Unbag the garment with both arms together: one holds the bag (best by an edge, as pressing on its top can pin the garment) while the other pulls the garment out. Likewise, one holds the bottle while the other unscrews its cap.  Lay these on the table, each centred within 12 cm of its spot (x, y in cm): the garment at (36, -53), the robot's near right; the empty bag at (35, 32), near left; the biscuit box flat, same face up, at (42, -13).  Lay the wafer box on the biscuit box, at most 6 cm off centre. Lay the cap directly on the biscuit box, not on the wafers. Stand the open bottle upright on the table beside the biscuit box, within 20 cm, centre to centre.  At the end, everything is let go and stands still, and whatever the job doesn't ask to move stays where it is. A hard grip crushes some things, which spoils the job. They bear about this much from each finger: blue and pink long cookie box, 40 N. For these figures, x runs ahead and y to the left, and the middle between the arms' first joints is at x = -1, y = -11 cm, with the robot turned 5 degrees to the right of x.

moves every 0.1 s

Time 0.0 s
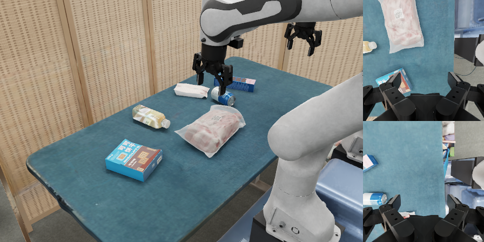C533 R618622570499600500565501424085e697538481 L522620487497600502567503426085e603538397

R487503496499499500485 L492506498501499499485
R474507493499498501485 L484511496502498498485
R450513486498496502486 L471521492504496497487
R430520480496495502500 L460531489504495495500
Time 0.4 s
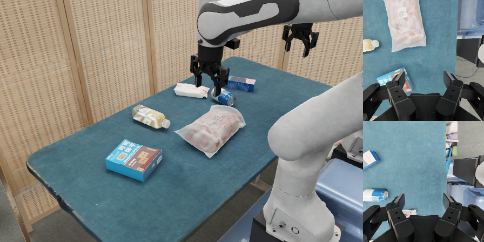C533 R613623568497600501567503426070e695537483 L518621486497600505570506428070e602537398

R414526476494495502500 L449542485505494494500
R405529475493494501500 L443549484505493493500
R401531475492494501500 L439552484505493492500
R399532476491494501500 L439553485506492491500
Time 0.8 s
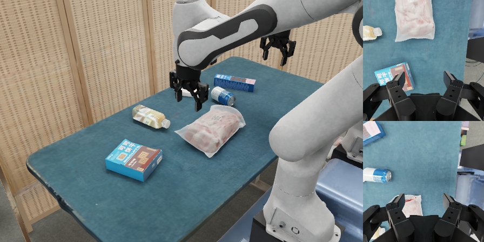C533 R588629561495600498572503431070e684532494 L503632481502599512575507434070e593533405

R399532476491494502500 L438551486506492491500
R399531476491494502500 L435549487506492491500
R400531475492495502500 L433548488506492492500
R400530474492495502500 L432549488505492492500
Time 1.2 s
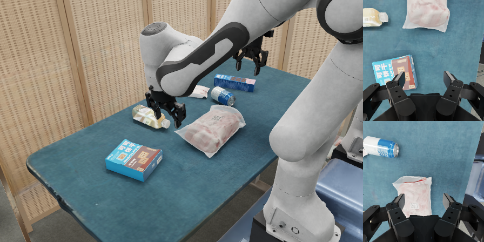C533 R561636554493600493577501437070e665530508 L486645476508597521582506442070e577530417

R399530473492495502500 L431550488505493492500
R399530473492495503500 L431551488505493493500
R399531474492494503500 L432550488505493493500
R399532475493494502500 L435549487504494493500
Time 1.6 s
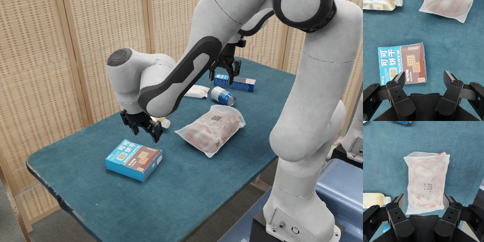C533 R534643546490599487582500442070e645535519 L468657473512595530587504451070e558533431

R399533474493494502500 L441545488504495493500
R399534474494494502500 L447541489504496494500
R402536472495494501500 L455535491504496495500
R405538469496494501500 L462530494504497495500
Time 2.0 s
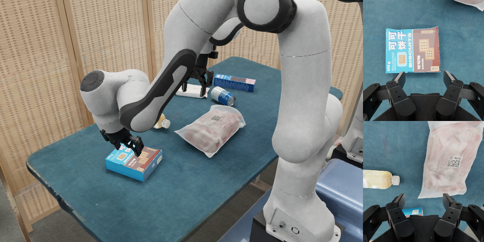C533 R507651537487597480585500448070e625548527 L454667468515593533590502456070e543540442

R410541463496494500500 L471523497504498496500
R413543459497494500500 L476518499504499496500
R422544456497494500500 L484513501503500497500
R429543455497495501500 L490509502503500498500
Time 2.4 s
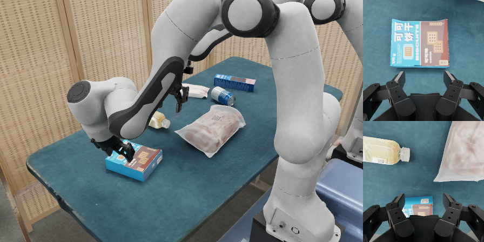C533 R485661524487596475589500454070e607567527 L448672467516592535591500458070e536545445

R440539461498496500500 L494507503
R449535467499497500500 L497505503
R460527476 L498505503
R468521483500499500500 L498505502
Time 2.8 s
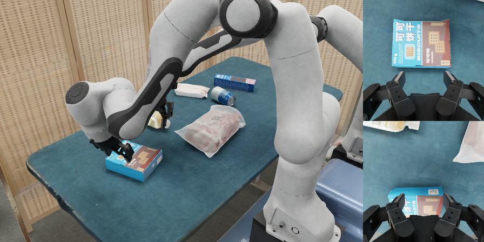C533 R472670512487595471591499458070e597584523 L447672468517592536591500459070e535545445

R479514492 L498505501
R487509499 L498505500
R492505502 L498503500
R496504502
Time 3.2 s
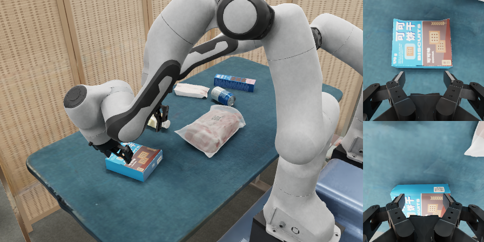C533 R468672511487595471591500458070e594592522 L447673468517591537591500458070e533546445

R498504501
R498504499
R498504499 L501498500
R499503499 L502499500
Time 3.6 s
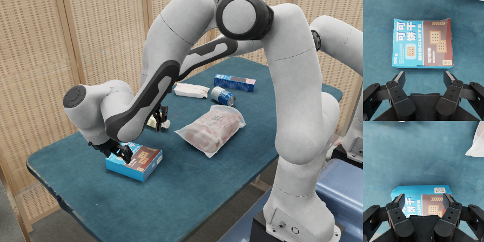C533 R467673511488595472591500458070e594594521 L447673468517591537591500458070e533547446

L502499500
L502499500
R501498501 L502499500
R501498501 L502499500
R501499501 L502499500
L502499500
L502499500
L502499500
L502499500
L502499500
L502499500
L502499500
L502499500
L502499500
hold
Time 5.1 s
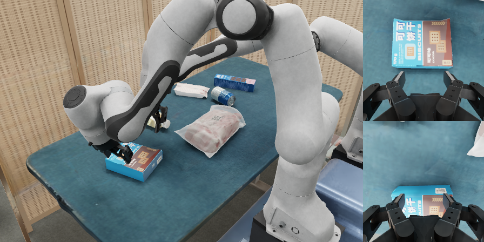C533 R467674511487595472591500458070e593595521 L447673468518591537591500458070e533547445

hold
hold
hold
hold
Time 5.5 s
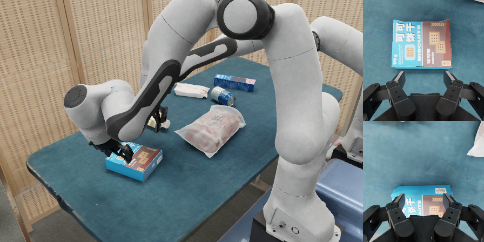C533 R467674511487595472591500458070e593595521 L447673468518591537591500458070e534546445

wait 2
R503508497496500502500 L501513498
R504518494492500504500 L503525497499501500500
R504534491490500505500 L503541498
R504547488490500505500 L502553500
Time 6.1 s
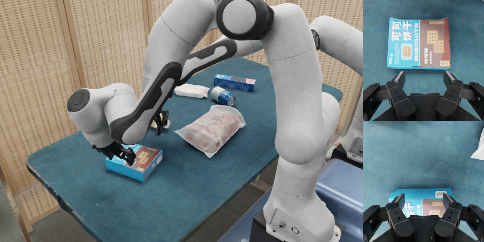C533 R468679511486594470590500457070e594595523 L449677468518591538591500458070e533547446

R502545489492500504500 L499554501
R498539489493500504500 L496549500
R494530489494500504500 L493539500
R491523490494500504500 L491530500
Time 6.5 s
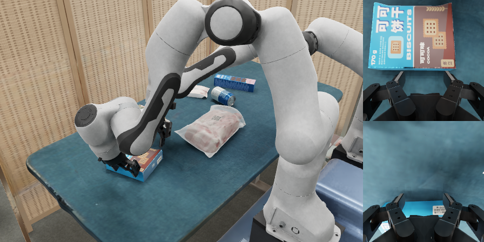C533 R471691510486594468590499457070e594598524 L452689468518591536591498458070e529552449

R487515484495500504500 L492520508
R482509478495500504500 L494514515
R477505472495500505500 L497511522
R474503468496500505500 L500510526
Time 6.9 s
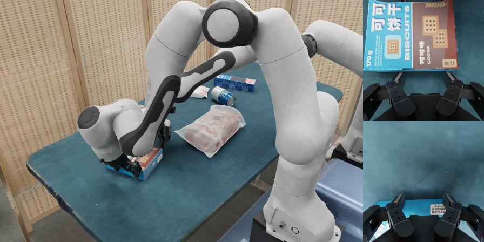C533 R469693507486593467591499458070e593600523 L452692471518592536591499458070e528553450

R478504473496500504500 L500509521
R482504478496501503500 L501509518
R484504479495501503500 L503508517
R485504479495502504500 L503508517
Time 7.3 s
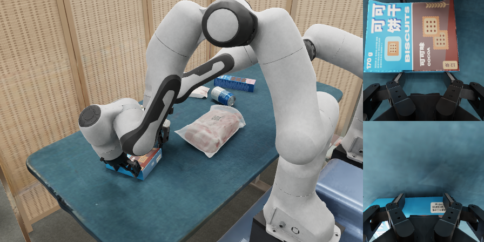C533 R468693506487593467591498459070e592604521 L451692471516592536590500457070e528553450

R485504479496502504500 L503508517
R485504479496502504500 L503508517
R485497479496502504500 L503502517
R485491479496502504500 L503496517
R485483479496502504500 L503487517
R485474479496502504500 L504479517
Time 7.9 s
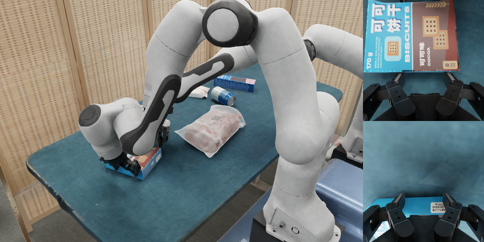C533 R468692506486593467591499458070e592603521 L451691471516592536591501458070e528552450

R486458478496502504500 L504462517
R488445478495501503500 L507449516
R491434477495501502500 L510438516501501497500
R494429477495501502500 L512432515501501496500
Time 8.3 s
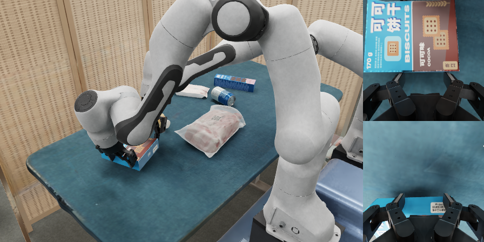C533 R465679507484593468591501458070e593598521 L449678472514592535590502457070e533547447

R495436476495501501500 L514438515501500496500
R497445476495501501500 L516446515501500496500
R497465476494501501500 L516466515501501496500
R497482476494501501500 L516483515501501496500
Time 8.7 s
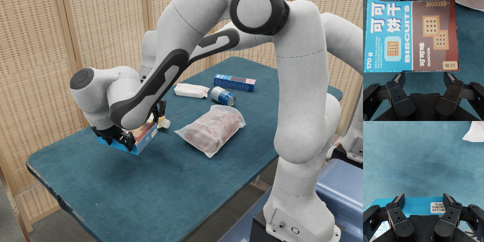C533 R465664507484594468591501458070e594591521 L448663472513592537591504458070e540541442

R496493476494501501500 L515495515500501495500
R496498475494501501500 L515500514499501495500
R495498475494501502500 L514500514499501495500
R494496475494501502500 L512499514499501495500
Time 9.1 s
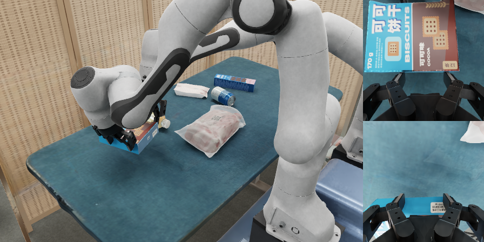C533 R466664507485594468591500458070e595590521 L449663472514592537591503458070e541541442

R493495476494501502500 L511499515500501496500
R492494476494502503500 L511498515500501496500
R492494476494502503500 L511498515500501496500
R504493481494503503500 L523498523500502496500
R516493486494504503500 L535498531500503496500
R529492492493505503500 L547498538500504496500
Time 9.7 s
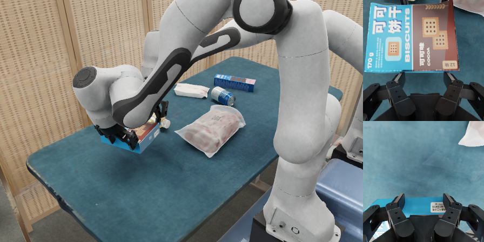C533 R469666509485594469590500457070e596586522 L452663474514592537590503457070e543540442

R538489495493505503500 L555497541500505496500
R539485493493505503500 L557496539500506496500
R540484492493505504500 L558496537500506496500
R540484490493505505500 L558496536500506497500
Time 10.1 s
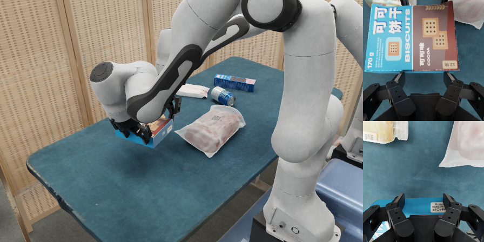C533 R481666516486594470588499453070e604571527 L463663482517592536589502454070e548537441

R536485489493505506500 L555496533499505497500
R536486490493505506500 L556496534499505497500
R535486491493505505500 L556495535499505497500
R531486491494504506500 L553495534500504498500
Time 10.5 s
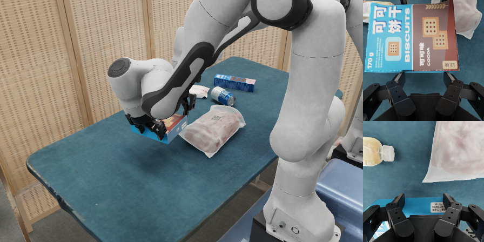C533 R495665522485594470586498450070e613560530 L475664488519592535586501450070e554535439

R531486492494504506500 L553494535500504498500
R531486492495505506500 L553494535500504498500
R528486492495505506500 L551494534499504498500
R528486492495505506500 L552494535499504498500
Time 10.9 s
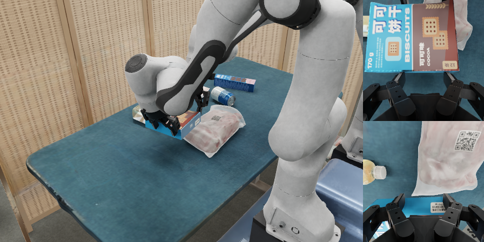C533 R508665527483594470584498446070e621551531 L487664495520592535584501446070e559533437

R528486493495505506500 L553493535499504498500
R525486492495504506500 L550493534500504498500
R526486493496504506500 L551493535500504498500
R526486494496505506500 L552493536500504498500
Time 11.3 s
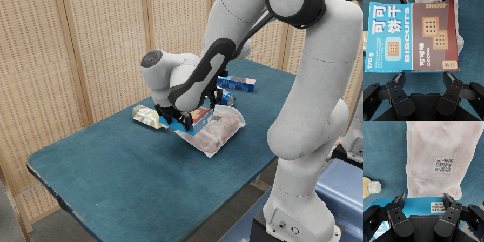C533 R521665533482594469582497443070e630545530 L498664502522592533582501443070e563532435

R523486494497504507500 L549493535500504498500
R524486496497504507500 L551493536500504498500
R524485497497504507500 L552493537501503498500
R521485496498504506500 L550493535501503498500
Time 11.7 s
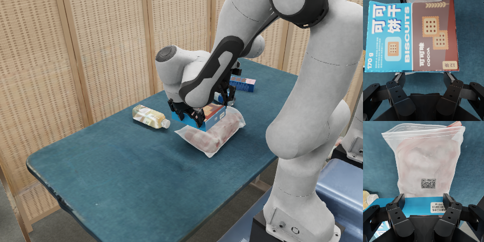C533 R534665538481593469580497440070e637540528 L509664508524592531579500439070e567531434

R522485498498504506500 L551492536501503498500
R522486498498504506500 L552492537501503498500
R520486498498504506500 L550492536501503498500
R521486499499504506500 L551492537501503498500
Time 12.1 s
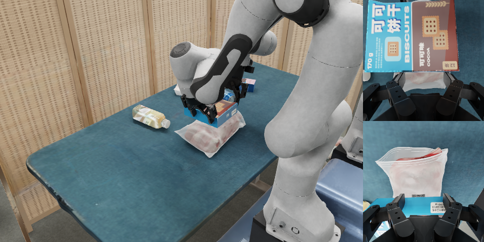C533 R546665544479593470577496436070e644536525 L521664515525592530577500436070e570530434

R521486500499504506500 L552492538501503498500
R518486499499503506500 L550492536502502498500
R519486501499503506500 L552491537502502498500
R520486502499503506500 L553491538501502498500
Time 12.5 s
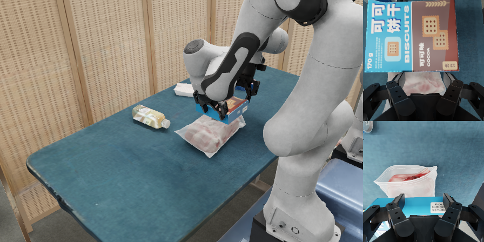C533 R558665549478593471574497433070e651533521 L532664521526592529574501433070e572530435

R518486501498503506500 L551491537501503498500
R519486502498503506500 L552491538501503498500
R520485502498503506500 L553491538501503497500
R517484502498503505500 L551492537501502497500
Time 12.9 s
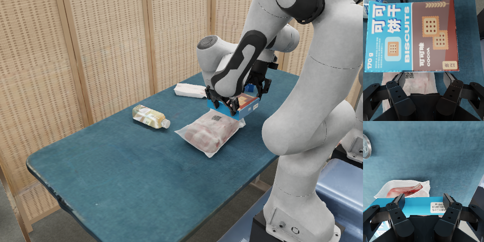C533 R571665555476593473572498430070e656532517 L543663528527592528571501430070e574530436

R518484503498503505500 L552492538501503497500
R519484505498503506500 L553492540501503498500
R517484505498503506500 L551493540501503498500
R518484507498503506500 L552493542501503497500
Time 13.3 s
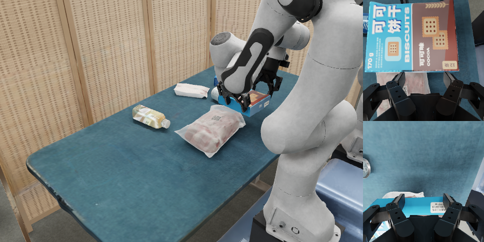C533 R583665560476593473569498428070e661530513 L555662533527592528569501428070e576530436

R519484508498504506500 L553495543501504497500
R516484508498504506500 L550496542500504497500
R517484510499504506500 L552499544500504497500
R518485512499503506500 L553501545500504497500
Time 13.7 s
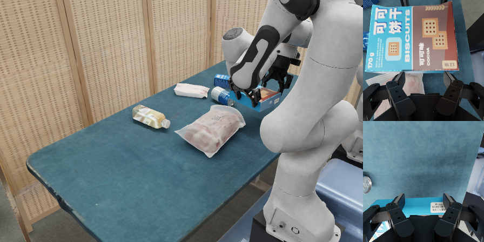C533 R595665565474593474566497425070e665530510 L566661540528592527566502425070e578530438

R516485511499503506500 L551502544499503497500
R518489512499503505500 L553507545499503497500
R519494513499503504500 L555512545499504497500
R516496512500502504500 L552514543499504497500
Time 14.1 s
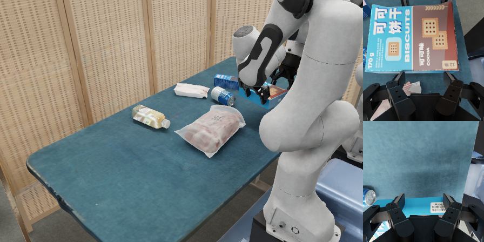C533 R606665570471592475562498422070e668529509 L576662546529592526563502423070e578532443

R508509508500500503500 L546526539499503497500
R501521505500500503500 L539537535499502497500
R495532504 L534546533499501496500
R488528502499499503500 L528537530500501496500
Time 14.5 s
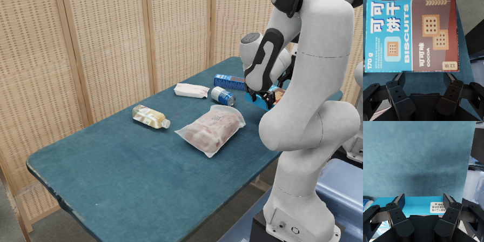C533 R613671572470593477561500421070e667530512 L582671549529593524562501422070e577534452

R483536501498499503500 L523538529501501496500
R479538501498499503500 L519536529502500496500
R477539501498499503500 L517534529502500496500
R475537501499499503500 L516532528502500496500
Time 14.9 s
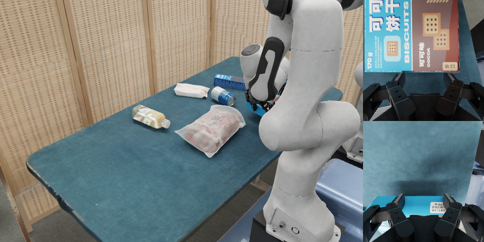C533 R615680572470593476561499421070e663531521 L584682549529593523562500421070e576539462

R473529501499499503500 L515524528502500496500
R472525502499498503500 L514520529502500496500
R472520502499498503500 L513516529503500496500
R472518502499498503500 L513513528503500496500
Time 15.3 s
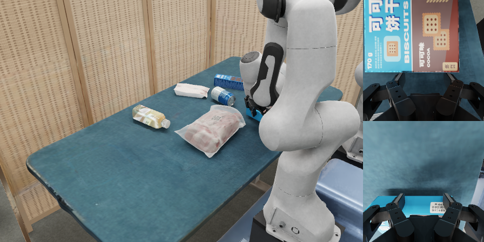C533 R615687572471592476561499421070e659533528 L584688549529593522562500421070e574542468

R473517501499499503500 L514512528503500496500
R473516500499499503500 L514511527503500496500
R473516500499499503500 L514510527503500496500
R473516500499499503500 L514511527503500496500
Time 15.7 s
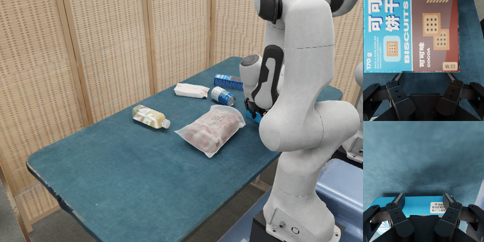C533 R615690572470592476561499421070e657535532 L584691549529593523561500421070e573544470

R473515500499499503500 L513511527502500496500
R473512499499499503500 L514510526502500496500
R472509499499499503500 L513509526502500496500
R472507499499499503500 L513508525502500496500
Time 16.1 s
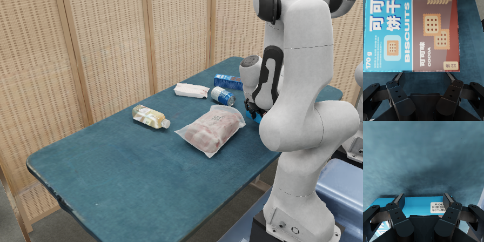C533 R616692573471593476561499421070e656536534 L584692550529593523561501421070e573544471

R472505499499499504500 L513508525502500496500
R472505499499499504500 L513508525502500496500
R472505499499499504500 L513508525502500496500
R472505499499499503500 L513508525502500496500
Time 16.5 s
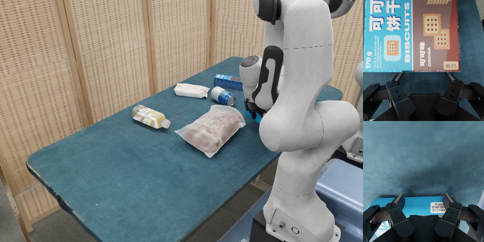C533 R616692573471592476561499421070e656536534 L584692550529593523561501421070e573544471

R472505499499499503500 L513508525502499496500
R482502505499499503500 L504505517502500496500
R492500512499499503500 L495503509502500496500
R499487517499499503500 L489492503502500496500
R506475522499499503500 L484481497502500496500
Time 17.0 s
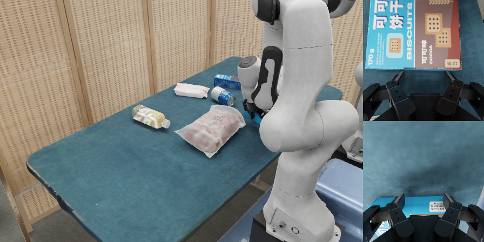C533 R617692573470592474561498421070e657535533 L582692550529593524562501422070e572543470

R505449524501498503500 L486456496501501496500
R502427525502497503500 L490433494501501497500
R487421533506483504500 L484416486500498494500
R475424541510469504500 L477409476499493492500
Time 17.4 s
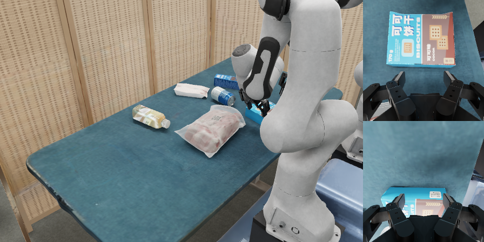C533 R619676579472592472569499428070e664532524 L578676550533591526563499422070e573537458

R464446548513458504500 L459426458497486485500
R458468553514452504500 L443447444494481480500
R454488554513448503500 L432469435493477475500
R451501554512446502500 L429483434492474472500
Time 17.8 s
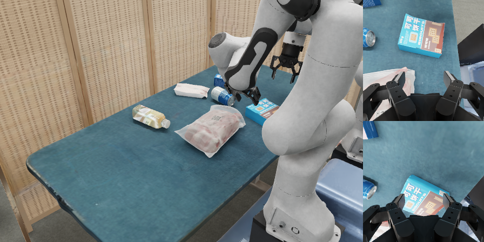C533 R611662591481595475594510466070e664531522 L562659534546584529574482436070e575530437

R447509557511445502500 L430488438493473471500
R444512560510445502500 L432489443493472470500
R442513563510445502500 L431490447493472469500
R440514565510445502500 L428492448493471468500
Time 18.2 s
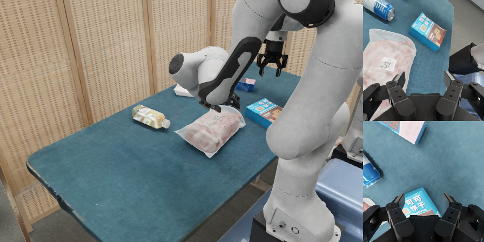C533 R600663605493598480597511521070e657535533 L542655516559569542580455461070e570530432

R437515568511446502500 L422500452491471466500
R434517570511446502500 L416509456490470464500
R434519570510448502500 L411521464489470462500
R434521569510451503500 L409532470488469461500
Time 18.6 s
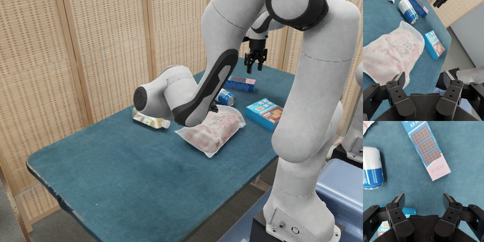C533 R586666622500600490573506568070e648543546 L521653501562551559568428490070e557533435

R440522563508457503500 L416545482490471462500
R445521556507463502500 L424554490491473464500
R454517546506471502500 L449560501494483474500
R461514537505477502500 L471561507496491483500
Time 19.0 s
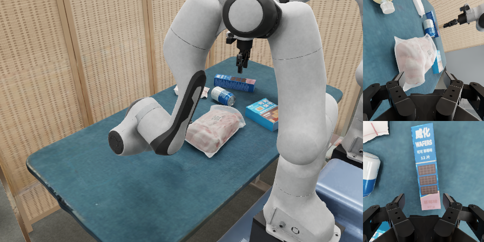C533 R575670635501600497545502589070e642552555 L502666496557537573543411512070e536544444

R470509525503485502500 L486551511498497490500
R477506517502491502500 L494538513499500494500
R481504512501494501500 L493523510501501497500
R484504509501496501500 L491513506
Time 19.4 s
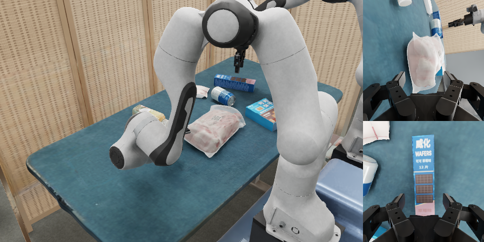C533 R572671639501600499539501592070e640555558 L502677499559535573537408515070e528552449

R484504508501496501500 L490507504
R485505507501496501500 L490506502
R486505507501497501500 L491506502
R489503506 L492506501
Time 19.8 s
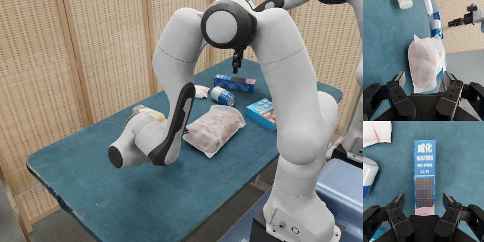C533 R569672640500600499536500593070e639557559 L501677499559535573537408514070e527553449

R494501505 L495506501
R498499504 L498504501
R501497502
R502497500
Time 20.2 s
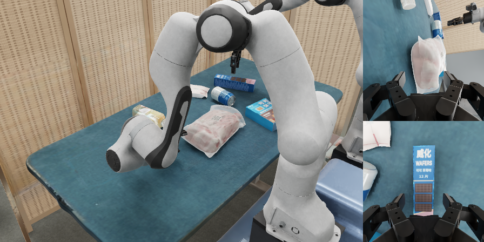C533 R567672641500600500535500594070e638558560 L500679500559534573537408513070e525555450

R503498499 L500497500
R503498498 L500496500
R503499498 L500497499
R503499498 L501497499
R503499498 L501497499
R503499498 L501497499
R503498499 L501497499
R503498499 L501497499
R503498499 L501497499
R503498498 L501498499
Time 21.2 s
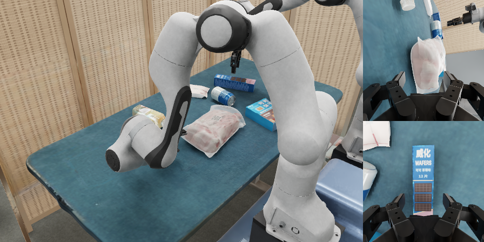C533 R567672641500600500536500593070e638558560 L499678500559534573537408513070e525555450

R502498498 L502498499
R502499498 L502499499
R501499498 L503500499
R501500498 L503500499
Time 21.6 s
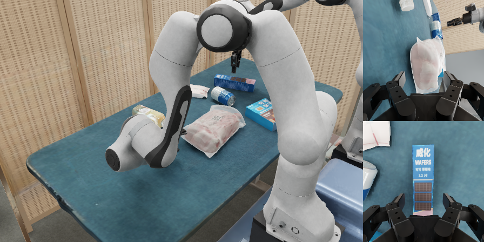C533 R568672641500600500536500593070e638558560 L500678500559534573537408513070e525555450

L502501499
hold
hold
hold
hold
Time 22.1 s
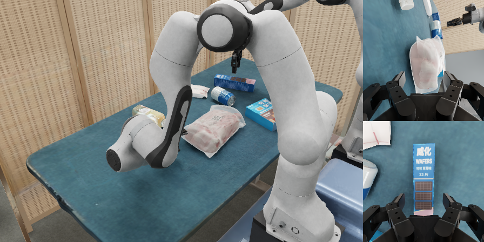C533 R568672641500600500535500593070e638558559 L500678500559534573537408513070e525555450

R499511500500501500505 L499501499499500500462
R498522500500501500505 L499501499499500500462
R498534500500501500505 L504509505499500500463
R496544502 L509516511499500500479
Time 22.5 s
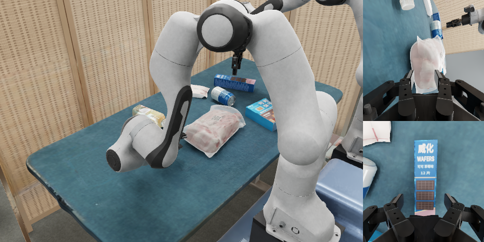C533 R569675639501600499535501594075e638558560 L500678499559534573537408513035e525555450

R495549504 L514523518499500500493
R494551506 L518527525
R493543506 L520525528
R493536507 L520522528
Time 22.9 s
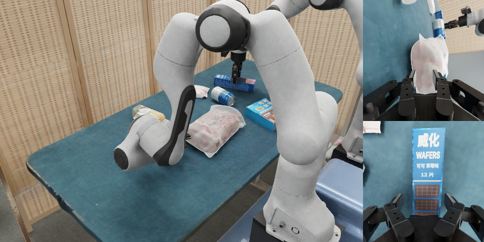C533 R570688638501600498535501594075e636563563 L505682505559535573536408515032e526555452

R492523508 L517517524
R491514508 L514513521
R491508509502502501500 L508510514
R491507509502502501500 L504509509
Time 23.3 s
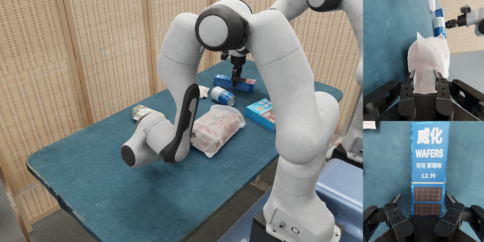C533 R570691638500600498535501594075e636565564 L509684510559535572536408515032e527556454

R491507509 L501508505
R492507508 L501508504
R492507508 L501508504
R493507506 L502508503
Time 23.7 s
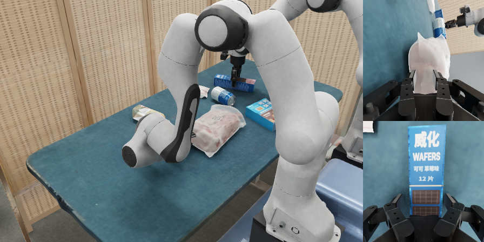C533 R569691639500600499536501593075e635566565 L509685511559534573537408514032e526556455

R494505504 L501507503
R496503503 L501505502
L499503502
L498500502
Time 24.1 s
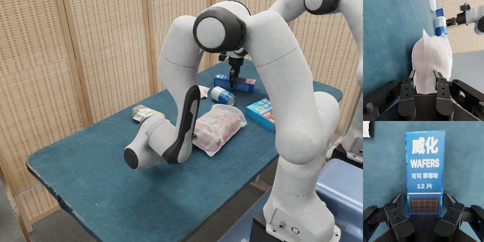C533 R567693641499600500536500593075e634568566 L510687511559535573537408514032e526557456

R502497499 L496498501
R502498498 L496497501
R503498498 L497498500
R502498498 L498498500
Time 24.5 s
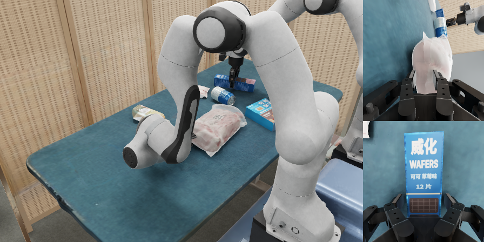C533 R567693641499600500536500593075e634568566 L509687511559535573537408514032e526557456

R502498498
R502498498
R502498498
R502498498
R502498498
R502498497
R502498498
R502498497
R502498497
R502498498
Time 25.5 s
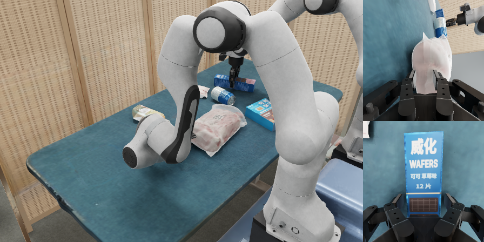C533 R567692641500600500536500593075e634568565 L509686512559535573537408514032e526557456

R502499498
R502500498
R501500498
hold
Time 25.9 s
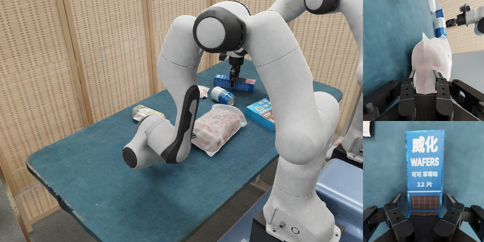C533 R568692640500600500536500593075e634567565 L509686511559534573537408514032e526557456

hold
hold
hold
hold
R500501501500500500460 L501500499500501500468
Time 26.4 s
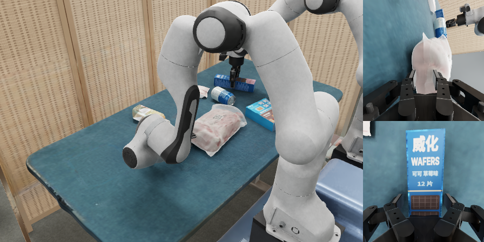C533 R568692640500600500536500593074e635567565 L509686511559534573537408514031e526557456

R500500501500500500460 L501500499500501500468
R500500501500500500460 L501500499500501500470
R500501501500500500460 L500500499500500500485
R499501500500500500460 L500502499500500500495
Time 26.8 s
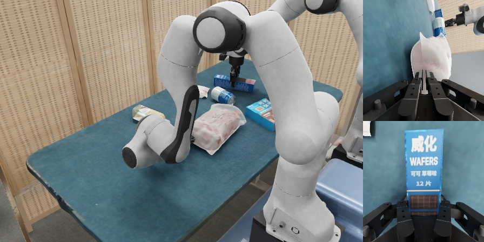C533 R568692640500600500536500593042e635567565 L509686511559534573536408513005e526557456

R499502500500500500460 L500502499499500500495
R499502500500500500460 L500502499499500500495
R499502500500500500460 L500502499
L500502499
L500502499
L500502499
L500502499
R500488500 L500502500
R500474500 L500502500
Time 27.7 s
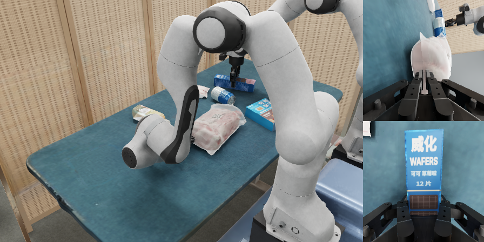C533 R568692640500600500536500593042e635566565 L509686511559534573536408513005e526557455

R500449499 L495499489500496500495
R501425497 L491496478500493501495
R512421475500505500490 L485496466500489501495
R523428453500510501490 L482495456500487501495
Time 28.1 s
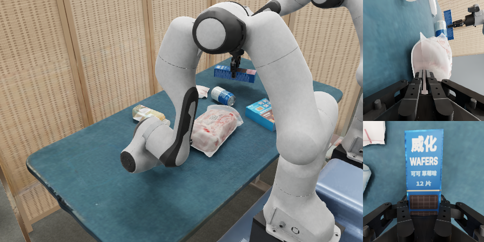C533 R568676640501600501538498593042e638559559 L506686506556534576535408516005e524557453

R536452428499515501490 L482494451501487501495
R546473410498517501490 L484493450501488502495
R550486402498519502490 L485492452502490502495
R550490400499520503490 L486492454501491503495
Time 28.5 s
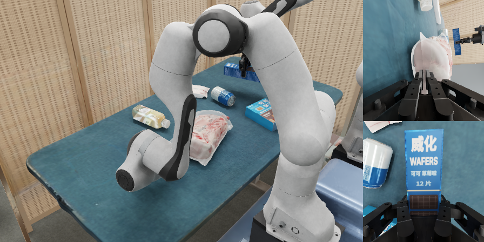C533 R579668618503600500551498586042e646543545 L499686492547534581532407521005e522557447

R549489402499520504490 L485493455502492503495
R547487404500520504490 L485493456502492503495
R546485406501520504490 L485493456502493503495
R545485407502520504490 L484493456502493503495
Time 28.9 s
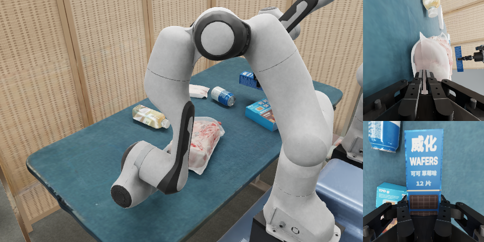C533 R593668591504600499566499575042e656534527 L494686478541535584530408524005e520557441

R541492415502519504490 L484494459503494503495
R537498422502517504490 L482494461503494503495
R525513446502513504490 L484494470504496503495
R513524467502509504490 L486495477504497503495
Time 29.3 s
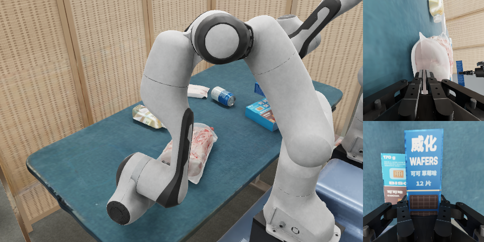C533 R604671569504600500576497565042e664530511 L489686465535537586529408527005e519557435

R503526486501506505490 L491495489504499502495
R496525496500504504490 L495495497504500502495
R491522500499503503490 L497495503504501502495
R490521503499502503490 L498494504504501503495
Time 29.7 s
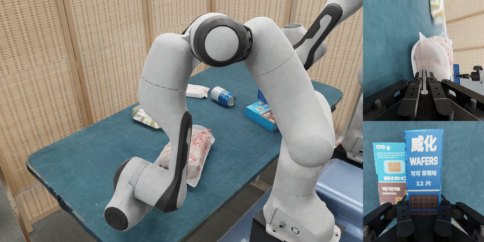C533 R606677566502600501578498563042e662530513 L488686462534536587528408528005e518558434

R490515504499502502490 L498494504504501503495
R491509505 L498494504504501503495
R492504506 L499495504504501502495
R491501507 L499496503503500502495
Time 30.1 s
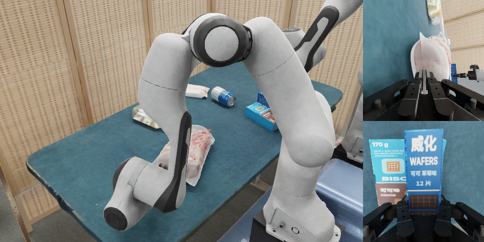C533 R606681565502600500578499562042e660531516 L488685463534535587530408525005e518558434

R491500507 L499498502
R491500507 L499500502
R492500507 L499500502
R493501505 L498500502
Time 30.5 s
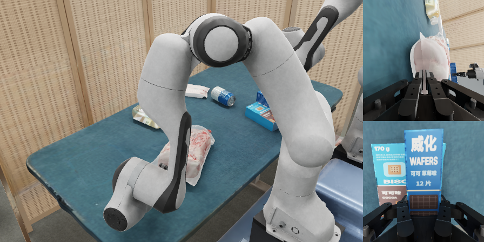C533 R605680566500600500579499562042e660531517 L488684463534534588531408524005e518558434

R496502504 L498500502
R498502502 L498500501
L499500501
hold
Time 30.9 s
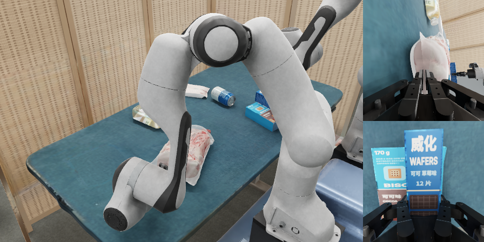C533 R604681567500600500579500561042e659531518 L488684463534534588531408524005e518558434

hold
hold
hold
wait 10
R501499499500500500521
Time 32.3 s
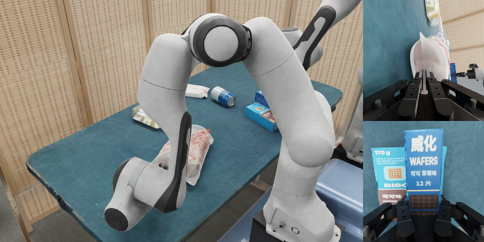C533 R604681567500600500579500561042e659531518 L487685463533534588531408524005e518558434

R501499499500500500521
R501499499500500500521
R501499499500500500515
hold
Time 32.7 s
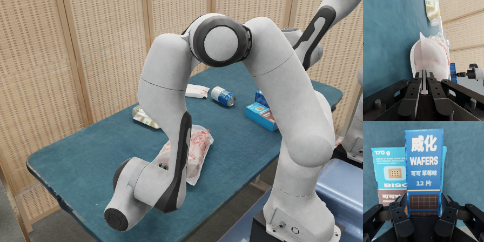C533 R604681567500600500579500561063e659531518 L488685463533534588531408524005e518558434

hold
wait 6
R501486499
R501473499
R502450500499502500500
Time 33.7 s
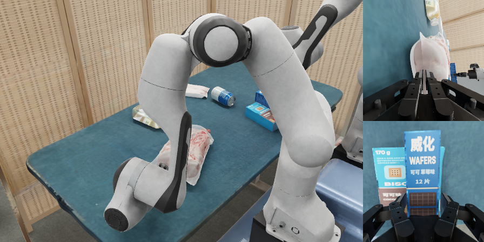C533 R605678567501600500579499561063e661531515 L488685463533534588531408524005e518558434

R501432500499505501500
R503440504496519503500
R506455507493533504500
R509480510490544504500
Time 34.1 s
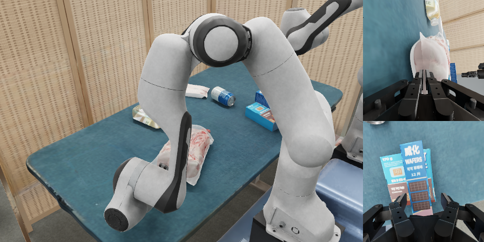C533 R607662569500600498590501544063e671530501 L488685463533534588531408524005e518558434

R512500513487549503500
R512513516486551503500
R512518518485552503500
R510521518485553502500
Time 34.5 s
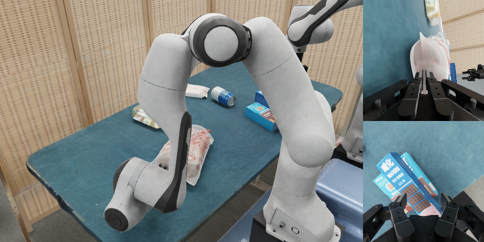C533 R613662572493599490600507495063e673530501 L488685463533534588531408524005e518558434

R510523518484553502500
R509526519485553502500
R508527521485553503500
R505539521487549502500
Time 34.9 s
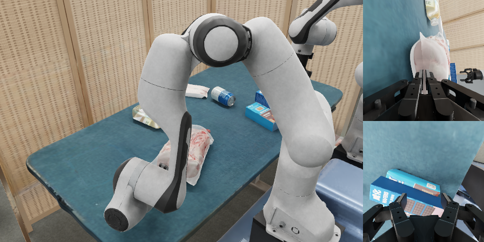C533 R617667575483597483584505445063e670529507 L488685463533534588531408524005e518558434

R504550519488545502500
R499560513491530500500
R496567507494518499500
R494562504496509498500
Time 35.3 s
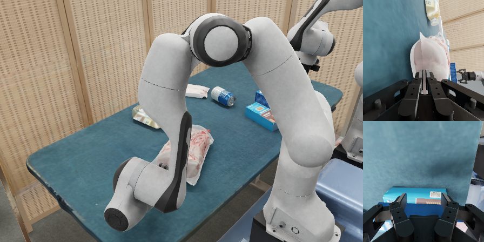C533 R619679576475595482563502423063e664531519 L488685463533534588531408524005e518558434

R490555503497504499500
R484544502
R480535502
R473526497
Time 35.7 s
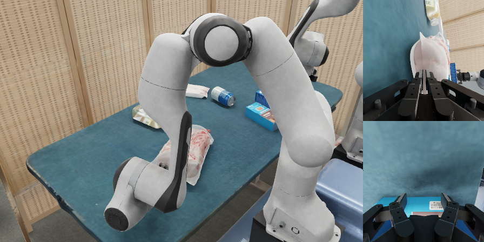C533 R618689574476595481562500421063e658534530 L488684463533534588531408524005e518558434

R468519492
R465514487
R464512484
R463512482
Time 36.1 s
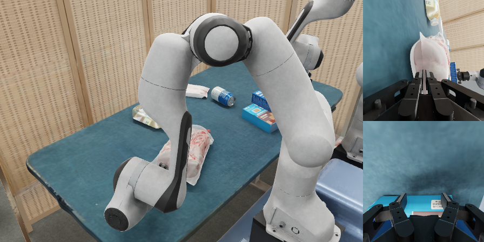C533 R610690570476595481563501422063e654535530 L488684463533534588531408524005e518558434

R463512481
R462512480
R462513480
R461513480
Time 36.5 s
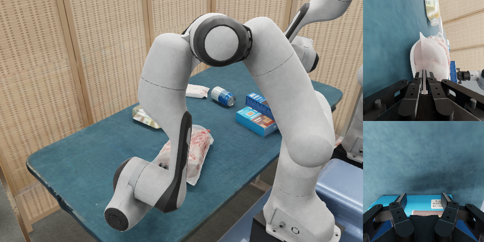C533 R602690564476595482563501423063e652535528 L488684463533534588531408524005e518558434

R461513480
R462513481499503499500
R463513481499503500500
R468513485498503500500
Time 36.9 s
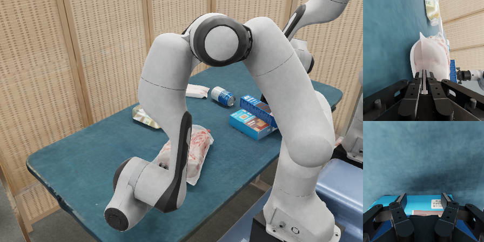C533 R595690558476595482563502423063e649535527 L488684463533534588531408524005e518558434

R473514489498503500500
R482510496498503499500
R489507502498503499500
R496496507498503499500
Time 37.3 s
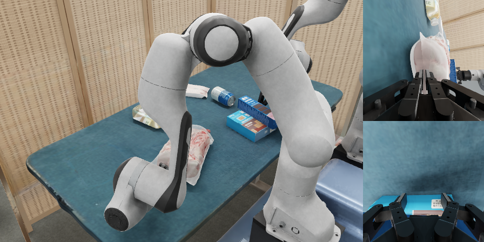C533 R592690556476595482563501422063e649535526 L488684463533534588531408524005e518558434

R502485512
R503464512
R504444510
R500425502500497504500
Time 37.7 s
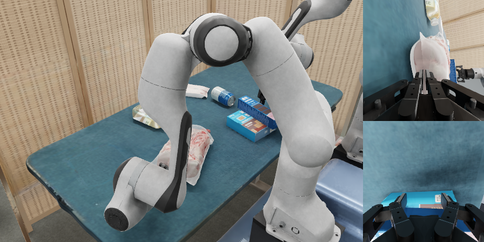C533 R592682560476595480563500422063e655533521 L488684463533534588531408524005e518558434

R498414495501493507500
R487431482502482516500
R476452473503473523500
R466476466504466529500
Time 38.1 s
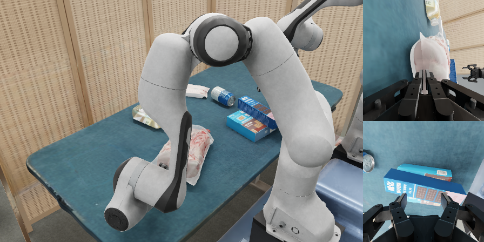C533 R586660556464591478575514436063e669529505 L488684463533534588531408524005e518558434

R457492462503462531500
R449500466502461531500
R442502471502461531500
R430504481502461532500
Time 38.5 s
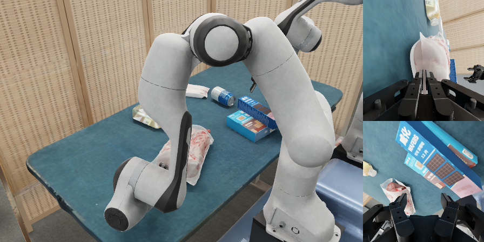C533 R575656543449577463586543472063e669530507 L488684463533534588531408524005e518558434

R420507490502461532500
R412512498501461532500
R407516502501461532500
R406524505501461533500
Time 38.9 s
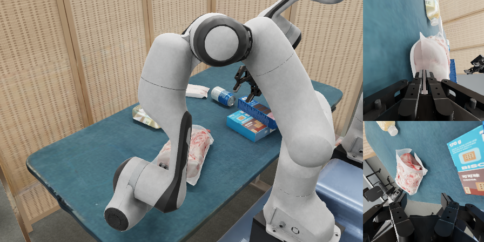C533 R555653538446561442571570508063e654533520 L488684463533534588531408524005e518558434

R406531506501462533500
R418546506501464531500
R429558504501466528500
R448567503501471522500
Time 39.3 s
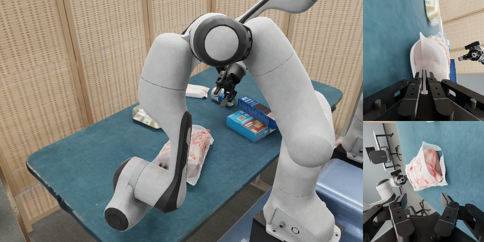C533 R534660537453547425538587530063e634545536 L488684463533534588531408524005e518558434

R462570504501475518500
R474561505500482513500
R481551506500486510500
R487535507500491506500
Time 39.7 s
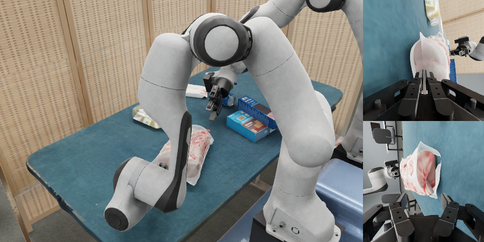C533 R527674536461541418520591536063e622559545 L488684463533534588531408524005e518558434

R491523507500494504500
R494516506500496502500
R497513506
R498514505
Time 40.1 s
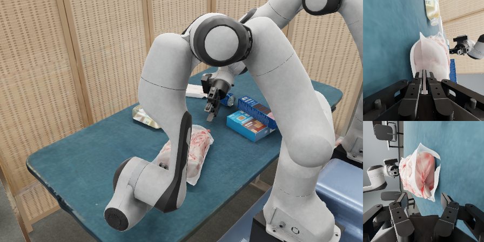C533 R526675537462541417517591537063e620562547 L488684463533534588531408524005e518558434

R499515505
R499515504
R499513504
R499509503
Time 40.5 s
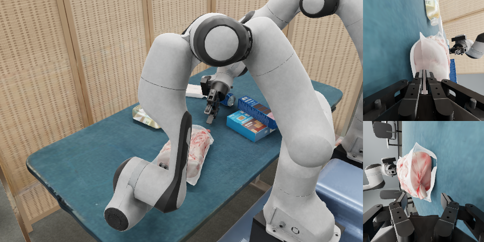C533 R526678537463541416516591537063e619564548 L488684463533534588531408524005e518558434

R499504503
hold
R500496500
R501495499
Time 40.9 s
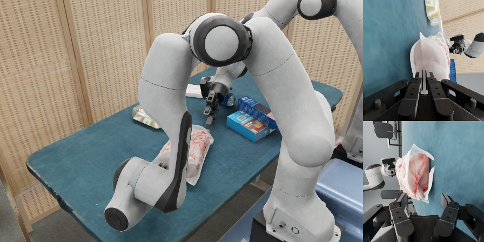C533 R525679538463540416516592537063e618566549 L488684463533534588531408524005e518558434

R502496498
R502497498
R502497498
R502497498
R502497498
R502498498
R503498498
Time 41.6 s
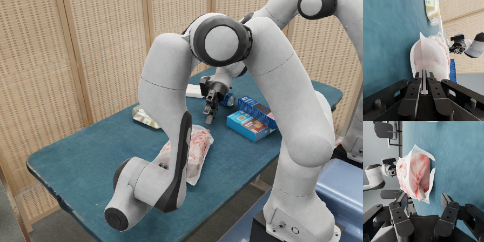C533 R525679538463540416515592537063e619566549 L488684463533534588531408524005e518558434

R503499498
R503500498
R502501498
hold
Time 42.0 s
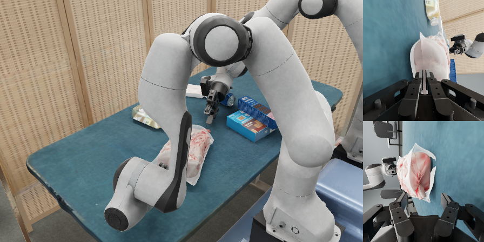C533 R526678538464540416516592537063e619565549 L488684463533534588531408524005e518558434

hold
hold
hold
hold
R495502497501500500471
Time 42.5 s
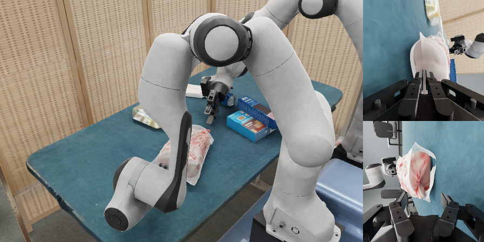C533 R526678538464540416516592537062e619565549 L488684463533534588531408524005e518558434

R491504493501500500471
R487506488500499500472
R485508485500499500488
R483511479
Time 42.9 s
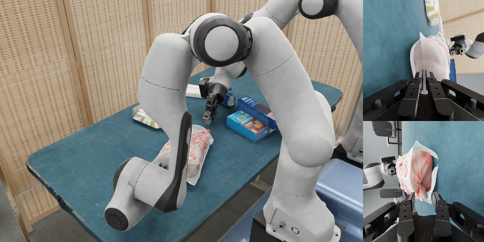C533 R524679534465541416516591538034e618565548 L488684463533534588531408524005e518558434

R481515475
R481516475
R482517476
R483515481498502501500
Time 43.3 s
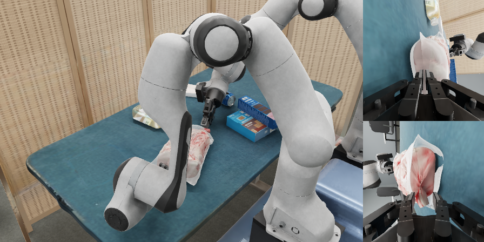C533 R521681526468543416516590540034e616566545 L488684463533534588531408524005e518558434

R483513484497503501500
R484510491497504501500
R485508496497504501500
R486507499497504502500
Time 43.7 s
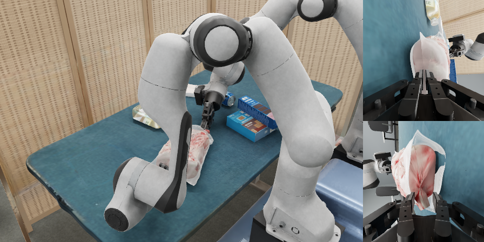C533 R521682523468543416516590541034e615566545 L488684463533534588531408524005e518558434

R487506500497504502500
R487506500497504502500
R487506500497504502500
R489507500497503502500
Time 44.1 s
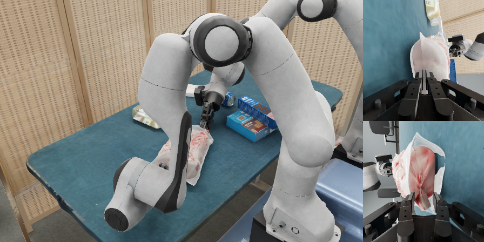C533 R519683523466542416517591538034e614567545 L488684463533534588531408524005e518558434

R490506500
R492504501
R495503500
R498501500
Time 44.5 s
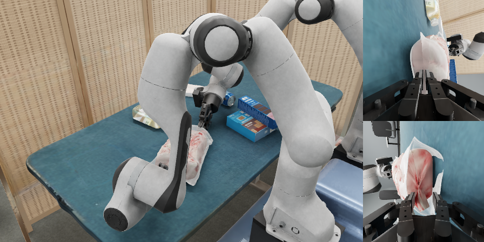C533 R517684523464541416516591537034e613569545 L487684463533534588531408524005e518558434

L501501501
L502501501
L502501501
L502501501
L502501501
L502501501
L502501501
L502501501
L502501501
L502501501
L502501501
L502501501
L501501501
hold
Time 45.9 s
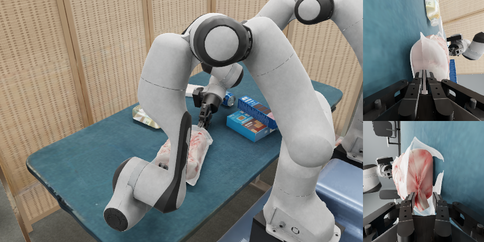C533 R517684523464540416516592537034e613569546 L487684463533534588531408524005e518558434

R501500499500500500466
R501500500500500500466
R500500500501500500467
R500501500501500499482
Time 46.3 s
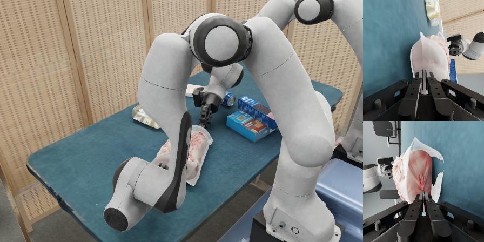C533 R517684523464540416515592537002e613569546 L487684463533534588531408524005e518558434

hold
hold
hold
hold
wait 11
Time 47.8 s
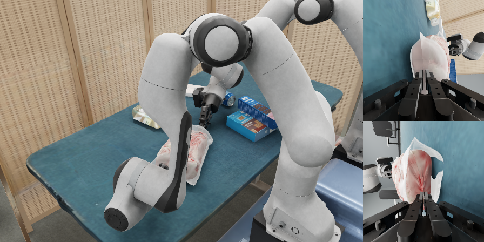C533 R517684523464540416516592537001e613569546 L488684463533534588531408524005e518558434

R503497507500500500533
R507494515500500500533
R509493520500500500532
R511491525500500500519
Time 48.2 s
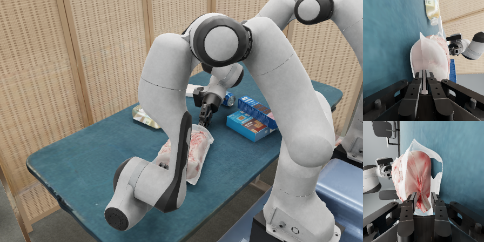C533 R518684525464540416516591537031e613569546 L488684464534534588531408524005e518558434

R511490522500499500506 L498500498
R510490519 L497500497
R510492515 L497500496
R510493512 L497500496
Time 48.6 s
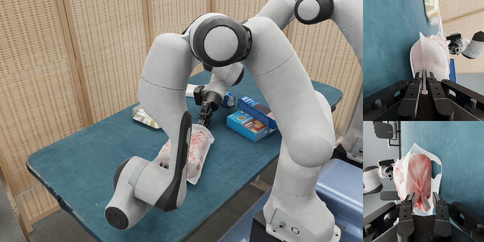C533 R518684527463540416516592536034e614569547 L488684464534534588530408523005e518558434

R510493511 L497500496
R510493511 L497500496
R509494511 L497500496
R507494509 L498500498
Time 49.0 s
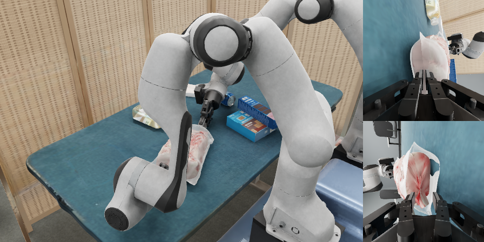C533 R519683529464540416515592537034e615569547 L488685463534534588530408524005e518558434

R505496505
R503498500
R502500497
R501501496
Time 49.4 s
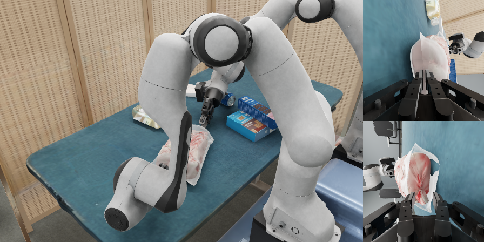C533 R520682531464540416514592537034e615568548 L488685463533534588530408524005e518558434

R501501496
R501501496
R501501496
R501501497
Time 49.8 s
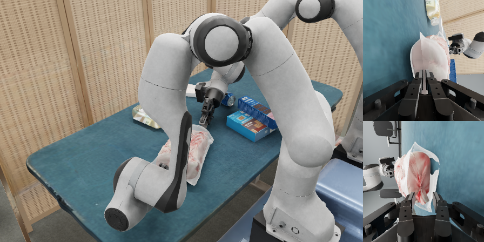C533 R520682530465540415515592537034e615568548 L488685463533534588530408524005e518558434

hold
hold
hold
hold
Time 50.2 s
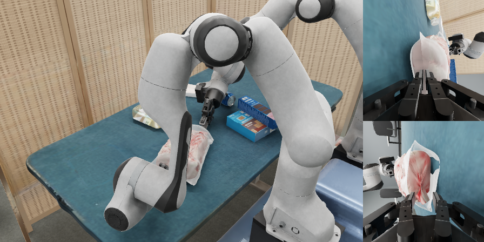C533 R520682530465540415515592537034e615568548 L488685463533534588531408524005e518558434

hold
hold
hold
hold
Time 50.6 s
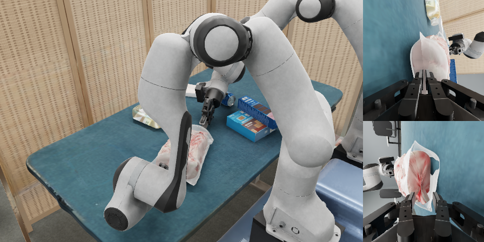C533 R520682530465540416516591537034e615568547 L488684463533534588531408524005e518558434

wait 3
R496503493
R494506487
R492507483
R491507481
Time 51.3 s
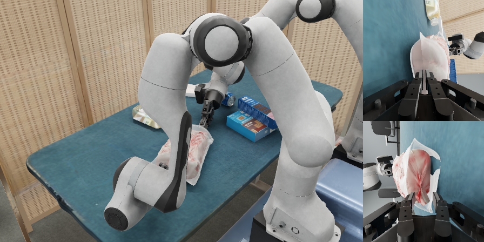C533 R520683527466542416516591539034e615568547 L488684463533534588531408524005e518558434

R491505487
R492504493
R493503498498503501500
R494502501498503501500
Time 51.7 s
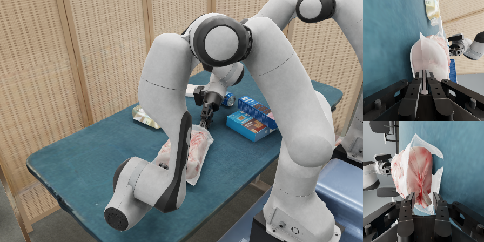C533 R519684524467543416516590540034e614568545 L488684463533534588531408524005e518558434

R494502501498503501500
R495502501498502501500
R496502501
R497503501
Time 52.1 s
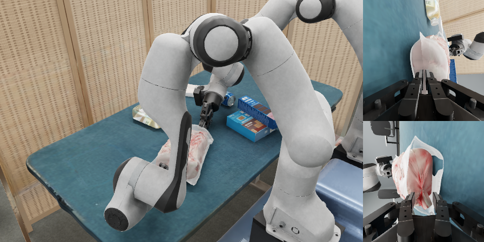C533 R519684524465542416516591538034e614568546 L488685463533534588531408524005e518558434

R497502501
R497501501
R497500501
R497499502
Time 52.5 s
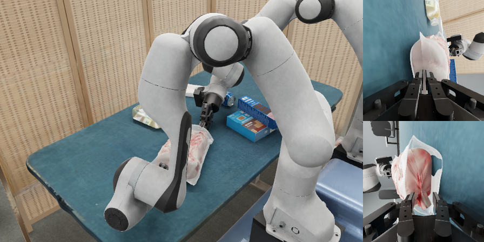C533 R519684524465541416517591538034e614569546 L488685463533534588531408524005e518558434

R497499502
R498500501
R499500501
hold
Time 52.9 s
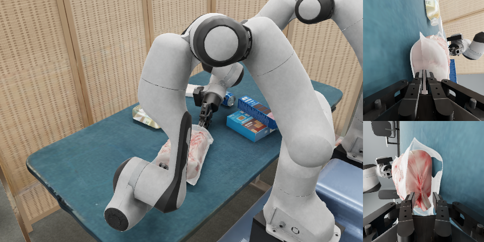C533 R518684524465541416516591538034e614569546 L488685463533534588531408524005e518558434

hold
hold
hold
hold
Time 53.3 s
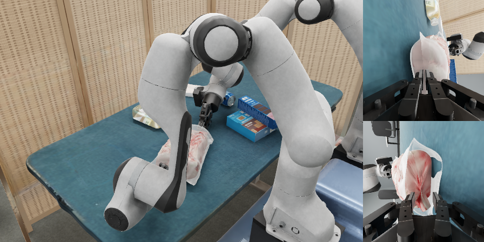C533 R518684525464541416516591538034e614569546 L488685463533534588531408524005e518558434

hold
hold
hold
hold
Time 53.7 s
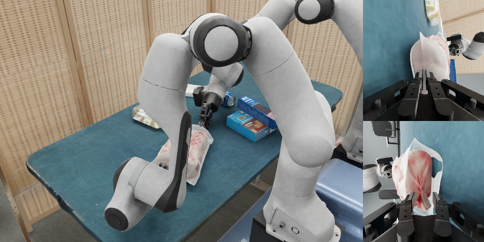C533 R518684524464541416516591538034e614569546 L488685464533534588531408524005e518558434

hold
hold
hold
hold
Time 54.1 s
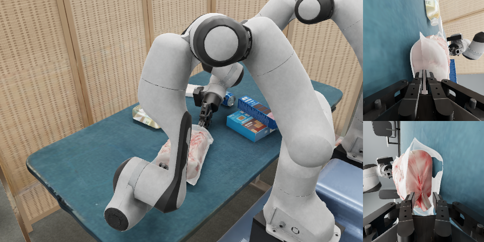C533 R518684524465541416515591538034e614569546 L488685464533534588531408524005e518558434

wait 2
R500500500500500500505
R500500500500500500505
R500500500500500500505
hold
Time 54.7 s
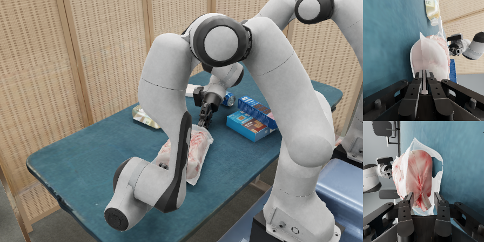C533 R518684524464541416515591538039e614569546 L488685464533534588531408524005e518558434

hold
hold
hold
hold
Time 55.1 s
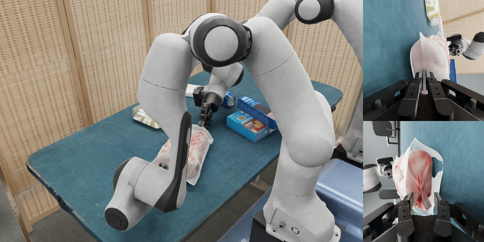C533 R518684524464541416515591537039e614569546 L488685464533534588531408524005e518558434

hold
hold
R499501497
R498501494
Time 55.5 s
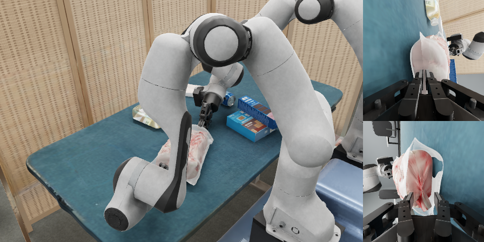C533 R518684524465540416515591537039e614569546 L488685464533534588531408524005e518558434

R498501491
R497502489
R497503489
R496505489
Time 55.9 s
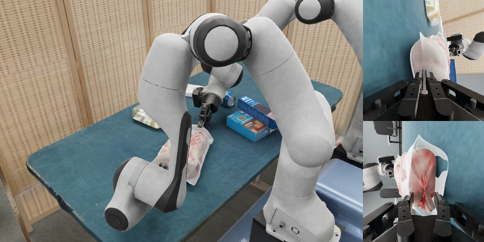C533 R517683522465539415514592537039e613569546 L488685464533534588531408524005e518558434

R497505492
R497505494
R497505495
R497505495
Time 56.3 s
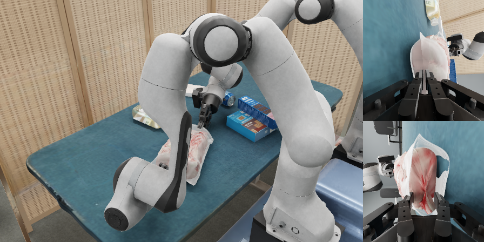C533 R517683521465539415514592537039e613569546 L488685464533534588531408524005e518558434

R498505496
R498505496
R498504496
R498503496
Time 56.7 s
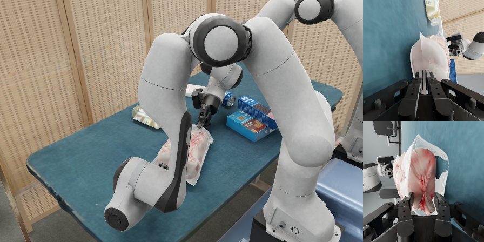C533 R516684521465540415515592537039e613570546 L488685463533534588531408524005e518558434

R499502497
R500502498
R501502498
R502501499
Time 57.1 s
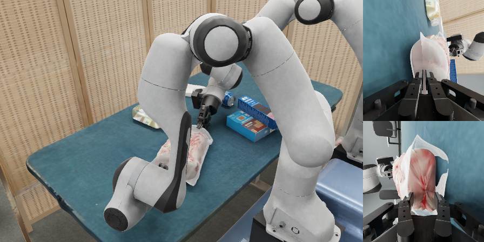C533 R516684520464540416515592537039e613570545 L487685463533534588531408524005e518558434

R502501499
R502501499
R502501499
R502501499501500499461
R502501499501500499461
R502501499501500499462
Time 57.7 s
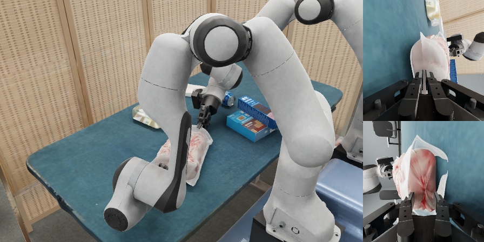C533 R516684520464540416515592537035e613570545 L487685463533534588531408524005e518558434

R502501499501500499465
R502501499501500499465
R502501498501500499466
R502501498
R502501498
R502501498
R502501498
R502501498
R502501498
R502501498
R502501498
R502501498
R502501498
R502501498
R502501498
R503500501502499499490 L500499499
R504500504503498500490 L499499497
R504500505504498500490 L499499496
R505499508505497500490 L498499493500501499495
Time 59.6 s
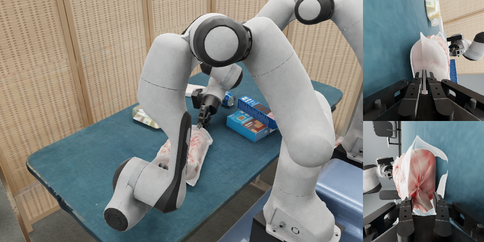C533 R516684520464540416515592537034e613569545 L487685463533534588531408524005e518558434

R506499511506497499490 L496499491
R506499512506497499490 L496499490
R507499514507496499490 L495500488
R508499516508495499469 L494500486
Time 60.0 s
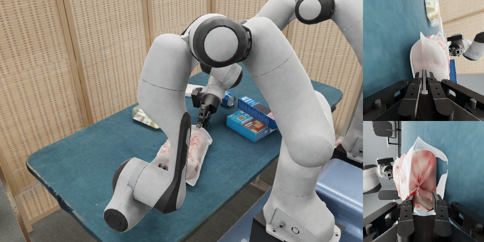C533 R515684521464541416514591538031e613569545 L487685463533534588531408524005e517558434

R509499516508495499469 L494500486500502499495
R509500515507495499469 L494500486
R509500514506496499490 L494500486
R509500514506496499490 L494500486
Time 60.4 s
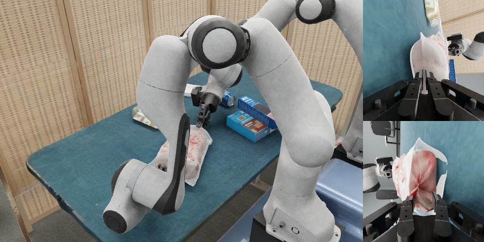C533 R515683522464543417514590540031e613568544 L487685463534533588530408523005e517559434

R509500514505496499490 L494499486
R509500514505496499490 L495499487
R507500512504497499490 L496500490
R505500508503498499490 L498501494
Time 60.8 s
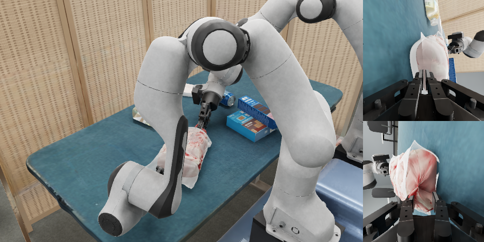C533 R517684525466546418513589545028e614568544 L485684459535533588531408523005e516560432

R503499503 L499501498
R500498498499499499475 L501501502
R499497495498500499484 L502500505
R498498494498500499488 L503500505
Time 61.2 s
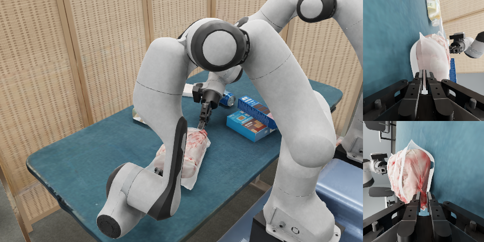C533 R518684527467548419512588547011e614567544 L485685458534534588530408524005e516560432

R500500500500500500489 L500500500
R500500500500500500489
hold
hold
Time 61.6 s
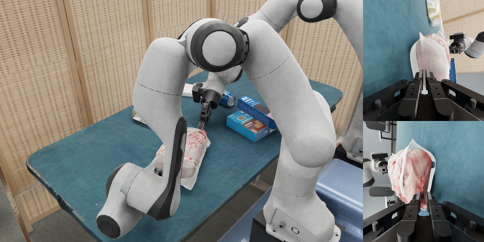C533 R518683526467548418512588546011e614567544 L484685458534534588530408524005e516560432

hold
hold
hold
R501499503505498500490 L500500497
R501497505510495501490 L498500495
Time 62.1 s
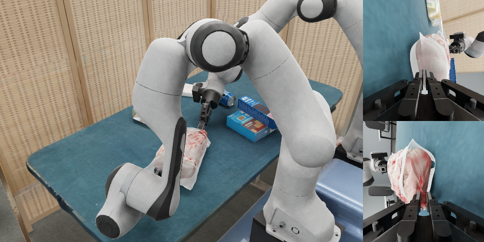C533 R518683527468549419511587548011e614566544 L484685458535534587530408523005e515560432

R501496506513494501490 L498500493
R500494505516492501490 L497500492
R500493506517492501490 L495500490
R501492507519491501490 L494500490
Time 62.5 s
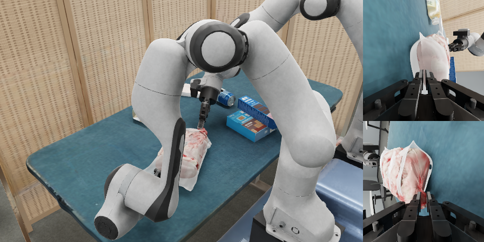C533 R518682528474560425505579561010e615564541 L485685457536534587530408523005e515561432

R502493507515493501490 L494500491
R504493507515493501490 L493500491
R505493508516493502490 L493500490
R507492508517492502490 L492500489500499501495
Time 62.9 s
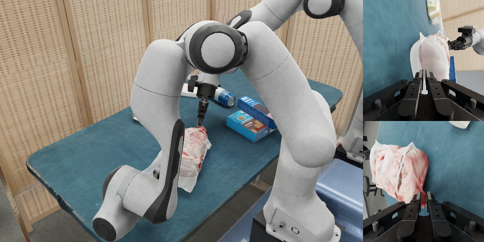C533 R517681531478571433499568573010e615561536 L484685455536534587530408523005e515561431

R508492506514493501490 L493500490
R509491505514493501490 L492500490
R511491506514492501490 L492500489
R512492507515491501490 L491500488
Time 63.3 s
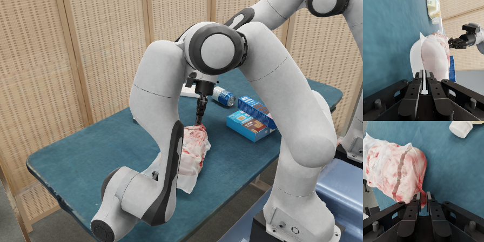C533 R516680533481580443493557582010e616558533 L484684454537533587530407523005e514562431

R513493506512493500490 L491500489
R514493506511493500490 L490500488500499502495
R515494508510493500490 L489501487
R516495509510493500490 L488501487
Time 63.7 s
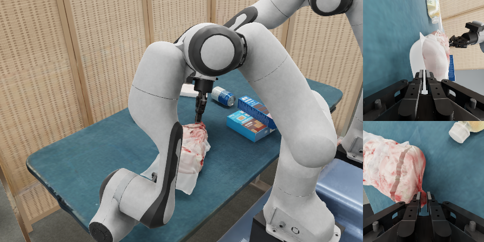C533 R516678534483586451489548587010e616556530 L484684452538533587530407522005e514562430

R516495510509493500490 L487501486
R517495510508493500490 L487501485
R517496508507494500490 L487501486
R517497508506495500490 L487501485499499502496
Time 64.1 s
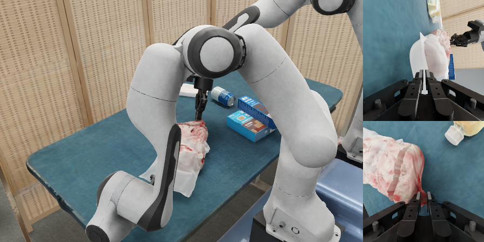C533 R516677537484589457485541590010e617555528 L483684449538533586530407522005e513563429

R518498509504495500490 L487501485
R518498508503496499490 L487500486
R518498509503496499490 L487500486
R518498510502496500490 L487501486500497502496
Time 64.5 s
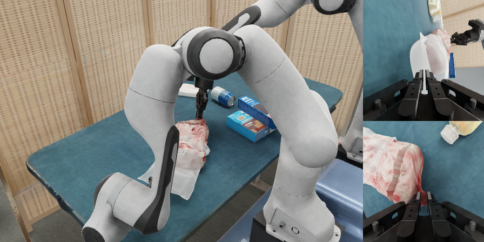C533 R517677540485590459485539591010e618554528 L482684447539534586530407523005e512564428

R517498508501496500490 L487501487500497502496
R517498508501496500490 L487501486500497502496
R517498508501496500490 L488500486500498502496
R517497507500496500490 L488500487
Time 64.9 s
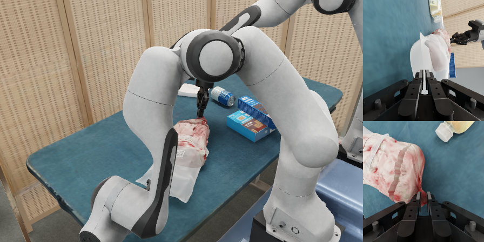C533 R518677542485590460485538591010e618554529 L481684444539534586531408523005e512565427

R517497508500496500490 L489500488
R517497508499495500490 L489500488
R517497507499495500490 L489500489501498502496
R517497508499495500490 L489500489501497502496
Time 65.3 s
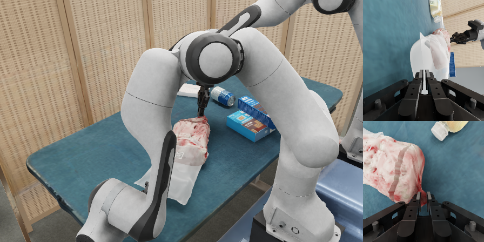C533 R519677545485591461485537592010e618554529 L480684442539534586531408523005e511566426

R517497508499496500490 L489500488501497502496
R517497507499496500490 L490500488501498502496
R517496506498495500490 L489500488
R517496506498495500490 L489500488
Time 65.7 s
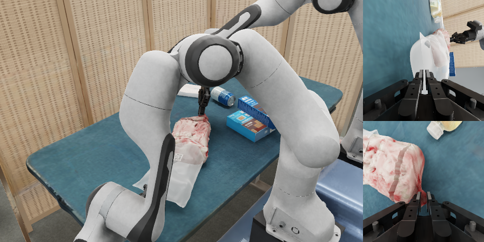C533 R520678548484591461485537592010e618554530 L479684439539534586530407523005e511566424

R516496506498496499490 L490500489
R516496507498496499490 L490500489500498502496
R516496507498496500490 L489500489500497502496
R515496507498495500490 L489500489501497502496
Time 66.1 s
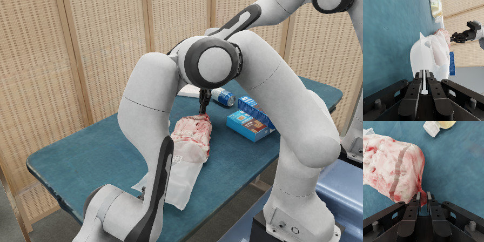C533 R521678550485591461485537592010e619554531 L478684437539534586530408523005e510567423

R515495507499495500490 L489500489501498502496
R515495507498495500490 L489500488
R514495507498496500490 L489500489
R513495507498497500490 L491500488
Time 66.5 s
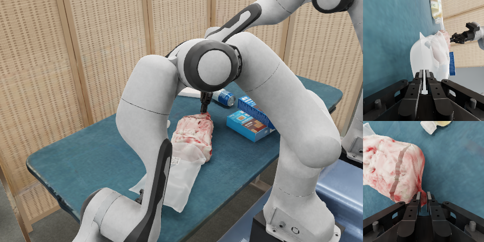C533 R522678552485591461484537592010e619554532 L476684434538534586531408523005e509568422

R512495508498497500490 L492500488
R511495507498497500490 L492501489
R511495507498497500490 L492501489
R510495508499496500490 L492501489
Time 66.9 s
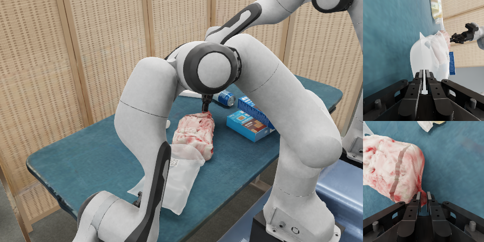C533 R524678555486591461485537592010e620554533 L475684432538534586530408523005e509569421

R509495508499496501490 L492501489
R508494505498497501490 L493501491
R507494503498497501490 L494500493
R506494501498497500490 L495500495
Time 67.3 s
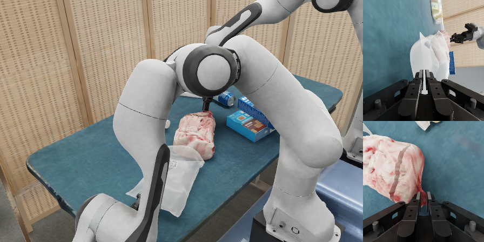C533 R525678556486591461484536592010e620554533 L475684430538534586530407523005e509570420

R506494500498497500490 L495500497
R506494500498497500490 L495500497
R506494500498497501490 L495500497
R505495500498497501490 L496500497
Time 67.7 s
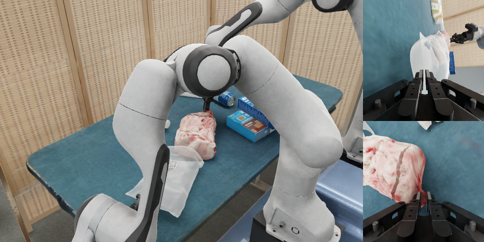C533 R525677556486591460483537591010e620554533 L474684430538534586531408523005e509570420

R503496500 L497501498
R502498499 L498501499
L499501501
R500501498 L499501502
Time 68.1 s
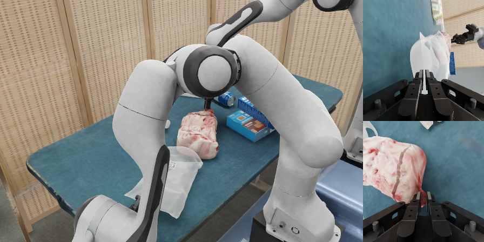C533 R526676557487590459481538591010e621553533 L474684429537534586531408523005e509570419

R499501498 L499501502
R499501498 L499501502
R499501498 L499501502
R499501498 L499501502
R500501498
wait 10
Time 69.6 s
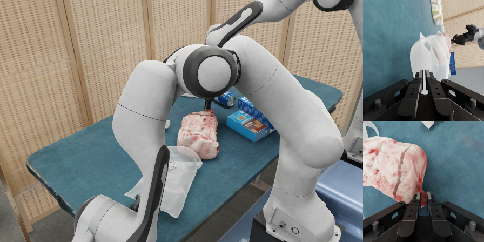C533 R526677556487590459481539590010e621553533 L474684429537534587532408523005e508570419

hold
R499486502504501499490 L501500500500499500527
R499472503507501498490 L501500500500499500527
R501448504512500496490 L496494489500500500527
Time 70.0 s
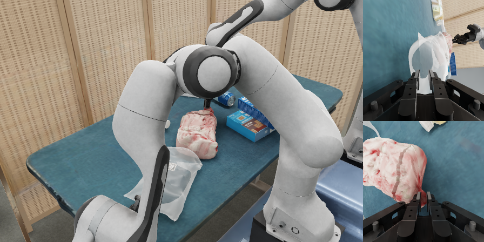C533 R525673557486591461481537591010e622551532 L473685429536534587532408523023e509570419

R504429505517500493490 L493486479500500499515
R507413505521500491490 L490464473492500503500
R510404506523501490490 L490444470483500505500
R514402508523501489490 L494421482471502510500
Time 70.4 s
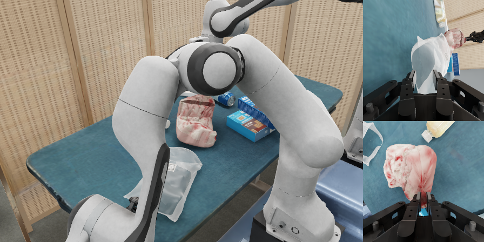C533 R525649558490597477482521596010e631543525 L469680421533543584535412531032e513565419

R516402510523502490490 L499403497462503514500
R521405514520502491490 L502402528459508520500
R526408517518503492490 L507410553461513524500
R538413518513503493490 L508432576465520526500
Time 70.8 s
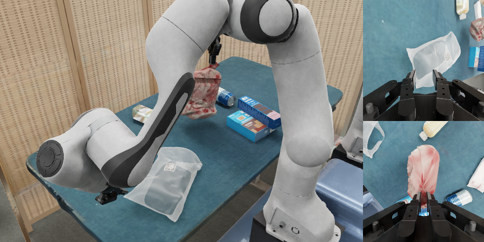C533 R531621558496600493482506598010e643536519 L462654424527580554556441559032e538541427

R547417519510504494490 L507453585469525526500
R562428521508506495490 L506470588472530525500
R573437524507509496490 L503480585474534524500
R586456527506514497490 L503487582478538522500
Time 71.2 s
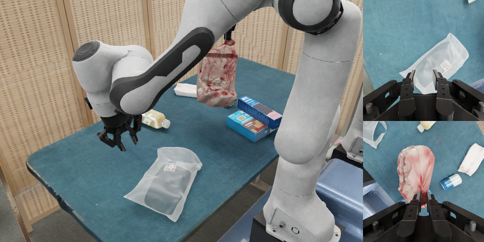C533 R546600562498600496485503599010e657531515 L460643452514597521584477549032e559532427

R596473529505517497490 L503490579481542519500
R603489529505520497490 L506493575486545515500
R605499528504521497490 L507495572490547512500
R605504527504522497490 L507498568494550509500
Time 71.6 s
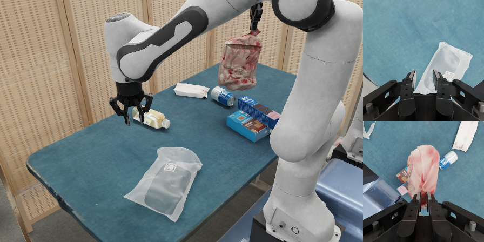C533 R573596570498600497501503600010e676530509 L462641478504600504600496507032e561532432

R604505526504522497490 L505501565495552506500
R600515528505521497490 L504505564496553504500
R596524529505519497490 L503507565496553503500
R582543530504515497490 L502509567496553503500
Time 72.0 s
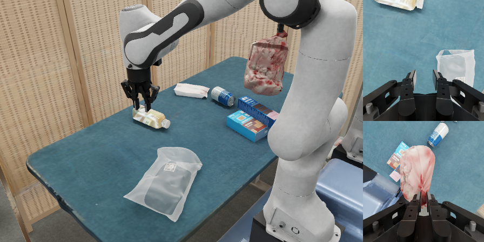C533 R600601577500600497518503598010e692532502 L466642498501600502590500455032e559533439

R569558533505511498490 L502510568497553503500
R556568536505507498490 L501512567497552504500
R550573539504503498490 L500513566497552505500
R549564543504502498490 L498515564497552508500
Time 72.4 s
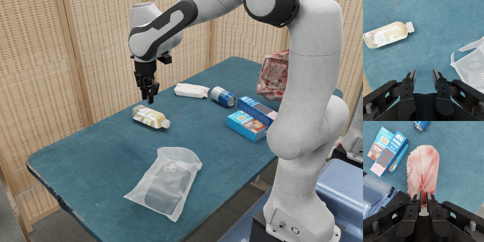C533 R617621585498600497525503597010e697533500 L468645519498600502554503416032e555537448

R548555548504501497490 L497516561497552510500
R549545556504501497490 L495519558497552512500
R550539561503500496490 L494520555497551514500
R551539564502500495490 L492522553498551515500
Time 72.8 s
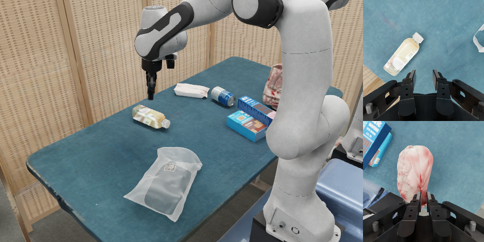C533 R630636597495600498526503597010e695533504 L469651537489599506504506400032e552541456

R552541565502500494490 L492523551499551516500
R550543563501500494490 L492525548499548516500
R547544561500500494490 L492526544499545516500
R541546556499501495490 L492531535499535513500
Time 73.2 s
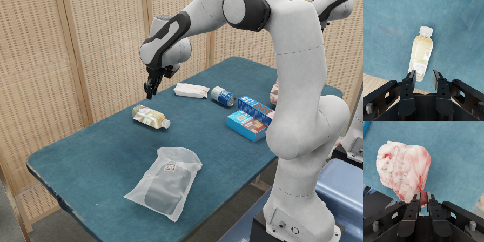C533 R643649609494600498525503597010e687531513 L468660552479597515458504409032e548546463

R536548553497501497490 L492534526499527510500
R531551550497500497490 L492532515498516507500
R528554548496500497490 L493527509498510504500
R526552546496499496490 L494515506499506503500
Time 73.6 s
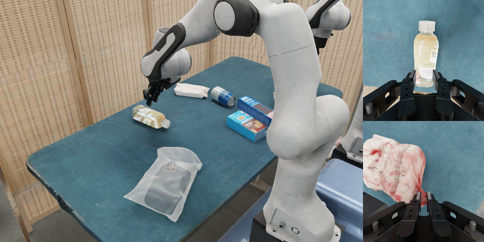C533 R651663618488599494526509596010e672532526 L468671556477596518444502417032e544551468

R524550544496499495490 L494504505499504503500
R522541540497499494490 L495497504499503503500
R518532535498499495490 L496494503499503503500
R511519527499498496490 L496494503499503502500
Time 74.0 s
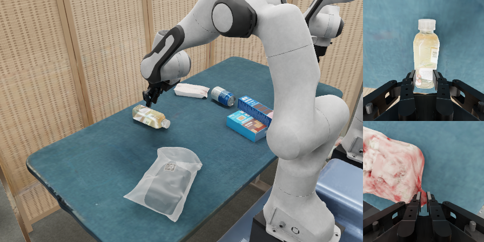C533 R657675624489599491527512596010e657537539 L467672556476595518443501418032e543552469

R506509521499498497490 L497495502499503502500
R502502517 L498496501
R502500514 L499498500
R501500513
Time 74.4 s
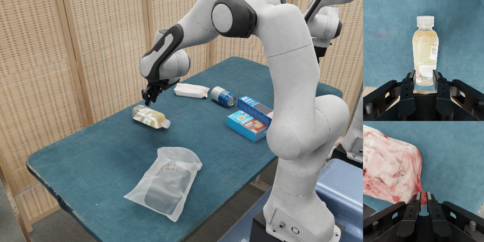C533 R658677626490599491526511596010e655539542 L466671557475595518441500419032e543552468

R501501512
R501501511
R502503509
R502503505
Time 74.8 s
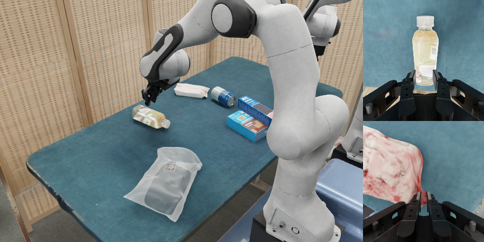C533 R658676629491599490525512596010e654540543 L466671557475595518441500419032e543552468

R502503502
R502501499
R501500498
R501499498
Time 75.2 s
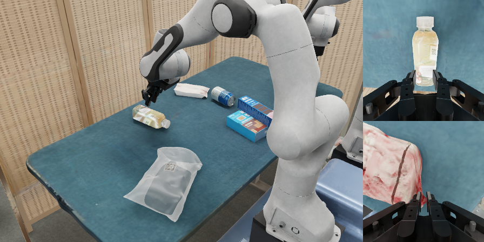C533 R658677630492599490525512596010e653541544 L466671557475595518441500419032e543552468

R501499498
R500499498
R500499498
R499499498
R499499498
R499499498
R499499498
R499499498
R499499498
R499499498
R499499498
R499499498
R499499498501501501524 L500499500500500500540
R499499498501501501524 L500499500500500500540
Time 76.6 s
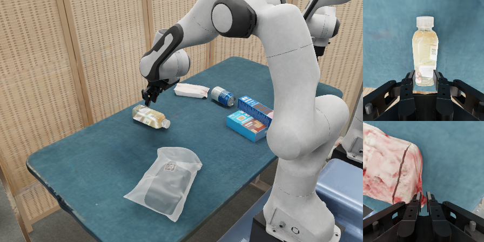C533 R658677629492599490525512596015e653541544 L466671557475595518441500419040e543552468

R499498499501500501524 L500499500500500500540
R499498500501500501514 L500500500500499500539
R498497501 L501500500500499500527
R498497501 L501500500500500500515
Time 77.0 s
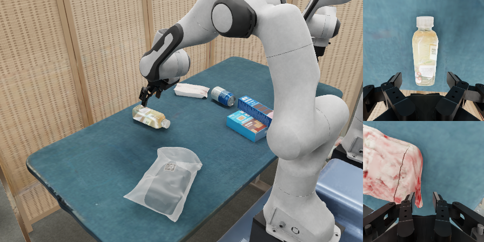C533 R658677629491599490525512596034e653540544 L466671557475595518441500419083e543552468

R499498501
hold
hold
hold
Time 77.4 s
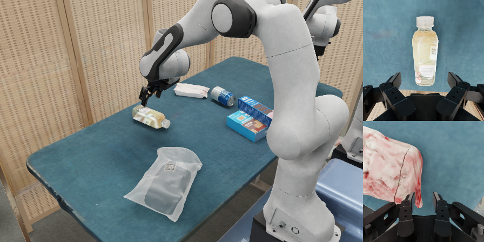C533 R658677629491599491526512596034e654540543 L466671557475595518441500419085e543552468

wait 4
R502487502 L500511499
R503474503 L500522498
R500450502500505499500 L499535497
R499429499499510498500 L498545498
R485427490499523497500 L497550500
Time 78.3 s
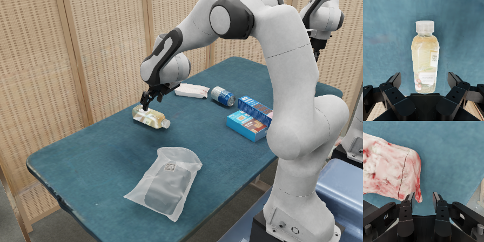C533 R658666630491599492532510594034e660536538 L467677556476596517441500420085e542554470

R482443488499521498500 L495539501
R474456479499528497500 L494537501
R482476479498522496500 L493524503
R478483474498529494500 L492521504502498502500
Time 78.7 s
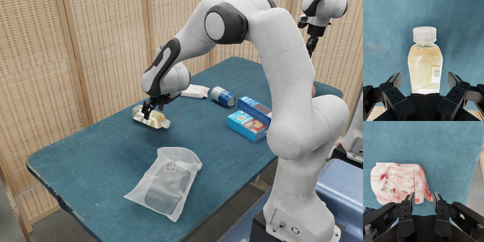C533 R650652627489599496556510582034e671532527 L468686555477596517440500420085e539558473

R484489478498522494500 L492514504502498502500
R477484475498531494500 L491517505502498502500
R472480473499536494500 L492514505501498502500
R478482477499530494500 L491513505
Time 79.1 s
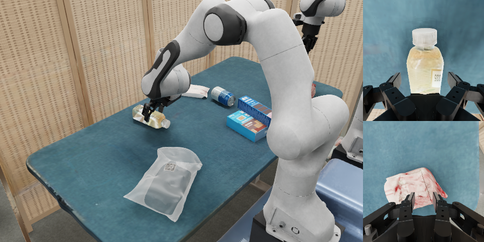C533 R641648622491600497580509560034e676531522 L468688555477596517440500420085e539559473

R474479473499534494500 L491510505501499502500
R476478473499537493500 L491509506502499502500
R475477472499542492500 L492508505502499502500
R478478474500538492500 L492508505502499502500
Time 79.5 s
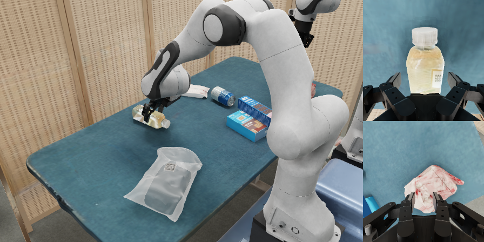C533 R630641614494600499596506526034e679530516 L468689555477596518440500420085e538560474

R483481478500534493500 L493508504
R493486483500526493500 L494506503
R500490488500520493500 L497503503
R507495493500513494500 L499500502
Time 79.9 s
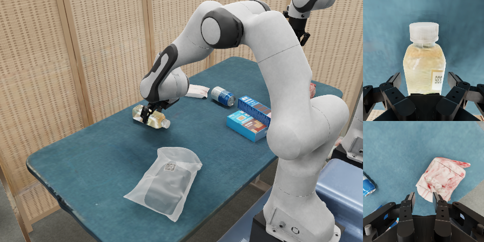C533 R622637609495600500600505499034e680530513 L466691556476595518441500419085e537562475

R511498497500507494500 L500498501
R513499499500504495500 L501497500
R513500500500502495500 L502498499
R512500499500501495500 L502498498
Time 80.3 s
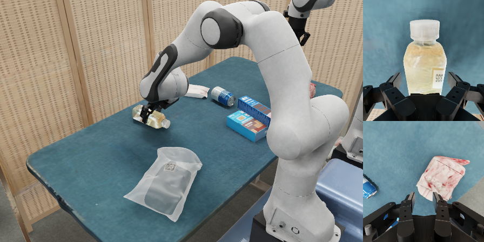C533 R623637609496600500600504496034e681530512 L466691557475595519441500419085e537563475

R512500499500501495500 L502499498
R509499499500501496500 L502499498
R506499500 L502499498
R504499500 L502499498
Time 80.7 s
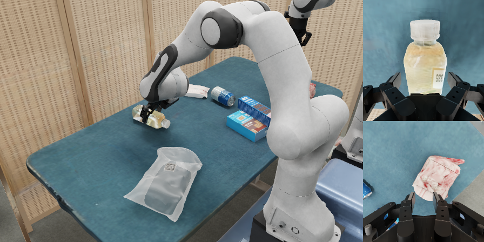C533 R625637608500600500600500495034e681530512 L466691557475595519441500419085e537563475

R502499501 L502499498
L502499498
L502499498
L501499498
L501499498
L501499497
L501499498
L502499498
L501498498
L501498499
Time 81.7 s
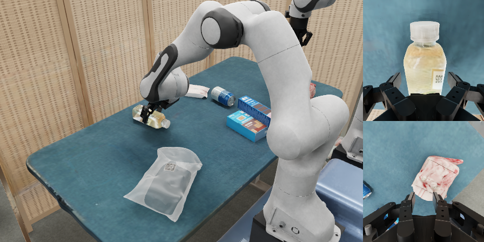C533 R626636608500600500600500494034e681530512 L466691556475595518441500419085e537562475

hold
hold
hold
hold
hold
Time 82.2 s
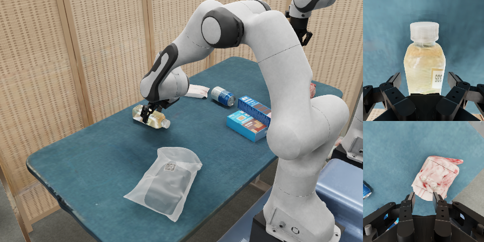C533 R626636608500600500600500494034e681530512 L466691556475595518441500419085e537562475

R499501500500500500536 L500501500499500500460
R499501500500500500536 L500501500499500500460
R499501500500500500535 L500501500500500500460
R499500500500500500522 L499500501500500500460
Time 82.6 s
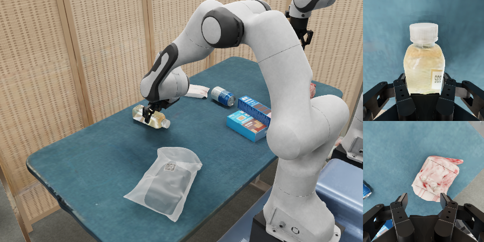C533 R626636608500600500600500494065e681530512 L466691556475595518441500419052e537562475

R499500500500500500510 L499500501500500500460
L499501501500500500460
L499501501500500500460
L499501501500500500460
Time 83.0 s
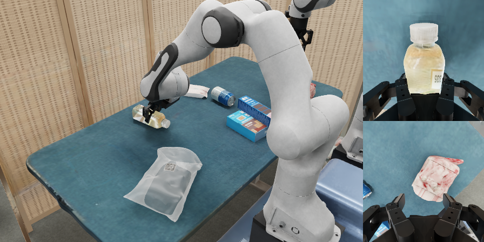C533 R625636608500600500600500495070e681530512 L466690556475595518441500419049e538561475

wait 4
L499488501
L499474501
L500450500500499500490
L501426501501499499490
L518420499505490489490
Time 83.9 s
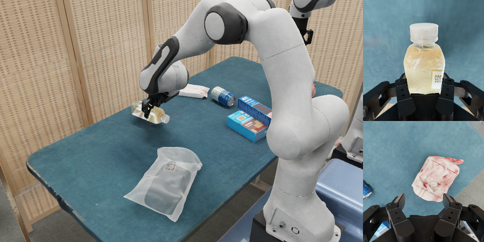C533 R625636608500600500600500495070e681530512 L466682556476596516443499418049e540557472

L535424495510481478490
L551447490513473469490
L558468485515470464490
R489499493500506500500 L560484483515469463490
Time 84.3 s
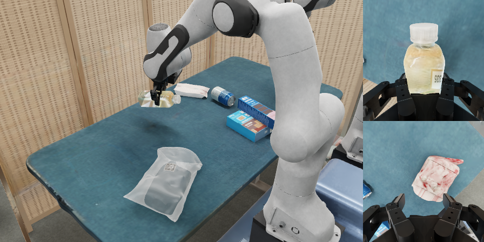C533 R625636608500600500600500494070e681530512 L479667554501597523470522407049e543548461

R478498485500511500500 L560491484515468463490
R460496471500521500500 L559491485514468463490
R446494460500527500500 L559488486514468463490
R435492449500533500500 L558484487515469464490
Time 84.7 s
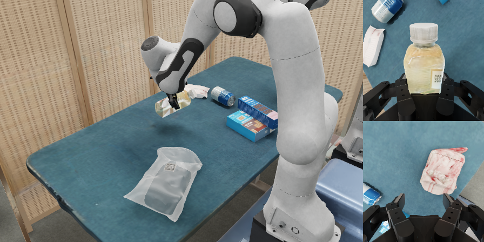C533 R614635602502600502596499473070e679530511 L496667551528587540516537408049e543544455

R429491442499537501500 L557482486515468465490
R427491439498539503500 L556482485515468465490
R427490440498540503500 L556482484515468465490
R428489442497541503500 L555483484515468466490
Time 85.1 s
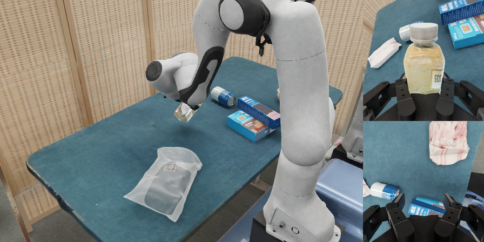C533 R592633585501600504579501438070e676529509 L513666548541566562560532426049e545541449

R427489444497542502500 L553483484515467466490
R425492446496542502500 L550484485514468467490
R423495447496541501500 L547485485513469469490
R421500448495540501500 L539494487511473474490
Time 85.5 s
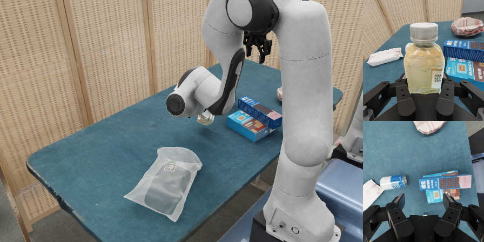C533 R572628568500600505546505411070e671529508 L530665544539543582588510453049e548539447

R419503448495540500500 L531503488510476479490
R421515447494536500500 L517513492508484488490
R423525446494531500500 L505520496506490495490
R434540451494521499500 L495521501505494500490
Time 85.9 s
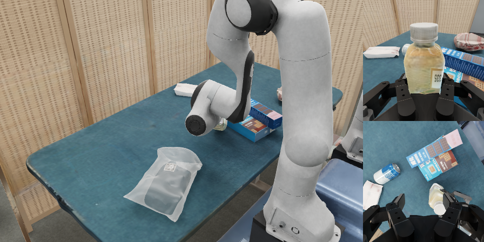C533 R551629552500600505513505401070e659531511 L539669540533534588594497465049e547539447

R444551457494513499500 L490520505505495501490
R456554468495507500500 L488517507505495502490
R465552477497504500500 L487515509505495502490
R475546486 L488509509505496502490
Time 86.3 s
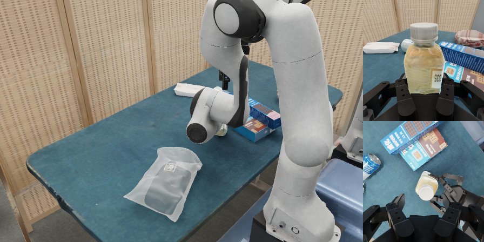C533 R539643540501600501504501400070e647534515 L539674540533533588594497466049e541543449

R481539492 L488505509504496502490
R487533497 L489502508504496503490
R490529500 L489502507503496503490
R492521501 L490502507503496503490
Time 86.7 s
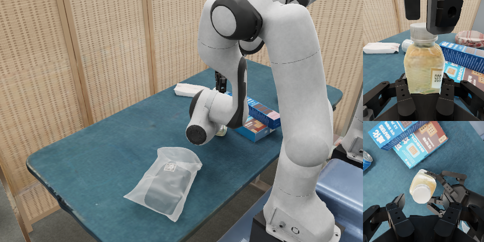C533 R537652539501600501504501400070e641536518 L538675540532532589594497467049e540544449

R493515501 L490502507503496503490
R494510501 L491502506503497503490
R495507501 L494502504502498502490
R495506501 L496502502
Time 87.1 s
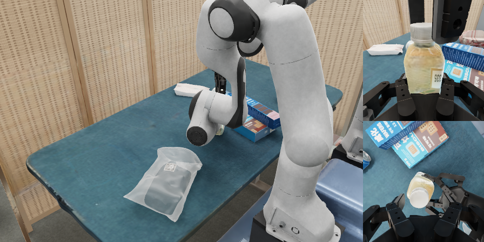C533 R536653539501600501504501400070e640537518 L536675542529531590595500469049e539544449

R495506501 L498501500
R495506501
R496506501
R497504501
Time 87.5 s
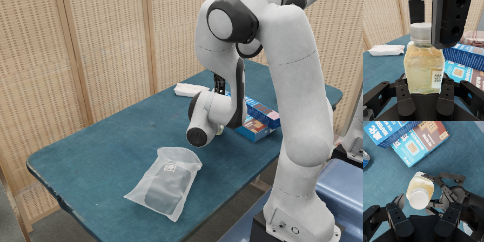C533 R535655539501600501504501400070e639537519 L536675542529530591595500470049e538545449

R498501501
R499499502
R500498502
R501498502
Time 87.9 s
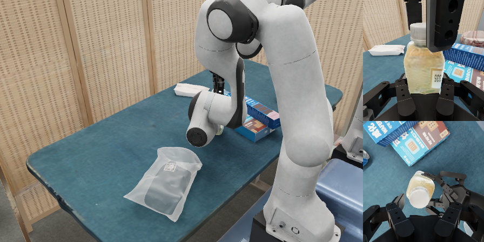C533 R535655539500600501503501400070e638538519 L536675542529530591595500470049e538545449

R502499501
R502499500
R502500499
R502500499
R502500499
R502500500
R502500500
R502500500
R502500500
R502500500
R502500500
R502500500
R502500503500499500460
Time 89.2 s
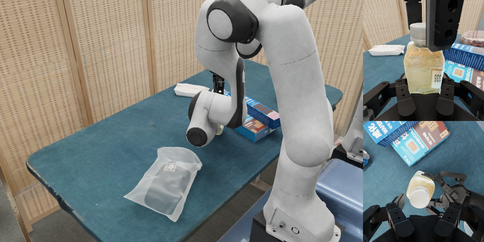C533 R535655539501600501503501400069e638538519 L536675542529530591595500470049e538545449

R501499507500499500460
R501499507500499500460
R501499506500499500460
R501500501499499500462
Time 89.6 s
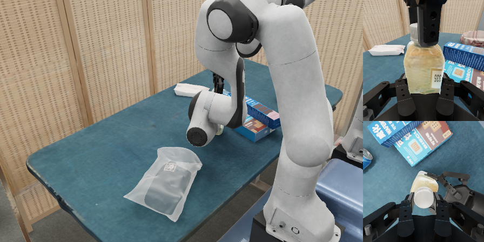C533 R535655541500600501503501400034e638538520 L536675542529530591595500470049e538545449

R501501499499499500466 L501501499
R501500499499478500466 L501501499
R501500499499456500466 L501501499
R501500499499440499490 L501501499
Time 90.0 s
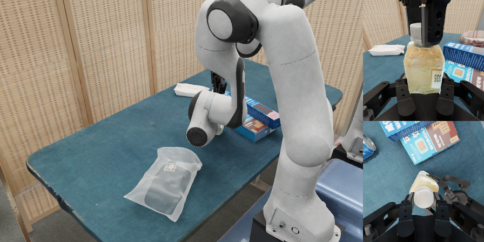C533 R535655541500600501528501404034e639538520 L536675542529530591595500470049e538545449

R501499499499433499490 L501501499
R501499500499430499490 L501501499
R500498500499429500490 L501501499
R500498501500429500490 L501501499
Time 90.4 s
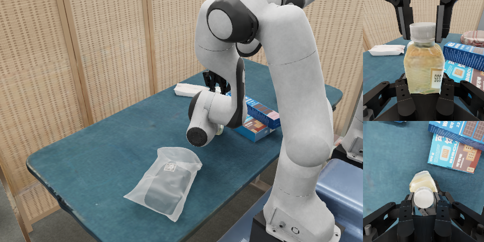C533 R535654541501600500584500446034e639538521 L536675542529530591595500470049e538545449

R500498501500429500490 L501501499
R499498501500429500490 L501501499
R499498501500429500490 L501501499
R499498501500429500490 L501501499
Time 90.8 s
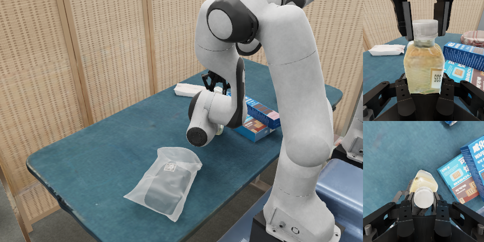C533 R536653541501600500598499517034e640537521 L535675542529530591595500470049e538545449

R499499501500428500490 L501501499
R498501501500428500490 L502501499
R498501501500428500490 L502501499
R498501501500429500490 L502501499
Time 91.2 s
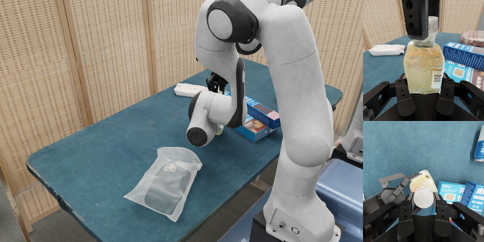C533 R536653541501600500560499580034e640537522 L535675542529530591595500470049e538545449

R497501501499429501490 L502501499
R497501500499429501490 L502501499
R497501500499429501490 L502501499
R497501499500429501490 L502501499
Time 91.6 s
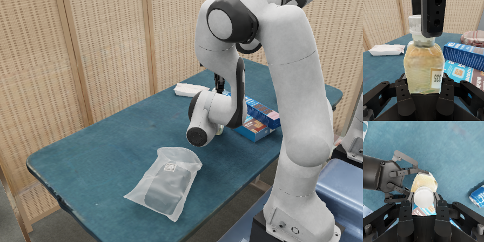C533 R536652542501600500490500600034e641537523 L535675542529530591595500470049e538545449

R497502499500429500490 L502501499
R497502498500428500490 L502501499
R497503498499428500490 L502501499
R497500498499450500490 L502501499
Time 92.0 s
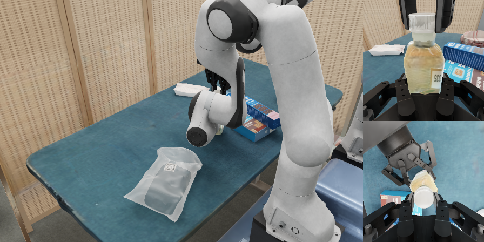C533 R536652542500600501427500568034e642537524 L535675542529530591595500470049e538545449

R497496497499471500490 L502501499
R497497497499488500490 L502501499
R497498497499494500490 L502501499
R497498497499497500490 L502501499
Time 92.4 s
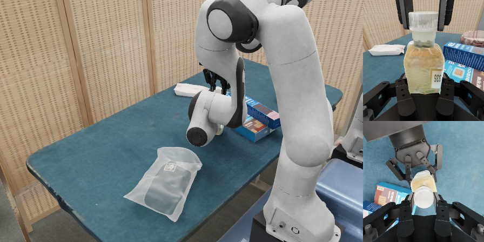C533 R535651542500600501417500555034e642537524 L535675542529530591595500470049e538545449

R497498497 L502501499
R497498497 L502501499
R497498497 L502501499
R497498497 L502501499
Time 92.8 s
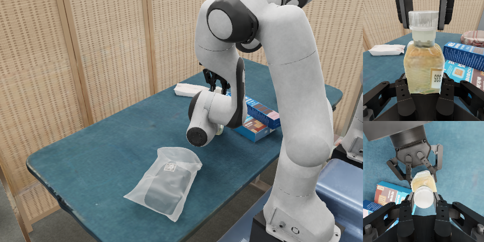C533 R535651542500600501416500554034e642537524 L535675542529530591595500470049e538545449

R497499498 L502501499
R498500498 L502501499
L502501499
L502501499
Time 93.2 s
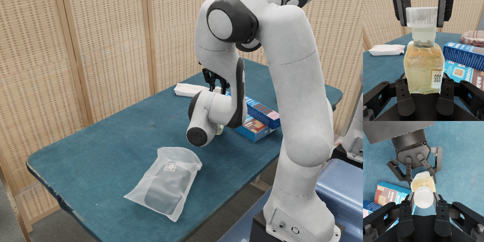C533 R535650541500600501416500554034e642537524 L535675542529530591595500470049e538545449

R500502500 L502501499
R500502500 L502501499
R500502500 L502501499
L502501499
L502501499
L502501499
L502501499
R499500498 L502501499
R499500498 L502501499
R499500498 L502501499
R499500498 L502501499
R499500498 L502501499
R499500498 L502501499
R499500498 L502501499
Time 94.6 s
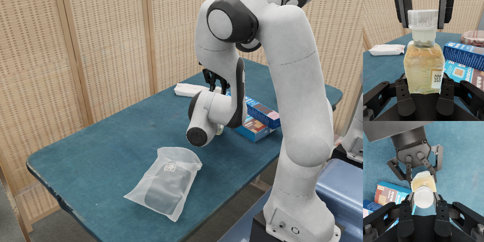C533 R535651542501600500416500554034e642537525 L535675542528531591595500470049e538545449

R499487498 L502501499499501500536
R500474498 L502501499499501500536
R522470499 L502501499499501500536
R547469502 L502499500500501499528
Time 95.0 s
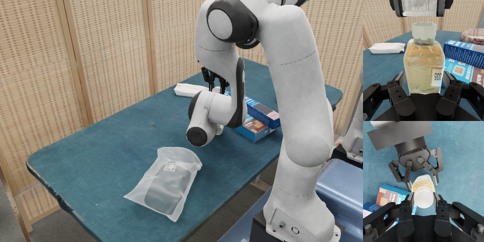C533 R534648539499600496416502554034e643536523 L535676542528532590595500470075e538545449

R571490507504502499490 L503497501501501499516
R588512510506505499490 L503497501
R588541510507508499490 L498493489
R580560510507510499490 L493488476
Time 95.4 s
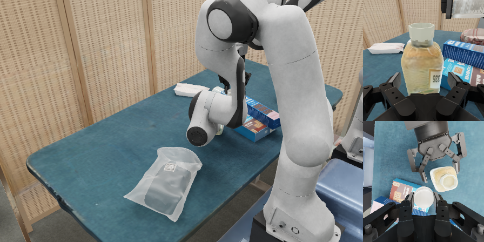C533 R551652539500600496417503556034e651532515 L536676542529532590595500469085e538544449

R564567510506509500490 L487476455
R549567510504508500490 L481464437
R532558510504506500490 L482443438
R518552510504504500490 L487427447
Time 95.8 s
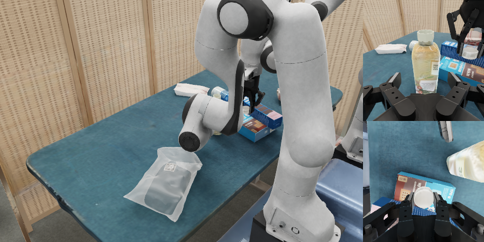C533 R565671539500600498421501561034e651533517 L529669529530530591595500469085e544540442

R508542509503503500490 L496424462
R504534508 L503427472
R503526508 L507442478
R503519507 L508456480
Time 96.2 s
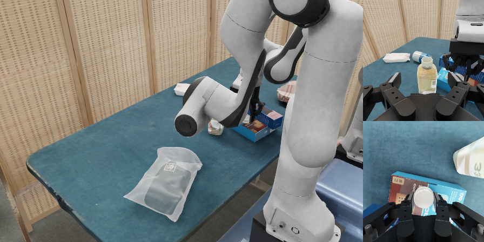C533 R566681540500600497422502562034e645536525 L527650523529531591595501469085e566531435

R501511507503501500490 L507474483
R500505506503501500490 L507487486
R500501506504500500490 L506494489
R500501506504500500490 L506497491
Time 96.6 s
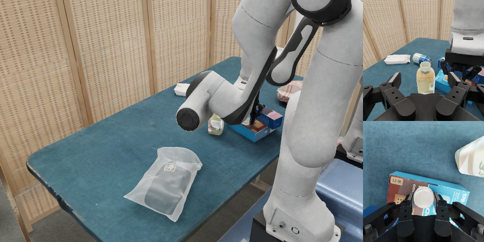C533 R566683540500600497422502562034e644537527 L528646521528531591595502470085e574530433

R500501506503500500490 L505497492
R500501506503501500490 L504496493
R500501506 L503496493
R500501505 L502496495
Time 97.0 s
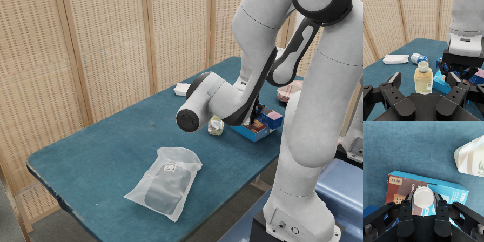C533 R566683540501600499422501563034e644537527 L529646520530531590595500469085e575530433

R501501504 L501497497
R501500504 L500498498
R501500503
R501500503
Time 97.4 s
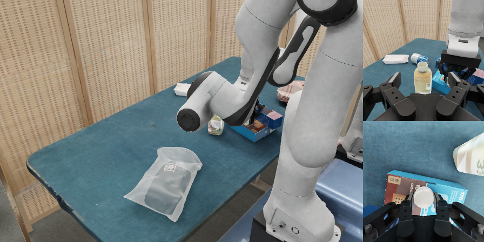C533 R566683541500600500422500563034e644537527 L529645519529531590595500469085e576530432

R501501502
hold
hold
hold
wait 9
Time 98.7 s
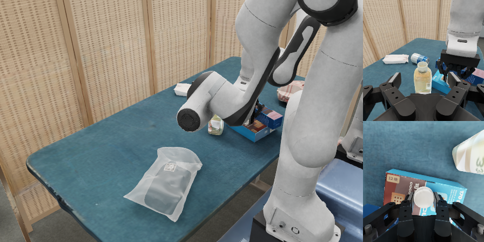C533 R566683542500600500422500563034e643537527 L529645519529531590595500469085e577530432

R501500499500500500524
R501500499500500500524
R501500499500500500524
R501500499500500500517
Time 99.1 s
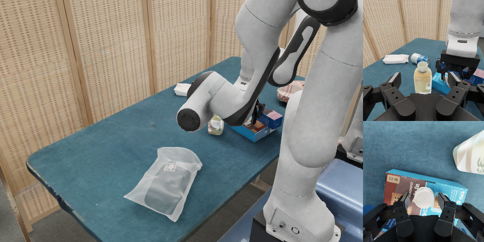C533 R566684542501600500422501563056e643537527 L529645519529531590595500469085e576530432

hold
R500498500
R500497500
R500498500
R500498500
R500498500
R500498500
R500498500
R500486500
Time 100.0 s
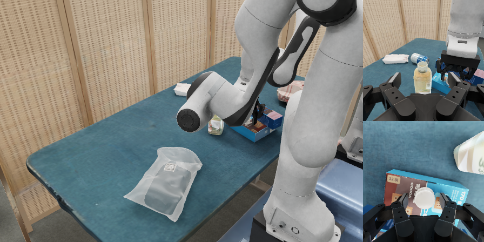C533 R566684541501600500422501563058e644537527 L529645519529531590595499469085e576530433

R500475500
R500457500
R502440501
R504430502
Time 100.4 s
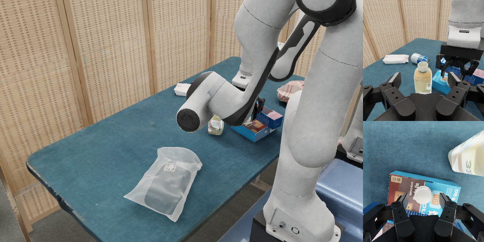C533 R565676541500600499423500564058e648535521 L529645519529531590595499469085e576530433

R505426501
R505433499
R504442496
R503456494
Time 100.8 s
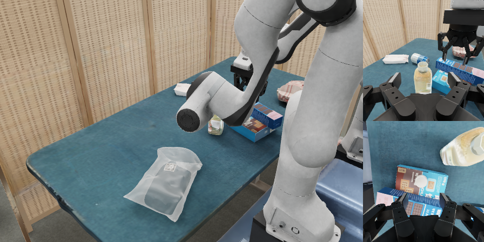C533 R566658544501600503423498564058e658531507 L529645519529531590595499469085e576530433

R501466491497498500500
R500478489496498500500
R500486489495498501500
R499490489495498501500
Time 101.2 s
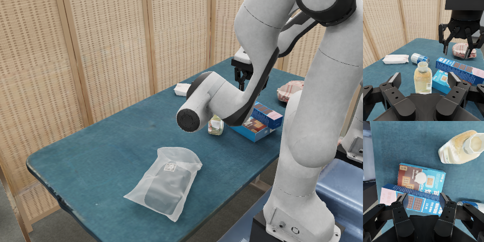C533 R566653544501600504423498564058e661530503 L529645519529531590595500469085e576530433

R500492489495498501500
R500492489496498501500
R500492489496498501500
R500492491496498501500
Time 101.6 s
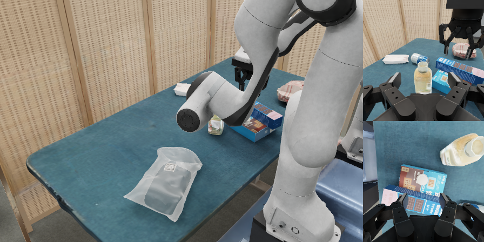C533 R566652543501600502423500563058e661530503 L529645519529531590595500469085e576530433

R500493494
R500495497
R500498499
hold
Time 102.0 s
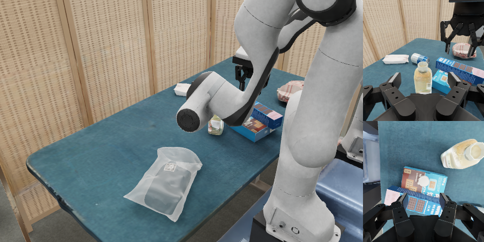C533 R566650541500600500422500562058e663530501 L529645519529531590595500469085e576530433

R500502500
R500502500
R500502500
R500502500
R500502500
R500502500
R500502500
R500502500
R500502500
R500502500
R500502500
R500502500
R500502500
R500502500
R500502500
R499502501
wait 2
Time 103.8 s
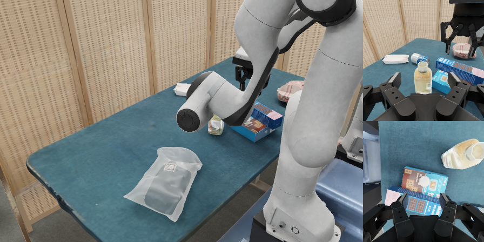C533 R566651541500600499422501563058e662530502 L529645519529531590595500469085e576530433

hold
R499500501
R498499501
R498499501
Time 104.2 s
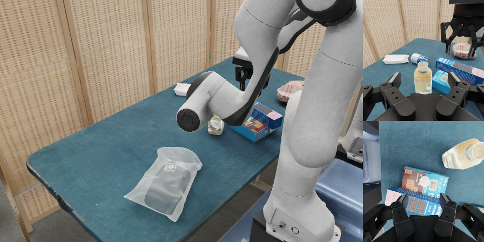C533 R567651541500600499422501563058e662530502 L529645519529531590595500469085e576530433

R498499501
R498499501
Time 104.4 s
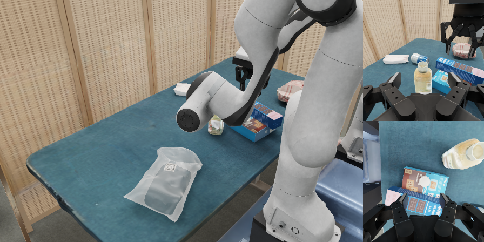C533 R567651541500600499422501563058e662530502 L529645519529531590595500469085e576530433

done
